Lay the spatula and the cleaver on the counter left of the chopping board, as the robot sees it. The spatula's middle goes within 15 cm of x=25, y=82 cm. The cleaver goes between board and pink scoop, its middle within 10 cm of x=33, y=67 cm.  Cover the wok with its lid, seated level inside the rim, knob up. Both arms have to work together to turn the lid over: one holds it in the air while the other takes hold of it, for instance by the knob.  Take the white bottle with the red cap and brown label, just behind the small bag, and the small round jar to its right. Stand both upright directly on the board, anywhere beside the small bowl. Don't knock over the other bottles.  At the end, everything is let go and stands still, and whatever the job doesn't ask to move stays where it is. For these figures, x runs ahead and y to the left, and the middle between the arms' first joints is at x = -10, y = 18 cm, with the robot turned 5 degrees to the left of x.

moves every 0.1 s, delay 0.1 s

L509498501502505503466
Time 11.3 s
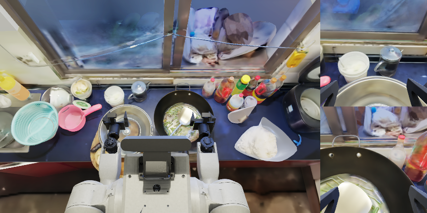C568 R558794361499535593600502500089e553784202 L440791362503533594600496498089e442784202

L519493503506510506466
L529491504508517510479
L534492504509520512500
L538491506511523514500
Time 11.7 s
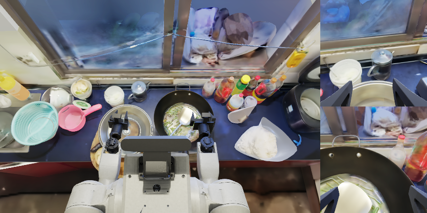C568 R558794361499535593600502500089e553784202 L450790362518526595597508479054e433784203

L524493505508516510500
L528490506509518511500
L540487506512524514500
L551488506514530517500
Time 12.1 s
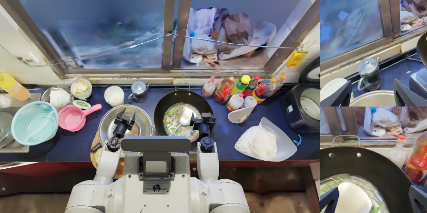C568 R558794361499535593600502500089e553784202 L465788362542520589584527454054e418783210

L544487507514528518500
L540488506514528519500
L535491502514528519500
L531495500514528520500
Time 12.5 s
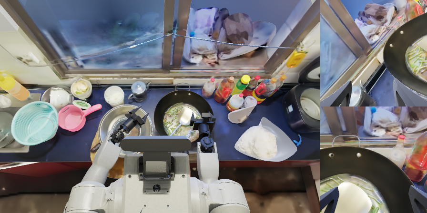C568 R558794361499535593600502500089e553784202 L483786363570520569550555433054e401782226

L523500497514526521500
L520502494514526521500
L517503491514526521500
L517505490513526521500
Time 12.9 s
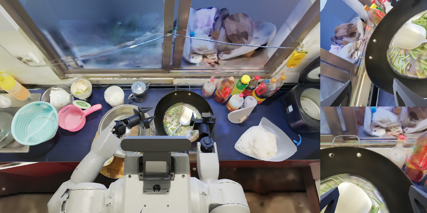C568 R558794361499535593600502500089e553784202 L492788359583531547511573433054e390779241

L516504491513526521500
L516503492514526521500
L516502493514526521500
L516503492514526521500
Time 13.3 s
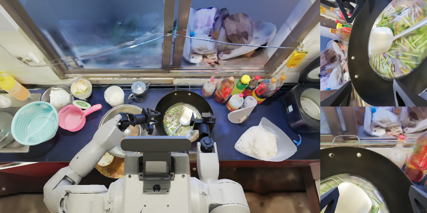C568 R558794361499535593600502500089e553784202 L500793352582554519460579453054e385775259

L517503492514526521500
L518503492514526520500
L519501493513526520500
L520501493513526520500
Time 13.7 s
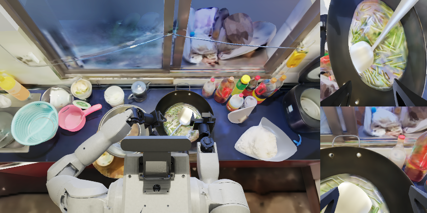C568 R558794361499535593600502500089e553784202 L506798346566575502426565487054e389773275

L521501493514527520500
L521501493513527520500
L520501493511525519500e522485551
L519500496510523518500e521479555
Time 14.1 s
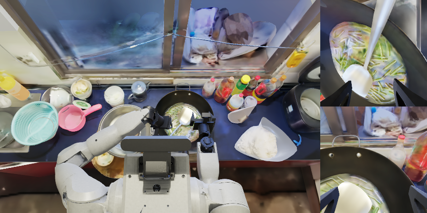C568 R558794361499535593600502500089e553784202 L513802340541591495412541524054e397770291

L514500500509520517500e518475553
L512500502509519517500e520474552
L511498502506515513500e517474546
L509496503504511509500e513475539
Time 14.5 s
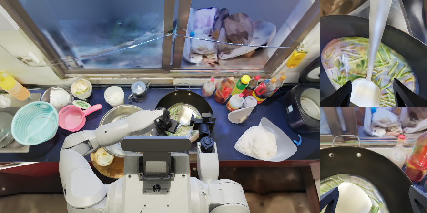C568 R558794361499535593600502500089e553784202 L517804338521598495414521546054e402764306

L504494507503505505500
L501494508502501502500
L500496504
hold
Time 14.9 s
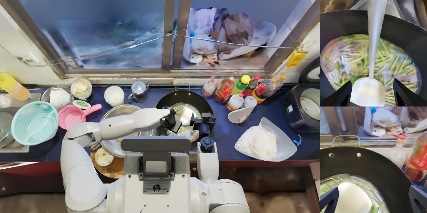C568 R558794361499535593600502500089e553784202 L518803340517599497415516550054e405759313

hold
hold
L500506497500501500484
L500514495500501500484
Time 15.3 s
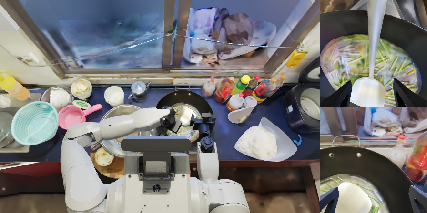C568 R558794361499535593600502500089e553784202 L518803340517599497415516550047e404759313

L501523493500501500492e496495503
L502529490e496494504
L501526495
L502517506
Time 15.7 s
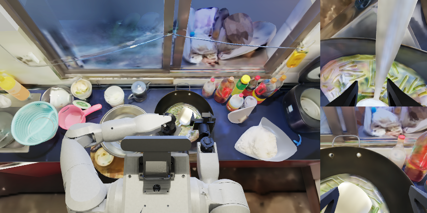C568 R558794361499535593600502500089e553784202 L518814334516599494416517552037e404759313

L503514502e501495506
L504511498e500491510
L501506500500501500463
L502498507501500499463
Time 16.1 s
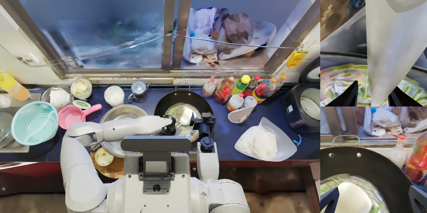C568 R558794361499535593600502500089e553784202 L519820334516599494416516551023e404758314

L502497506501500499477
L501498503501500499490e499493506
L501498502501500500490e499493506
L501496505501500500490
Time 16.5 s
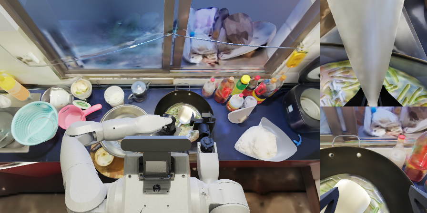C568 R558794361499535593600502500089e553784202 L519820335516599495416517551011e404757315

L501498501
hold
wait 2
L499489502499500501490
L499479503497499502490
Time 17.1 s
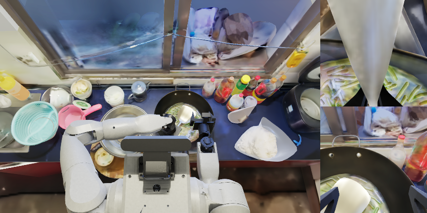C568 R558794361499535593600502500089e553784202 L518819335516599494415516551011e404755317

L493468506498496503490
L488462508500494503490e490475517
L474459506503490504490e477471511
L462457507507487505490
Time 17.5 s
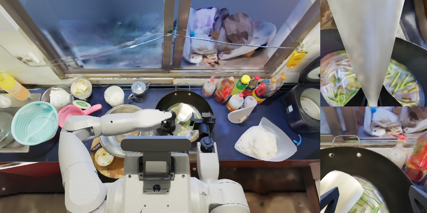C568 R558794361499535593600502500089e553784202 L514805336511599493411513543011e400749320

L448464501510483506490
L440470494512481506490
L434483488511480506490e446476476
L432491485510479505490e446476470
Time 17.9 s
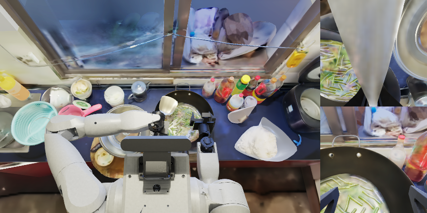C568 R558794361499535593600502500089e553784202 L496794336504600509403502524011e387741317

L429504482508477505490
L428511477506475505490e447486451
L424521471503473504490e448488442
L422527466501472504490e449486435
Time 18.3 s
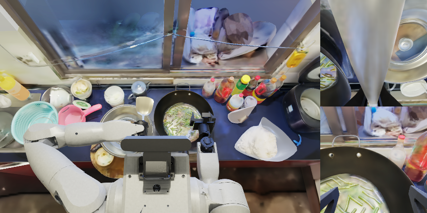C568 R558794361499535593600502500089e553784202 L470794329494598519400495492011e367734302

L419530464501471504490e450483430
L416532462502469504490e452478426
L413533460502468504490e455472424
L410534458502467505490e458466424
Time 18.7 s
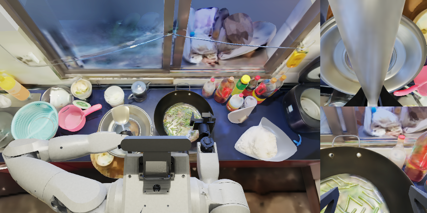C568 R558794361499535593600502500089e553784202 L448804319485597518408493462011e354729283

L406534457502466505490e463460425
L404534457502465505490e467455429
L402535456502465506490e472452435
L399536455502465506490e477450442
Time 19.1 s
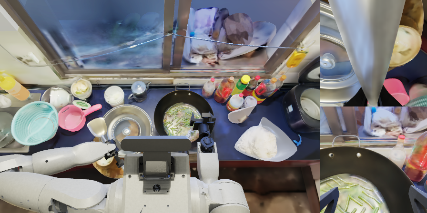C568 R558794361499535593600502500089e553784202 L425813309478597514425493434011e344719263

L399535455502465507490e482451450
L403532457502466507490e487454459
L408530463502471506490e491460469
L418528470501477505490
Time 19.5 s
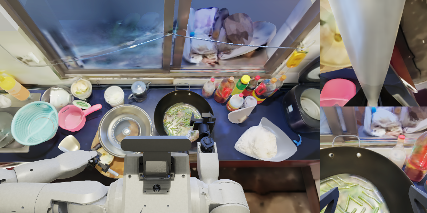C568 R558794361499535593600502500089e553784202 L392826294469595505460492409011e339705249

L428527484504483504490
L432527494506486503490
L431529499507490502490
L428531503507492502490
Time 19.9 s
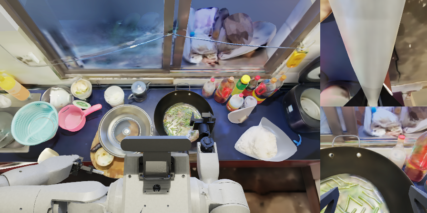C568 R558794361499535593600502500089e553784202 L367837293467594507479500402011e338699245

L428532506508494502490
L431533506508494502490
L442531512507495502490
L451530516506495501490
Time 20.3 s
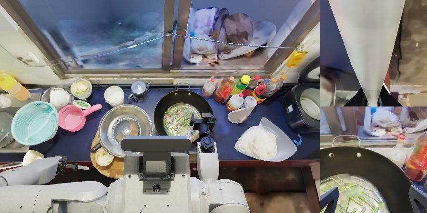C568 R558794361499535593600502500089e553784202 L340849297464592515487511402011e338702245

L467527523505496501490
L478525529504496502490
L493521535503497502490
L505518539502497501490
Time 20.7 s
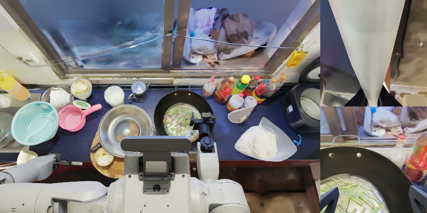C568 R558794361499535593600502500089e553784202 L330859305462591518492516402011e340711250

L508514535e508529509
L507513529501498502490e508526507
L502513515e507521504
L498516497498499502490
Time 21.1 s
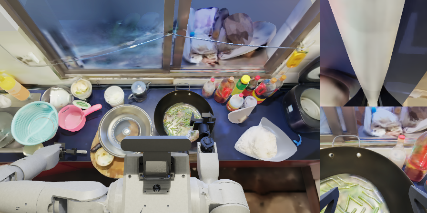C568 R558794361499535593600502500089e553784202 L333862322460589521495521402011e343720254

L500513490
L497508496
L495504498
L496502500
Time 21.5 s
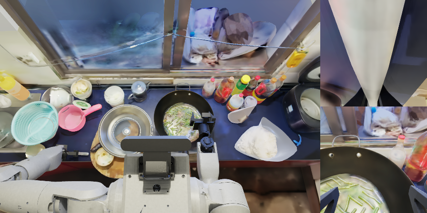C568 R558794361499535593600502500089e553784202 L335867317461590517495517402011e344723254

L495501500
L495501499
L495501500
L495501500
L495501499
L495501499
L495501500
L495501500
L495501500500500501526
L495501500500500501526
L495501499500499501521
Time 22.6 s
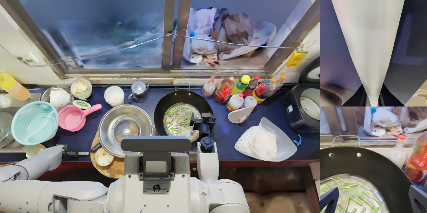C568 R558794361499535593600502500089e553784202 L334866320461590519494519402032e344724255

L495501496
L498501497
L499501497
hold
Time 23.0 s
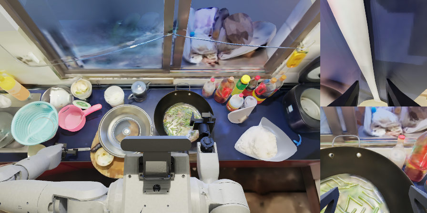C568 R558794361499535593600502500089e553784202 L333866320460590519495519402035e344723254

L503492497
L507484497
L516475495502502498500
L520470496504503497500
L530464492506505495515
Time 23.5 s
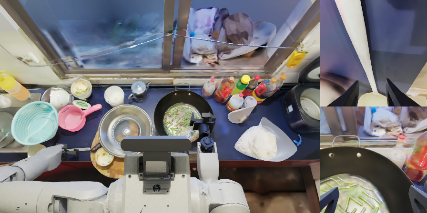C568 R558794361499535593600502500089e553784202 L339858318462590521493520402035e342716252

L538462488508506494515
L548462485511508492509
L553464481513509490500
L557466477513510489500
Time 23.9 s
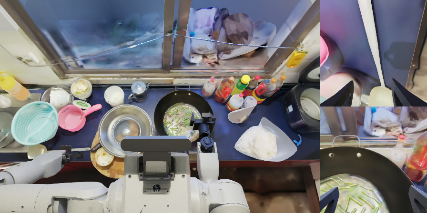C568 R558794361499535593600502500089e553784202 L357844314475588539486537408049e339704246

L559467476513511489500
L560466479513511488500
L561466481513511488500
L561466481514511488500
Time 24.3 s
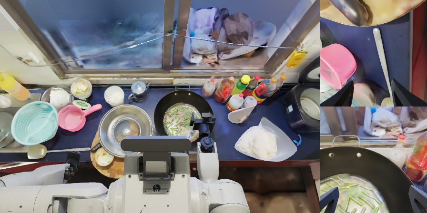C568 R558794361499535593600502500089e553784202 L381831306496581558480556420049e337694242

L561466481514511488500
L562471481513509489500
L562476484512507490500
L564487490511502493500
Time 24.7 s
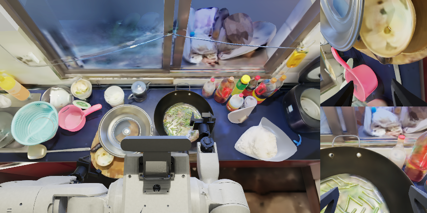C568 R558794361499535593600502500089e553784202 L403819299515568572479573435049e338695241

L568494495509498495500
L571505500507494496500
L571510503506491497500
L562515504505490499500e525582488
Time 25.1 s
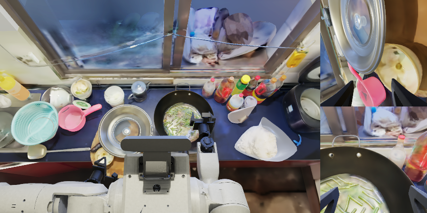C568 R558794361499535593600502500089e553784202 L423819298514560579484580442049e340709242

L558517505504490498500e533581455
L544514502503490501500e539571418
L540516497501489502500e546571402
L540517496501488502500e556574387
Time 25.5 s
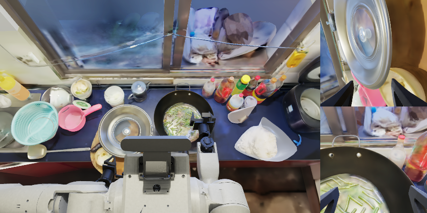C568 R558794361499535593600502500089e553784202 L435821300513557581487582444049e344724240

L533515497501487503500e554566392
L524513496501487503500e550558397
L515513495500487504500e546549404
L506512494500487505500e541540412
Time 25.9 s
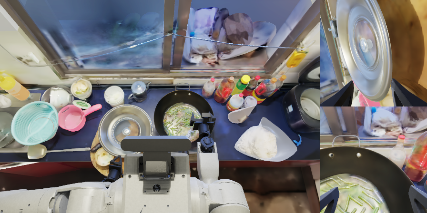C568 R558794361499535593600502500089e553784202 L443822301514556582489583445049e348732233

L500511493499487505500e537532420
L496510493499488505500e532525429
L493509492499490505500e527518439
L491508492499491504500e522513450
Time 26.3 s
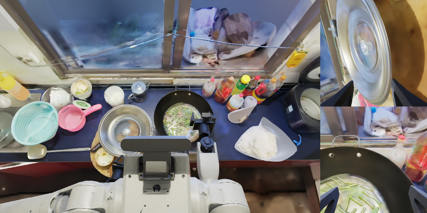C568 R558794361499535593600502500089e553784202 L445823301509556583491583445049e353738223

L492507491499493503500e516508462
L494505492498495502500e511504474
L498504492
L500501496
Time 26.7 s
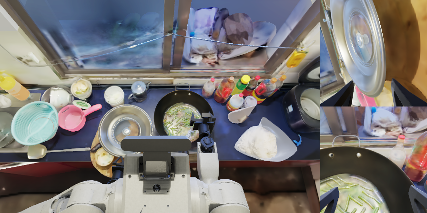C568 R558794361499535593600502500089e553784202 L443825298502558581492581442049e357740214

L500498502
L500498503
L500498503
L500498503
L500498502
hold
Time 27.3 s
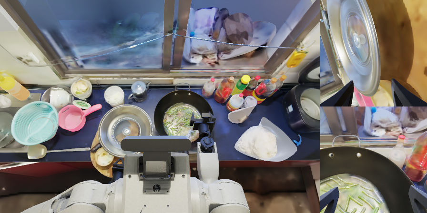C568 R558794361499535593600502500089e553784202 L443825298502558581492581442049e357740213

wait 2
L500505508
L500510515
L500516525
L502519529e519524494
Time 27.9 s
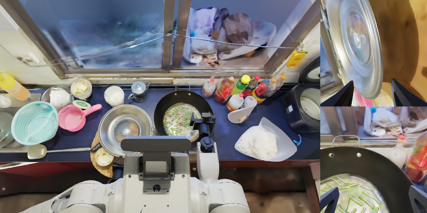C568 R558794361499535593600502500089e553784202 L443828303502558582491581443049e359744214

L502520531e522526491
L503520528
L506521516
L502516516
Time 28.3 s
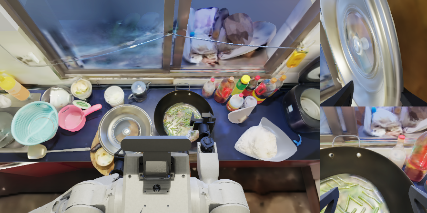C568 R558794361499535593600502500089e553784202 L443836314501558582492581443049e366752213

L501507513501500500460e515512491
L502504506500500500460e514509485
L503503497500500499465
L505505492499501498485
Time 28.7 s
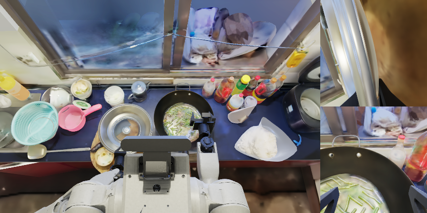C568 R558794361499535593600502500089e553784202 L442838319500558582492582443013e369756212

L503499498501501499489
L503500498500501499489
L503500499500501500489
L502499500
hold
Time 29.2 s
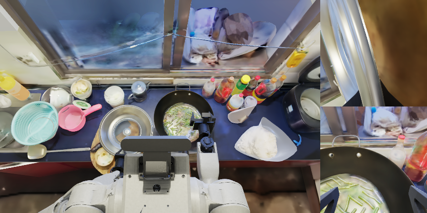C568 R558794361499535593600502500089e553784202 L443838318501557582491582443013e370755211

R497497499499499503481 L501494500
R494494499498499505481 L501490500
R490491498497498508491 L501483500
R489488498497498510500 L500477502e502495487
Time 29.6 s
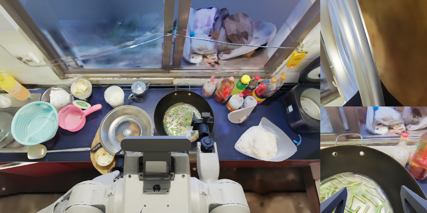C568 R556794361496538592600506502069e553784202 L443837317502559581492580441013e369754210

R486485499497497512500e499502504 L499469504e502493483
R484482499497497513500e500502506 L498462507505499500490
R484481498496496513500 L498460505504500499490
R484481498496496514500 L490456510505500500490e489482494
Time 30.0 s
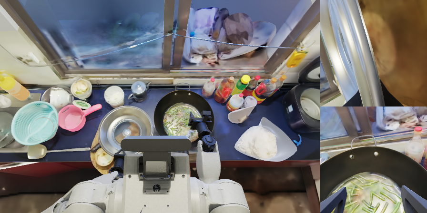C568 R549788359484542589597525506069e550785204 L444829314503562578493578438013e367750206

R484482499496497514500 L481452515505500501490e487478493
R482482499496497514500e499503508 L481451513505500499490
R482481498497496514500e506503508 L489454509503501493490
R486482498497496512500 L493455510503501490490
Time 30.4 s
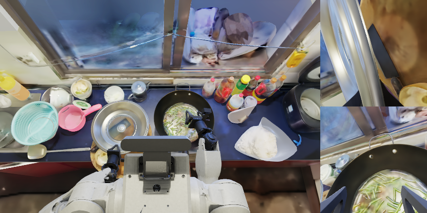C568 R541782358470542586588546508069e546786207 L436814318504562578497578438013e362742204

R486483498496497513500 L502455512504500486490
R482481498496497515500e493504511 L511456511504500482490
R482480498496497515500e504504510 L521459510503501476490
R484482497496495513500 L525461510502500474490
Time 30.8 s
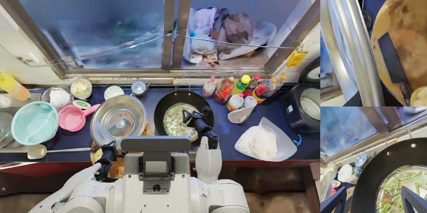C568 R536776357460541582578561508069e545787210 L438802321517560578513577437013e359735203

R486483498496496512500 L526461511502499473490
R484482498496496513500e523503509 L526460512502499473490e513511489
R485482498496496512500e522503508 L525459512503499473490e514513491
R484482498497496513500 L525459513503499473490
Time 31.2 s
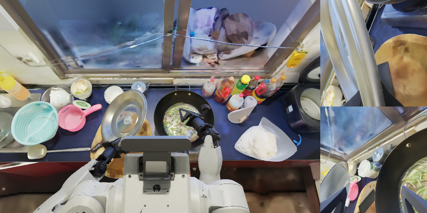C568 R529769355446537575563577507069e550789214 L449790323540552576544561435013e365739197

R485482499497496513500 L525458515503498473490
R482482498496496514500e503502509 L526457514502499473490
R483482498496496513500e508502508 L528457514502499472490
R485482498496497513500 L530457514503499472490
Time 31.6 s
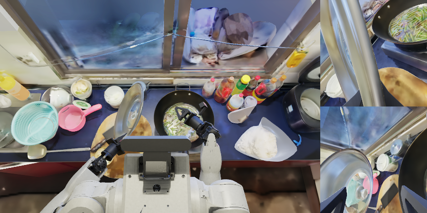C568 R522763354435530570546589505069e551789217 L459778327555536575565539434013e373747194

R485482498496497513500 L532458514503499472490
R483481498496497514500e516501506 L533459513503499471490
R484482498497497514500e530501505 L533460513502499472490
R485485497496496513500e535500505 L532462513502499473490
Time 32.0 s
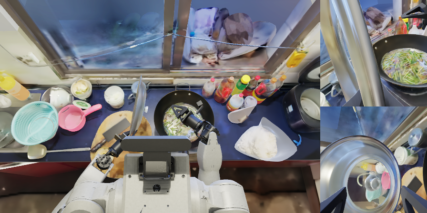C568 R516756353428521566530595501069e552790219 L471768330562518576575514435013e383758194

R490489498496497510500 L527465512503500477490
R491490499497498508500 L522468510503500480490
R491492499498498506500e528498505 L515474507503499486490
R494494500499499504500e537497505 L511479505503500490490
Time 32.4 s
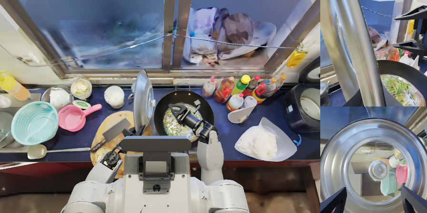C568 R511751352423513563514599498069e562790220 L482759334564501577577490437013e395768196

R499498500e532497504 L505484503503500494490
R502501501 L502487502504500496490
L501488500504500498490
L501489500503500498490
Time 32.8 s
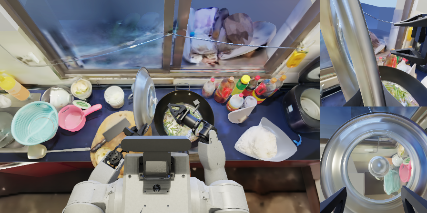C568 R511750352422513562514599498069e569789221 L483758335563498577577487437013e398770197

L501489500503500498490
L501489500503501498490
L501489499503501498490
L501492499
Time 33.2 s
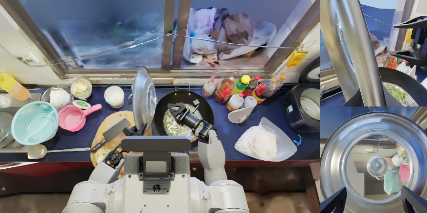C568 R511750352422512562514599498069e568789221 L483757335563496577576488437013e399770197

L500496500
hold
hold
hold
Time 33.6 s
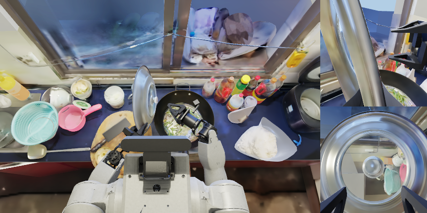C568 R510750352422512562514599498069e568790222 L483755335564495577576488436013e399770197

hold
R493500503500500499487
R485500506499500497487
R477499512499500496493e507504525
R474498517501500496500e507504531
R475501519501499495500
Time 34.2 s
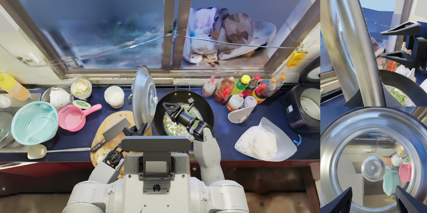C568 R501751355422516561518598496055e567791228 L483755335564495577576488436013e399770197

R477503521501500497500
R481502518
R482502514
R491501509
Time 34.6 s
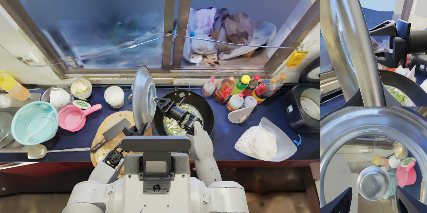C568 R494752361423518561521598497055e565792236 L483755335564495577576488436013e399770197

R496501506e502500508
R498499503500500500460e506500505
R499499501500500500460
R502501501500500499460
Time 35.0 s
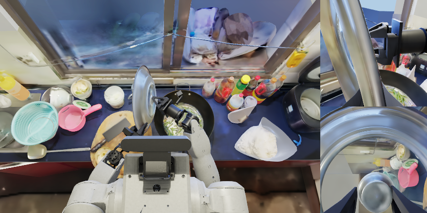C568 R492752364423518562520598497034e564793239 L483755335563494577576487436013e399770197

R501500500500500500467
R501500500500500500467
R501500500500500499467
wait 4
L501501500500500501539
L501500500500500501539
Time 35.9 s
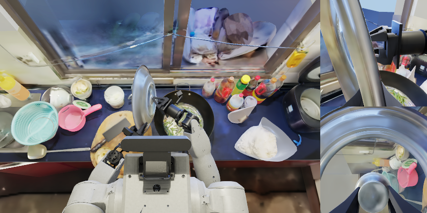C568 R492753364424520561521598495034e565792239 L483754335564493577576488436019e399770197

L500502500499499500531
R498490498502500504490 L498508501497499500511
R498489498502500504490 L499509501
R498494498 L499506501
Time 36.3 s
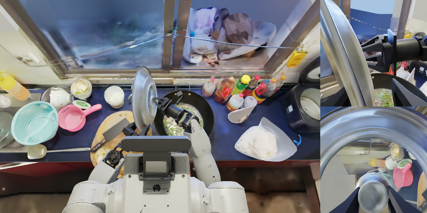C568 R492754364424521561523597495034e565792239 L483753335564492576576489436049e399771197

R499498500 L499504501
L494503494
L489503487
L483504478
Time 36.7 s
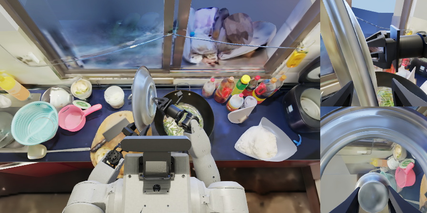C568 R492754364424520562522598496034e565792239 L481754334563493577577488437049e397768194

L480504473
R503501499500499499490 L473509473498502502500
R505503498501498498490e514498502 L468515475496502504500
R514508495501496493490e529496502 L461523483493503507500
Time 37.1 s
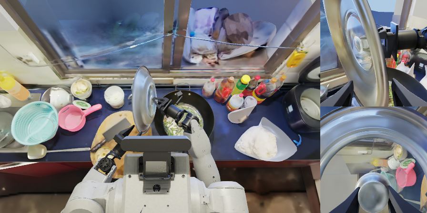C568 R492754364423519561521598496034e566792239 L472756326563495577576489437049e391757186

R523514493501494489490 L459527489491504508500e470463490
R535520490502492485490 L453534500489504510500
R542523488503490482490 L450541507487505512500
R546527485504488478490e589468505 L448543512487505513500e482493513
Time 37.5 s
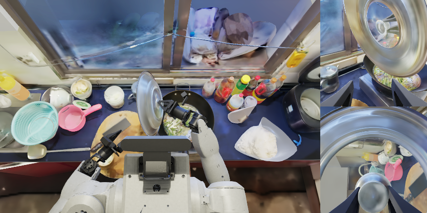C568 R503760360421531554537593501034e582788240 L451769324567515573574489434049e379745184

R547529484504488476490e597457508 L447542515487506513500e489502515
R548526485506487472490e599449514 L446541516488504512500
R551528484507484467490e600441518 L446541517488504512500
R550526487509484462490e597436526 L448541512489504512500e489505520
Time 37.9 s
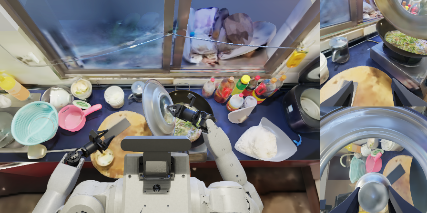C568 R512767355423544547553584509034e603780241 L430786329567539563571490431049e373744190

R550523491512484458490e592432532 L450541508491504511500e498512515
R548520495514484455490e586430538 L453543500493502507500
R546518496515484454490e578429541 L455547492493502505500
R546516499516485452490e569431542 L457551483495502504500e508509498
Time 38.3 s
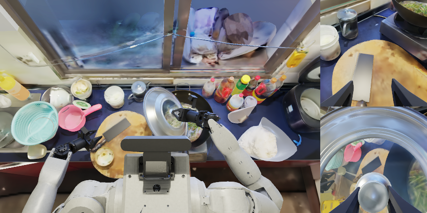C568 R519772352432560541572565523034e620768248 L410802331564553556570491429049e370745195

R547514501517486452490e559434542 L461553477496502502500e518517493
R545514505517488454490e548441539 L465552475
R542512508516489458490e537450535 L466550476498500500500
R535513512514492467490e526462528 L471539480
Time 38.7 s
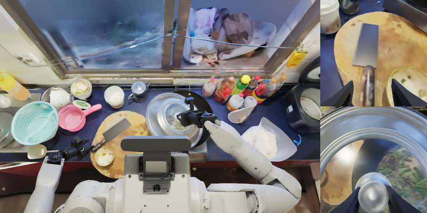C568 R528778349454579541586528543034e633755257 L396823320565556552568488428049e374749194

R530514517512495475490e516473522 L475532485e515517500
R521516520508499485490 L484522490499501500500e518519500
R515518521505501492490 L492516495
R511519518504502495490e503492511 L496507498
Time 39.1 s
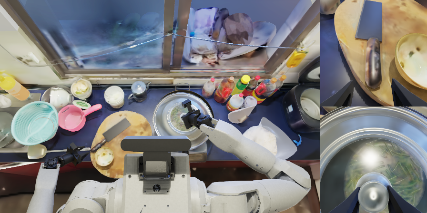C568 R533786353468583546586506550034e638747264 L388833315564557551568487428049e378753194

R508518514503502496490e505488513 L498501500
R510508517504503497490 Le511510499
R515501521505504496490 Le514512498
R514498518505504496490e504491507 L501499502
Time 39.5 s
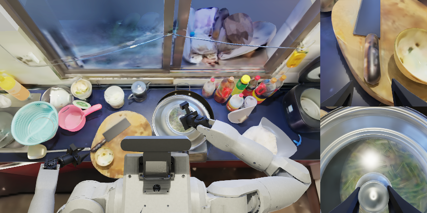C568 R532792354468583545586506551034e638746266 L388834315565557550567488427049e379754194

R510499511503503497490e504491506
R511495512504502497490
R512494513504502497490
R512495512504503497490
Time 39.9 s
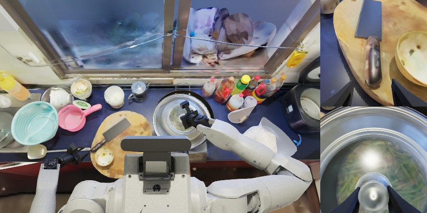C568 R532793354467583545586506551034e639744268 L388834315565557550567488427049e381756194

R511496511503503497490
R508497509503502497490
R505499505
R502500502
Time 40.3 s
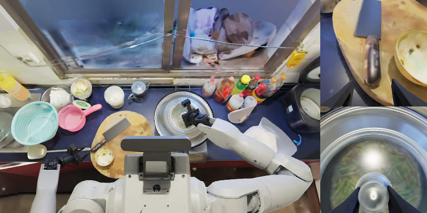C568 R534792357470583548587503549034e639744268 L389834315565557550567487427049e381756193

hold
hold
R502502500
R503504500502500500490
R503506500
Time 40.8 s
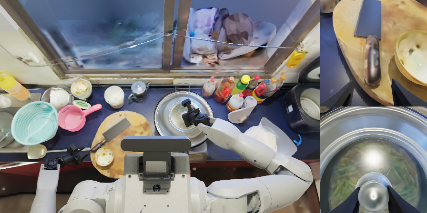C568 R535791357471582549587501549034e639743268 L389834315565557550567487427049e381756194

R502509498e506489503
R500509497e505489506
R501504501
R502504502
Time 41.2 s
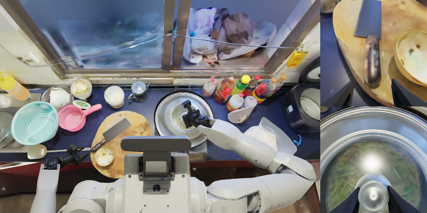C568 R535794357470582549587502549034e641741269 L389834315565557550567487427049e381756194

R501506500
R500507499
R500508499e502494504
R500509498e503493505
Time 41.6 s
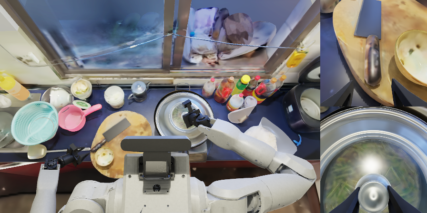C568 R536795358471581550587501549034e641740269 L389834315565557550567487427049e381756194

R500507499
R501508499
R500510496
R499511496
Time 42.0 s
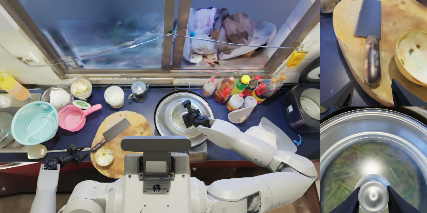C568 R535795358471581551587500549034e641739271 L389834315565557550567487427049e381756194

R500512495
R501512496e502496502
R501513495e502495503
R500500500500500500490
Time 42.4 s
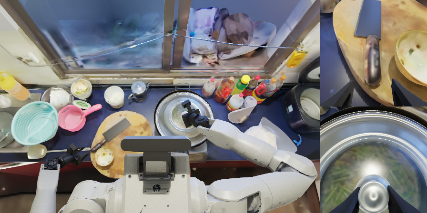C568 R535796359470580553587499550034e641739271 L389834315565557550567487427049e381756194

R500500500
R500504497
R501506497
R501506497499500500525 L502505501
R500505497499500500525 L503510502501500501500
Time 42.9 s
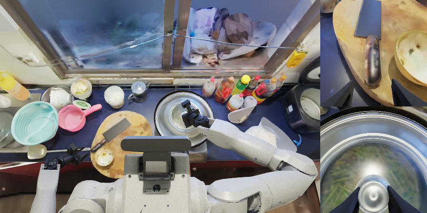C568 R535796359470579553587500549035e641738272 L388834315565557550567488427049e382757194

R501503498499500500523 L505515506
R501503497498500499505 L509518506502499501500e515516506
R502496495 L511518508e517518507
R503489493 L513516510
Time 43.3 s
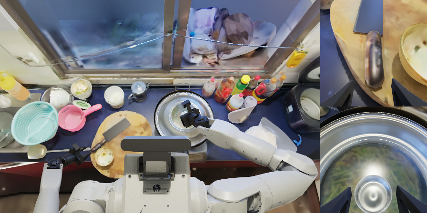C568 R535796359470580552587500549057e642736272 L391840317564558551568490427050e384761196

R509478490e513478496 L512514511
R514470489e517470493 L509511512
R529469495 L507507510
R540476496 L506505507
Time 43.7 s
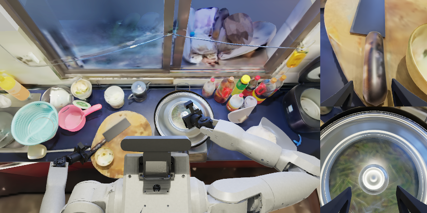C568 R538788354470580551587501550057e646729270 L395845320564558551568490427050e388765199

R557490501 L505504503
R568500507501502499500 L503504501
R551503507e513464477 L501503501
R557509513502506498500e510469479 L500502501500500501460
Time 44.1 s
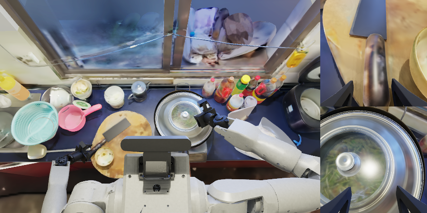C568 R559783356471579553587500549057e654712260 L396846321564557551568490427050e388766200

R562516515502508500500 L501501500500500501460
R568522521503513501500 L501501500500500500465e504502499
R575525527505518499500 L500501500501500500468e504503499
R569525529506519500500 L501501500501500500468
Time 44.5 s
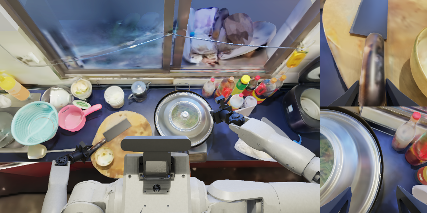C568 R584788366479575563594498534057e656704255 L396846321564558551568490427034e389766200

R563527527505518502500 L500500500500500500468
R563527528505519502500
R564527529505519502500
R555524525505517502500
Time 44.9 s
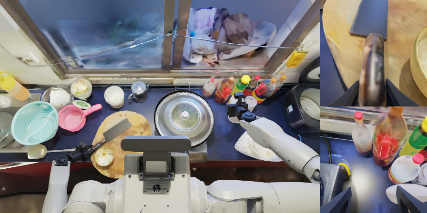C568 R610797378495568573600499508057e656706255 L396846321564557552568490427034e389766200

R547522522504515501500
R532518515502510501500
R520513510502506502500
R508507504501503501500e498511499
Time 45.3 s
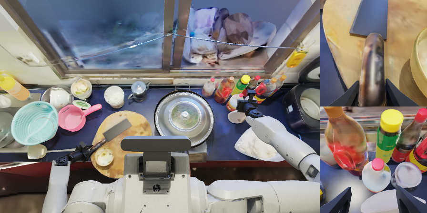C568 R625803385506565576600500492057e655711257 L396846321564557552568490427034e389766200

R501504501e498508498
R498506497
R498510494
R498508494
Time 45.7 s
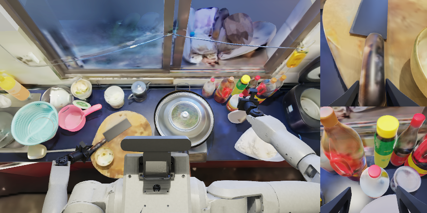C568 R626803386506564577600501491057e654713257 L396846321564557552568490427034e389766200

R498504498
hold
hold
hold
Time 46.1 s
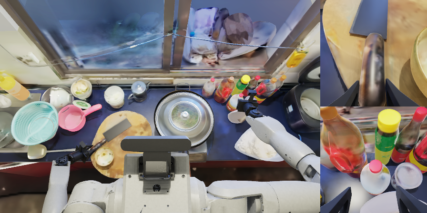C568 R625804385506565576600501491057e654713257 L396846321564557552568490427034e389766200

hold
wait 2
L497492500
L494483500501500499490
L487476498501498499490
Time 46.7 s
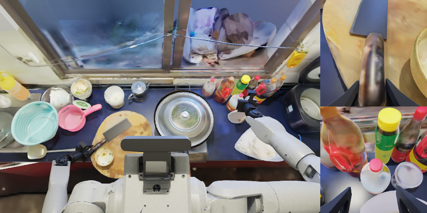C568 R625804385506565576600501491057e654713257 L396845321563558551568490427034e389766199

L480471498502496498490
L471474495502492498490
L467479490502489499490
L465491489501485499490e518501483
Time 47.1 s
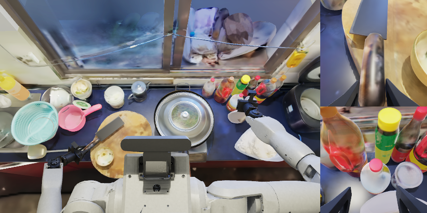C568 R625804385506565576600501491057e654713257 L384837318558558558575490435034e390763195

L466500490500483499490e525508487
L476513499500483499490
L485517509501484499490
L497519526502486499490
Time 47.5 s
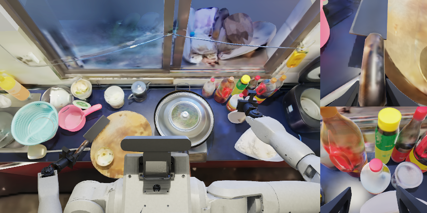C568 R625804385506565576600501491057e654713257 L372843315542560568588490454034e397767192

L507520537503489499490
L511523543503491499490
L513523544503494498490
L509520543504496499490
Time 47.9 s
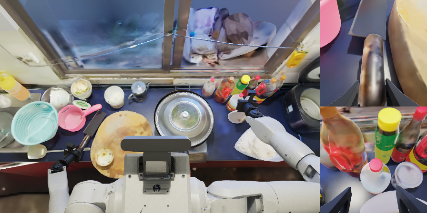C568 R625804385506565576600501491057e654713257 L376855327534560573593489466033e403775201

L505516543505497499490
L499510539506498499490
L499508534506499499490
L499507525504500500490
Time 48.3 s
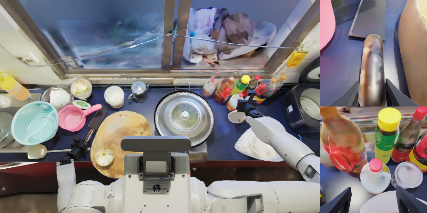C568 R625804385506565576600501491057e654713257 L378863339532557576594490468033e406781212

L499507519
L499505511
L498503506
L499503502
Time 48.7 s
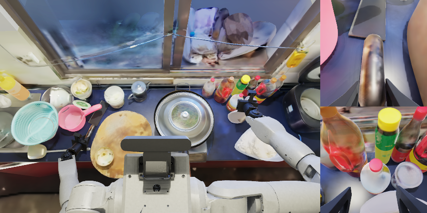C568 R625804385506565576600501491057e654713257 L377864346532554578594491468033e406783219

L500503500
L500504498
L500504498
L499503498
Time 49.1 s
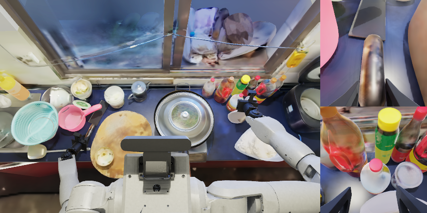C568 R625804385506565576600501491057e654713257 L377864346532554578594491468033e406783220

L500503498
L499503498
L499503498
L500503498
L500503498
R501504504 L500502498499499500524
R502508509 L500502499499499500524
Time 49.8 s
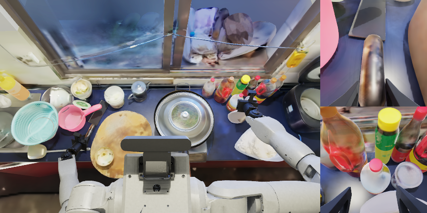C568 R626805385507565576600500491057e654714257 L377864346532553578594491468034e406783220

R503513515 L499502499499500500522
R501514518 L501499501500501500505
R501514522 L499492501
R501515523 L499487501
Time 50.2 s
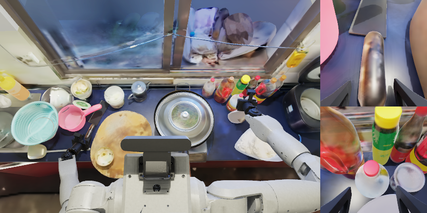C568 R627811390507566575600500491057e652720259 L377865345531555578594491468055e406783219

R499513521 L497475501
R498511518 L496467498
R498506514 L491455491
R499504511 L489447486
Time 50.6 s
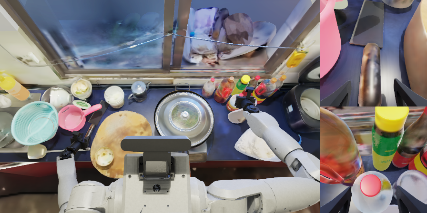C568 R628817397507565575600500491057e649727264 L376854345531555578594491468055e404780213

R499501507501500501460 L487441477
R499499504501500501460 L486439471
R499498502500500500460 L489446470
R501498502500500500471 L491453473
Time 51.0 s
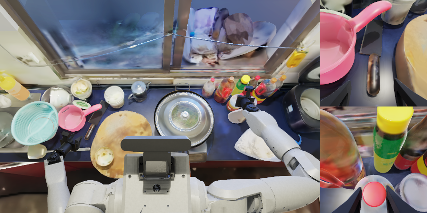C568 R627817398506565576600501491030e648729265 L370830336531554578595492469055e401774201

R501497502500500500472 L495466481
R500498501501500500472 L497477487
R500498501501500500472 L500488494
L501495498
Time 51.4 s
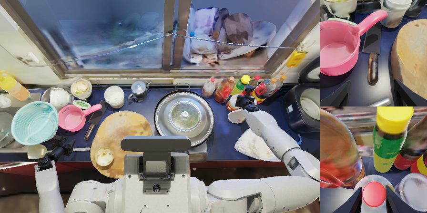C568 R627817398506565575600501491029e648729265 L368822330531555577594491468055e400769194

L501497501
L501497501
L501497501
L501498501
hold
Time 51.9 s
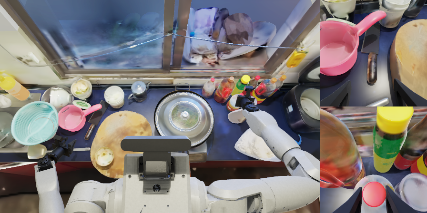C568 R627817398506565575600501491029e648729265 L368821330532555577594491468055e400769193

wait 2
R500493500
R499486500
R500477499
R501467502
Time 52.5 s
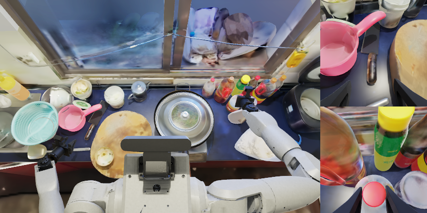C568 R626817396505567574600502491029e649727264 L368821330532555577594491468055e400769193

R503457505
R504450506
R503446506
R502446505
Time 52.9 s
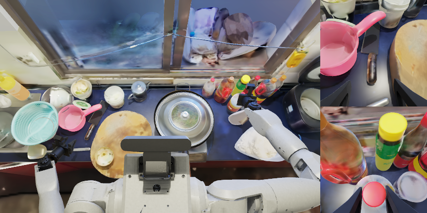C568 R626805396506568574600502491029e651721262 L368821330532555577594491468055e400769193

R502443503
R502440500
R502433497502500498490
R504427495502501497490
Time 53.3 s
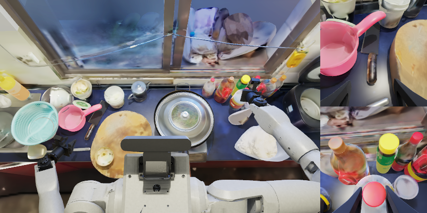C568 R625785394505568573600502491029e655708258 L368821330532555577594491468055e400769193

R497425493502499496490
R490426492502498496490
R474435492502495497490
R463444492502492499490
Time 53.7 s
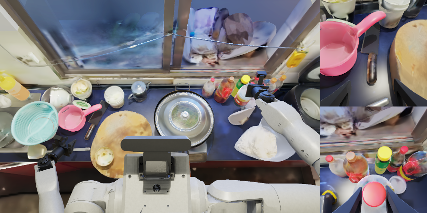C568 R622764390507568573600498492029e657696254 L368821330532555577594491468055e400769193

R448456494502489500490
R439463494501487500490
R433467496502486500490
R428469497503485502490
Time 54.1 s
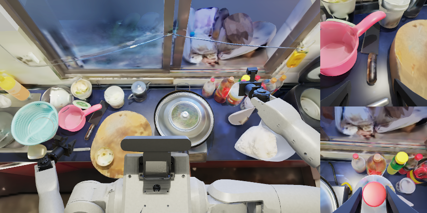C568 R600749385495569572600498509029e657694255 L368821330532555577594491468055e400769193

R425470497503485502490
R427470496502485501490
R427469497503485501490
R426467497503485502490e482551537
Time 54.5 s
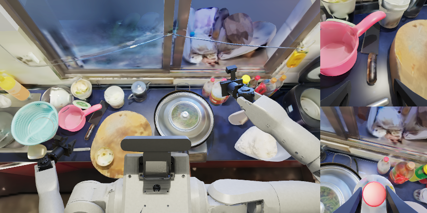C568 R572741383479569569596499529029e655705264 L368821330532555577594491468055e400769193

R425468497503485503490e477552543
R422472495502484503490e472548549
R415480488501483502490e469541554
R409476485502482503490e466534558
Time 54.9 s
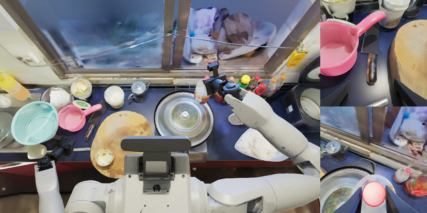C568 R549736381468570564590501544029e647719278 L368821330532555577594491468055e400769193

R409478482504483503490e464528556
R414486479504485502490e463524553
R419499473503487501490e464523546
R423507469502488502490e464522540
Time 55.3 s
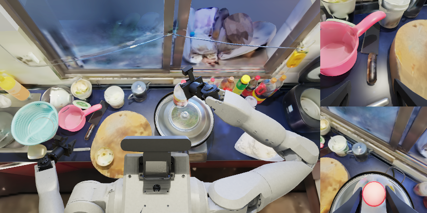C568 R519735373456568558580501560029e636730294 L368821330532555577594491468055e400769193

R428511468502490502490
R434511471502491502490
R435513473503492501490
R432516470501491502490e459514533
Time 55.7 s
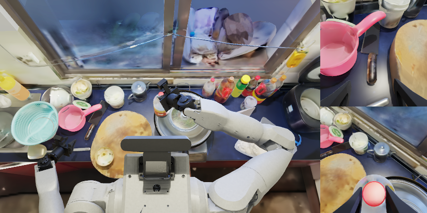C568 R497742362450568553573501568029e623738305 L368821330532555577594491468055e400769193

R432523472501492503490e458511532
R435523479502493502490
R440524489504497502490
R442531491503498502490e454517520
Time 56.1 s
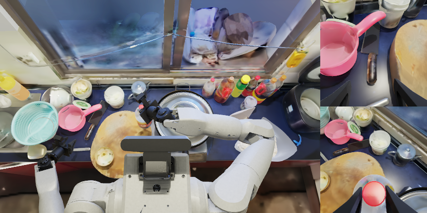C568 R470755352444567548566501575029e605747315 L368821330532555577594491468055e400769193

R443543491e456515516
R446545493
R449539501
R451540502
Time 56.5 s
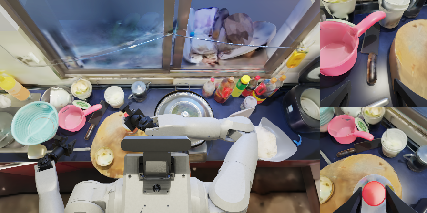C568 R451776350444567548566501575029e589754319 L368821330532555577594491468055e400769193

R457543496
R463542494
R475533497e477523485
R483526501e483521483
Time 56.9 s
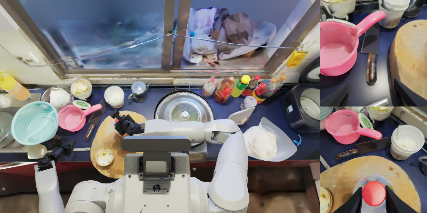C568 R438795348443568547565502576029e578762317 L368821330532555577594491468055e400769193

R491518501
R494514499
R496508499
R498507498e497509490
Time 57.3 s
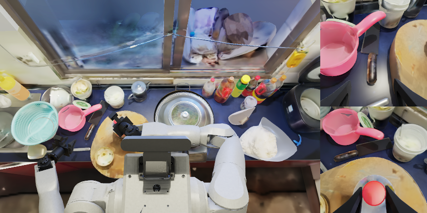C568 R436799349442565549566502575029e575766313 L368821330532555577594491468055e400769193

R499505498e497510489
R500507497
R500506496
R500505498
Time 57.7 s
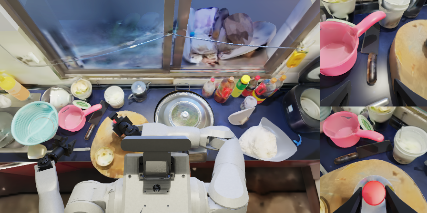C568 R435799349442564549566502575029e575768311 L368821330532555577594491468055e400769193

R500504498
R500504498
R501504499
R501504499
R501503499
R501503499
R501503499499500499535
R501503499499500499535
R501503499499500499530
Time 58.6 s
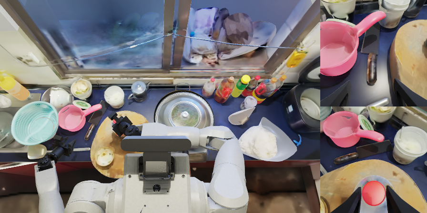C568 R436801349443566549566501575052e575768311 L368821330532555577594491468055e400769193

R499496499501500501510
R499495501
R499496500
R499497501
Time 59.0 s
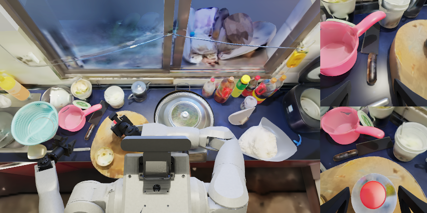C568 R436802349443566548566502576062e575768310 L368821330532555577594491468055e400769193

R503492495
R508487490
R515481485499500500500
R523483485
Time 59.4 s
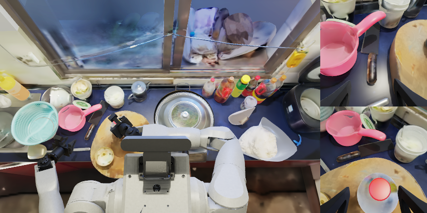C568 R437796344442565548565502576062e577768309 L368821330532555577594491468055e400769193

R534483491498503498500e525506481
R542484495497505498500e530506477
R552491503494508498529
R559497508492508497529
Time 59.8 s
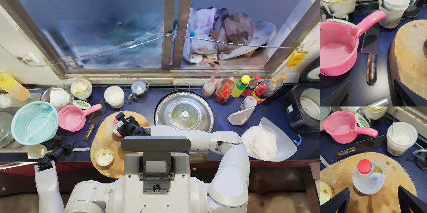C568 R449789343445567549569504572068e586769304 L368821330532555577594491468055e400769193

R567499522493510496517
R571500528493511496500
R572502529492512496500
R573502529492512496500
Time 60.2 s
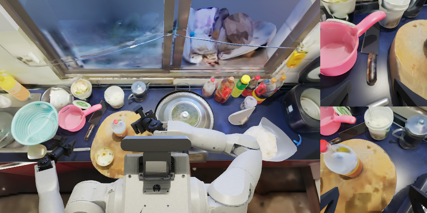C568 R474788351454575548578509562090e602764299 L368821330532555577594491468055e400769193

R572502526492511496500
R572502526492511496500
R572501527492511496500e543461494
R572501528492511495500e541457497
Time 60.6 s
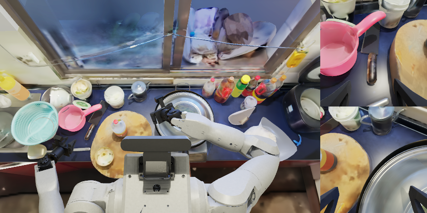C568 R503788361465583543588513546090e620752294 L368821330532555577594491468055e400769193

R574497533493512495500
R576493537495513496500
R574497532494512496500
R572501527492511496500e527461494
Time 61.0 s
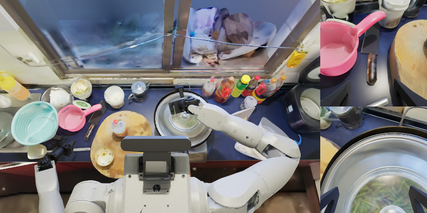C568 R530787373475589539594513531090e633738291 L368821330532555577594491468055e400769193

R572504525493511496500e525461493
R575502527494511496500e523464491
R581504528497510495500
R577510521498509495500
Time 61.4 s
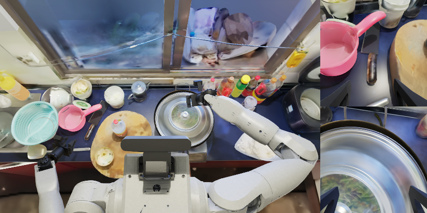C568 R557790382484593533598511517090e641727287 L368821330532555577594491468055e400769193

R573519512497507495500
R572525507497506495500
R573527506497507495500
R574526506497507495500
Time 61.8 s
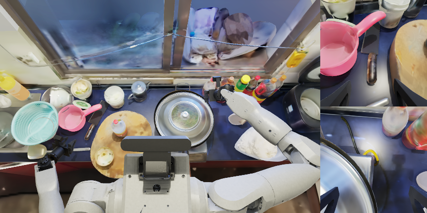C568 R583797386491594532599506508090e646722281 L368821330532555577594491468055e400769193

R573525507497506495500e507489491
R573524508498506495500
R573521509498507495500
R573516513499507496500
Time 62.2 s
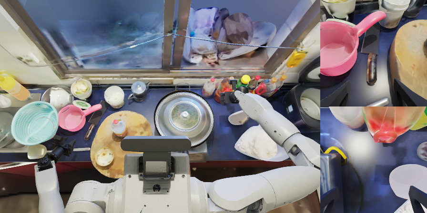C568 R607808388498596528600502501090e648720278 L368821330532555577594491468055e400769193

R572519511499506496500
R571520511499506496500
R563521511498506496500
R554520513498504497500
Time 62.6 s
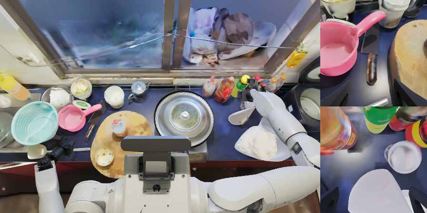C568 R639816392507596527600495491090e647721279 L368821330532555577594491468055e400769193

R538520514499502499500
R529520512500502499500
R517522509
R508524507
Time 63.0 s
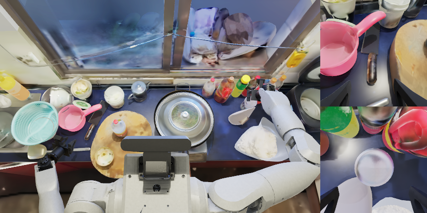C568 R653824396509596526599493489090e643725284 L368821330532555577594491468055e400769193

R501522505
R498520503e493504512
R499515501e495500509
R501508502
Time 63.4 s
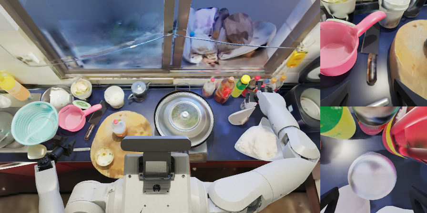C568 R653834395510597524599493490090e641727288 L368821330532555577594491468055e400769193

R500497508
R500496507
R500498503
R499499502
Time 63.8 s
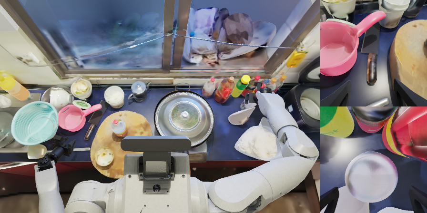C568 R653833397509596525599493490090e640727289 L368821330532555577594491468055e400769193

R499499502
R500499502
R500499502
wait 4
R500501502
R500503504
R500505506
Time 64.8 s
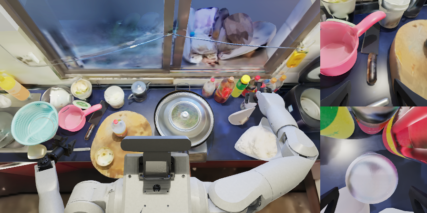C568 R653834398509596526599494489090e639728290 L368821330532555577594491468055e400769193

R499506506
R499504504
R500505502
R501507500e498497507
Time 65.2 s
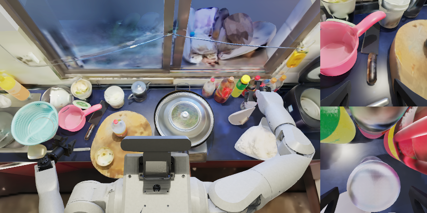C568 R652835400508596526599494489090e638729292 L368821330532555577594491468055e400769193

R502508498e498497507
R500505501
R499503504
R499504502
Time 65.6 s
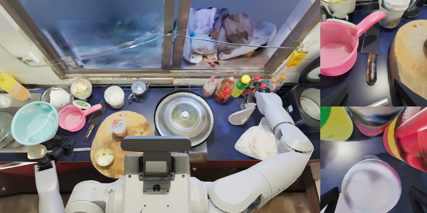C568 R653838399509596526599493489090e637729293 L368821330532555577594491468055e400769193

R499507499
R500509498
R500508498
R500509498
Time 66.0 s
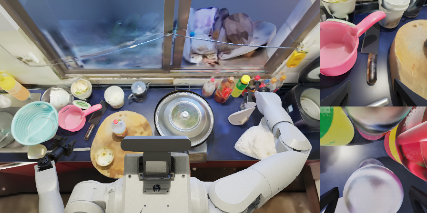C568 R653839401509596527599494489090e636730295 L368821330532555577594491468055e400769193

R500511497
R500510496
R499508495498500500460
R500507496499500500460
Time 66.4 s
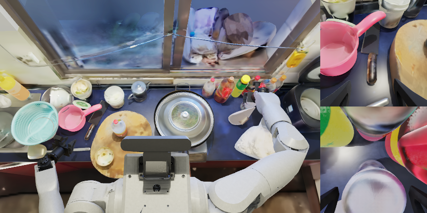C568 R653841401509596527599494489080e635731296 L368821330532555577594491468055e400769193

R500505496499500500460
R500505496499499499460e500498502
R500505496499499499460
R500504496
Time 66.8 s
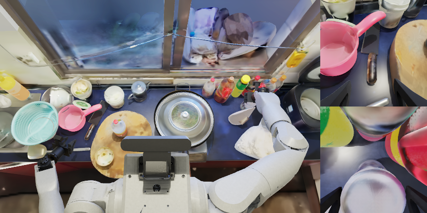C568 R653841401509596527599494489080e635731296 L368821330532555577594491468055e400769193

R500505496
R499505496
R499505496
R500504496
R499504496
R499504496
R499497496
R499490495
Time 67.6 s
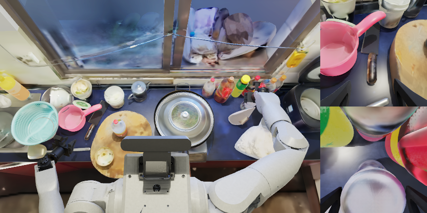C568 R653841402509596527599494489080e635730296 L368821330532555577594491468055e400769193

R498480495
R499471496
R503462498
R503452504503502501490
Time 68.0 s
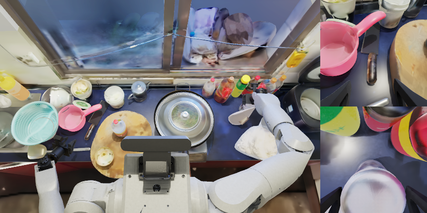C568 R650836397509597524599493491080e639726292 L368821330532555577594491468055e400769193

R501448505503501501490
R499449503
R494448501
R489445502503501500490
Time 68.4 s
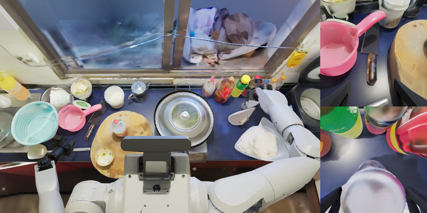C568 R648820396509597525599493490080e645719286 L368821330532555577594491468055e400769193

R481439504504501501490
R476436504503501501490
R469434502503500500490
R463433502504499500490
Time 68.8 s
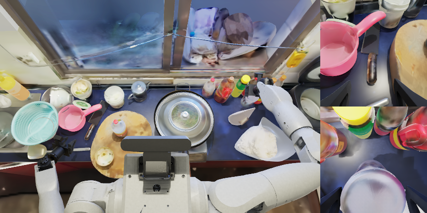C568 R638799396510596526599493488080e649712281 L368821330532555577594491468055e400769193

R455439497504496501490
R452445494503494501490
R447455487502491500490
R443461483502489500490
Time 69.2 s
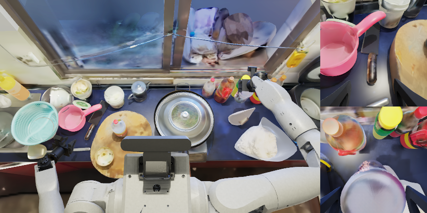C568 R619781392507595529600494495080e651707278 L368821330532555577594491468055e400769193

R438467479502487501490
R436470477502486501490
R436472476502485500490
R435472476501485500490
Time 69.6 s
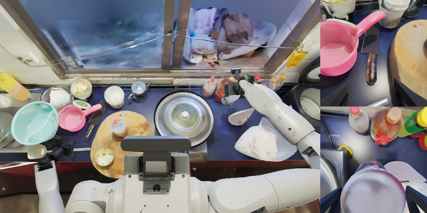C568 R593772382501595530599495513080e652705277 L368821330532555577594491468055e400769193

R434472477501485500490e497491514
R433472478502485500490e495490519
R428468477503483500490
R422465475503482501490
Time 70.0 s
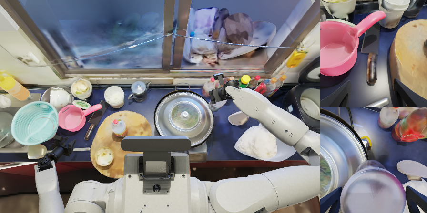C568 R571766372497596529595493531080e650703283 L368821330532555577594491468055e400769193

R422468475502482502490
R431475476502484500490e484481540
R434480475502484500490e481471543
R430479473503482500490e476464550
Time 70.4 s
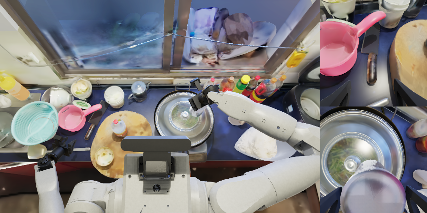C568 R546760362489596526587497549080e645701295 L368821330532555577594491468055e400769193

R418482466503478500490e468468558
R407486457502474500490e458473567
R404499449501471500490e450481569
R411511447500471499490e445488568
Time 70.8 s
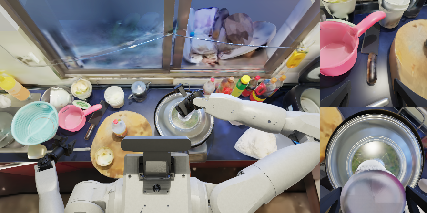C568 R524758352484596524575496566080e636696309 L368821330532555577594491468055e400769193

R415520446500471498490e438495566
R415525444500471498490e430500567
R414532445500472499490e421506566
R412539445500472499490e413514564
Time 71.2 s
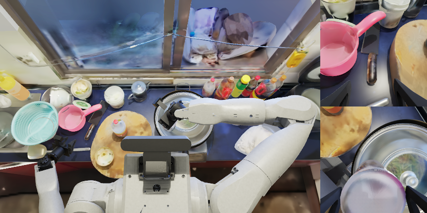C568 R505764340481596520558495581080e622696325 L368821330532555577594491468055e400769193

R412551449500475499490e407526559
R411562453499478499490e402538553
R412576461500483499490e400552544
R412587466500486500490e401568533
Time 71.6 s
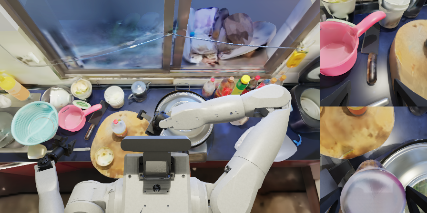C568 R490773332479596517546495589080e606700335 L368821330532555577594491468055e400769193

R413595471500489500490e405581520
R416601474500492500490e410591508
R425601476499494500490e422594495
R434598478499496500490e434592484
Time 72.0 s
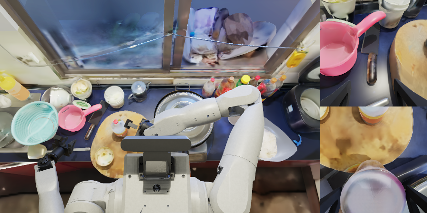C568 R470796328478596516538494592080e586718341 L368821330532555577594491468055e400769193

R448587483e449581479
R460577486e461570476
R474562488e475555477
R486546491e487541479
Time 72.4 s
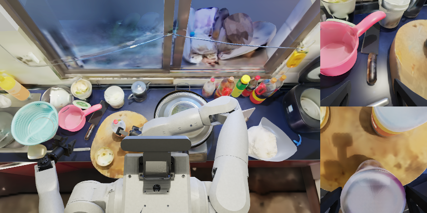C568 R458819326478596516537493593080e574737337 L368821330532555577594491468055e400769193

R495524494e496525485
R499509497
R503507501
R504506502
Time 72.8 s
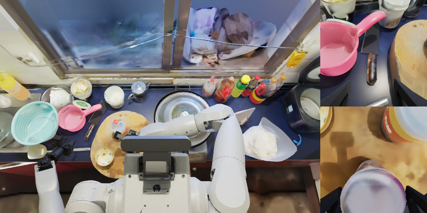C568 R455823324476596515536494593080e572746332 L368821330532555577594491468055e400769193

R504506502e504507494
R504506502e504507494
R505506500
R506506500
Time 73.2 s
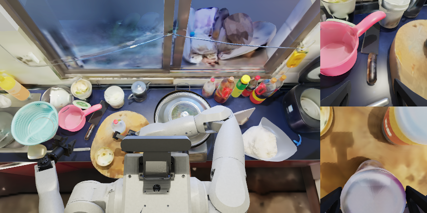C568 R454823324476596516536494593080e571747331 L368821330532555577594491468055e400769193

R506505501
R506505501
R506505501
R506505501
R506505501499500499514
R506505501499500499512
R506505500499500499511
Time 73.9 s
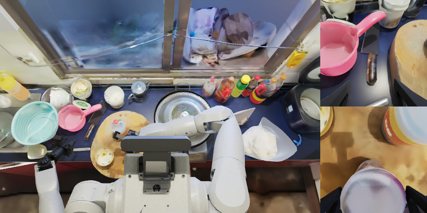C568 R454824324476596515536495593087e572747331 L368821330532555577594491468055e400769193

R505503501
R502500502
hold
hold
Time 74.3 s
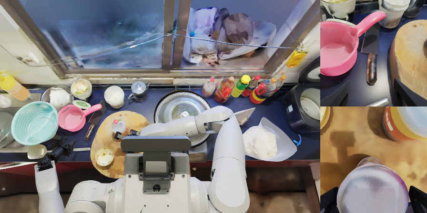C568 R456825323477596514536495593090e572747331 L368821330532555577594491468055e400769193

R500492501
R500486500
R501477501
R501468502501501502500
R507459502503502506500
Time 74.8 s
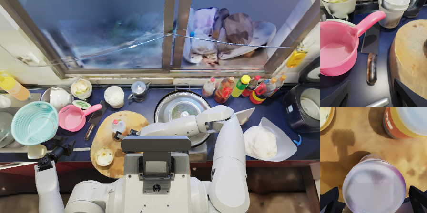C568 R456818323477596514536495593090e576745331 L368821330532555577594491468055e400769193

R514455501503503509500
R524450500504504513500
R530447503505506516500e560483486
R532449502505506517500
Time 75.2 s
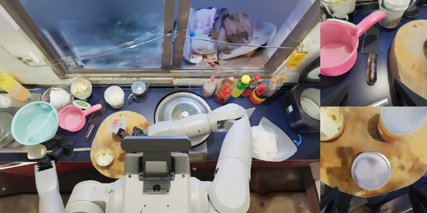C568 R462800322463591520541497591090e589741329 L368821330532555577594491468055e400769193

R532452500505506517500e563493469
R526463500504505514500e550500469
R520472500503504511500e538504471
R512491496500502504500
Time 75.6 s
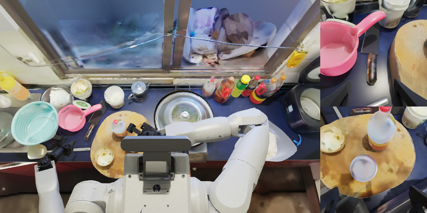C568 R471784324448580529547499588090e605738322 L368821330532555577594491468055e400769193

R504500496
R498500499
hold
hold
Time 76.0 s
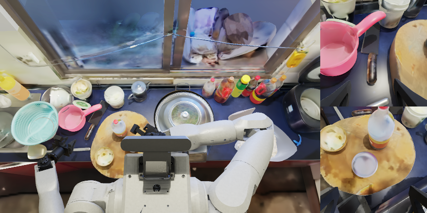C568 R473785322447581527547501588090e609739319 L368821330532555577594491468055e400769193

hold
hold
hold
hold
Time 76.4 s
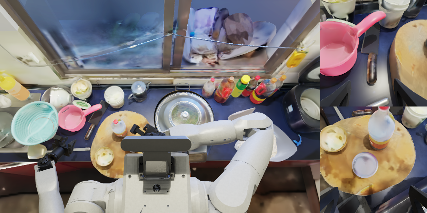C568 R472785322447581527547501588090e609739319 L368821330532555577594491468055e400769193

hold
hold
hold
hold
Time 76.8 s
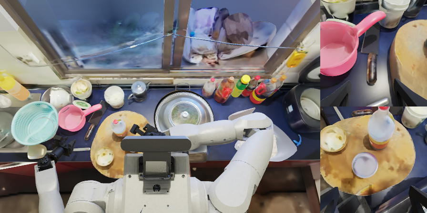C568 R472785322447581527547501588090e609739319 L368821330532555577594491468055e400769193

hold
hold
hold
hold
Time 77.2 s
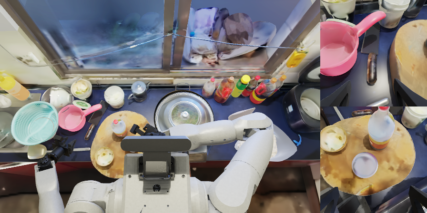C568 R472785322447581527547501588090e609739319 L368821330532555577594491468055e400769193

done
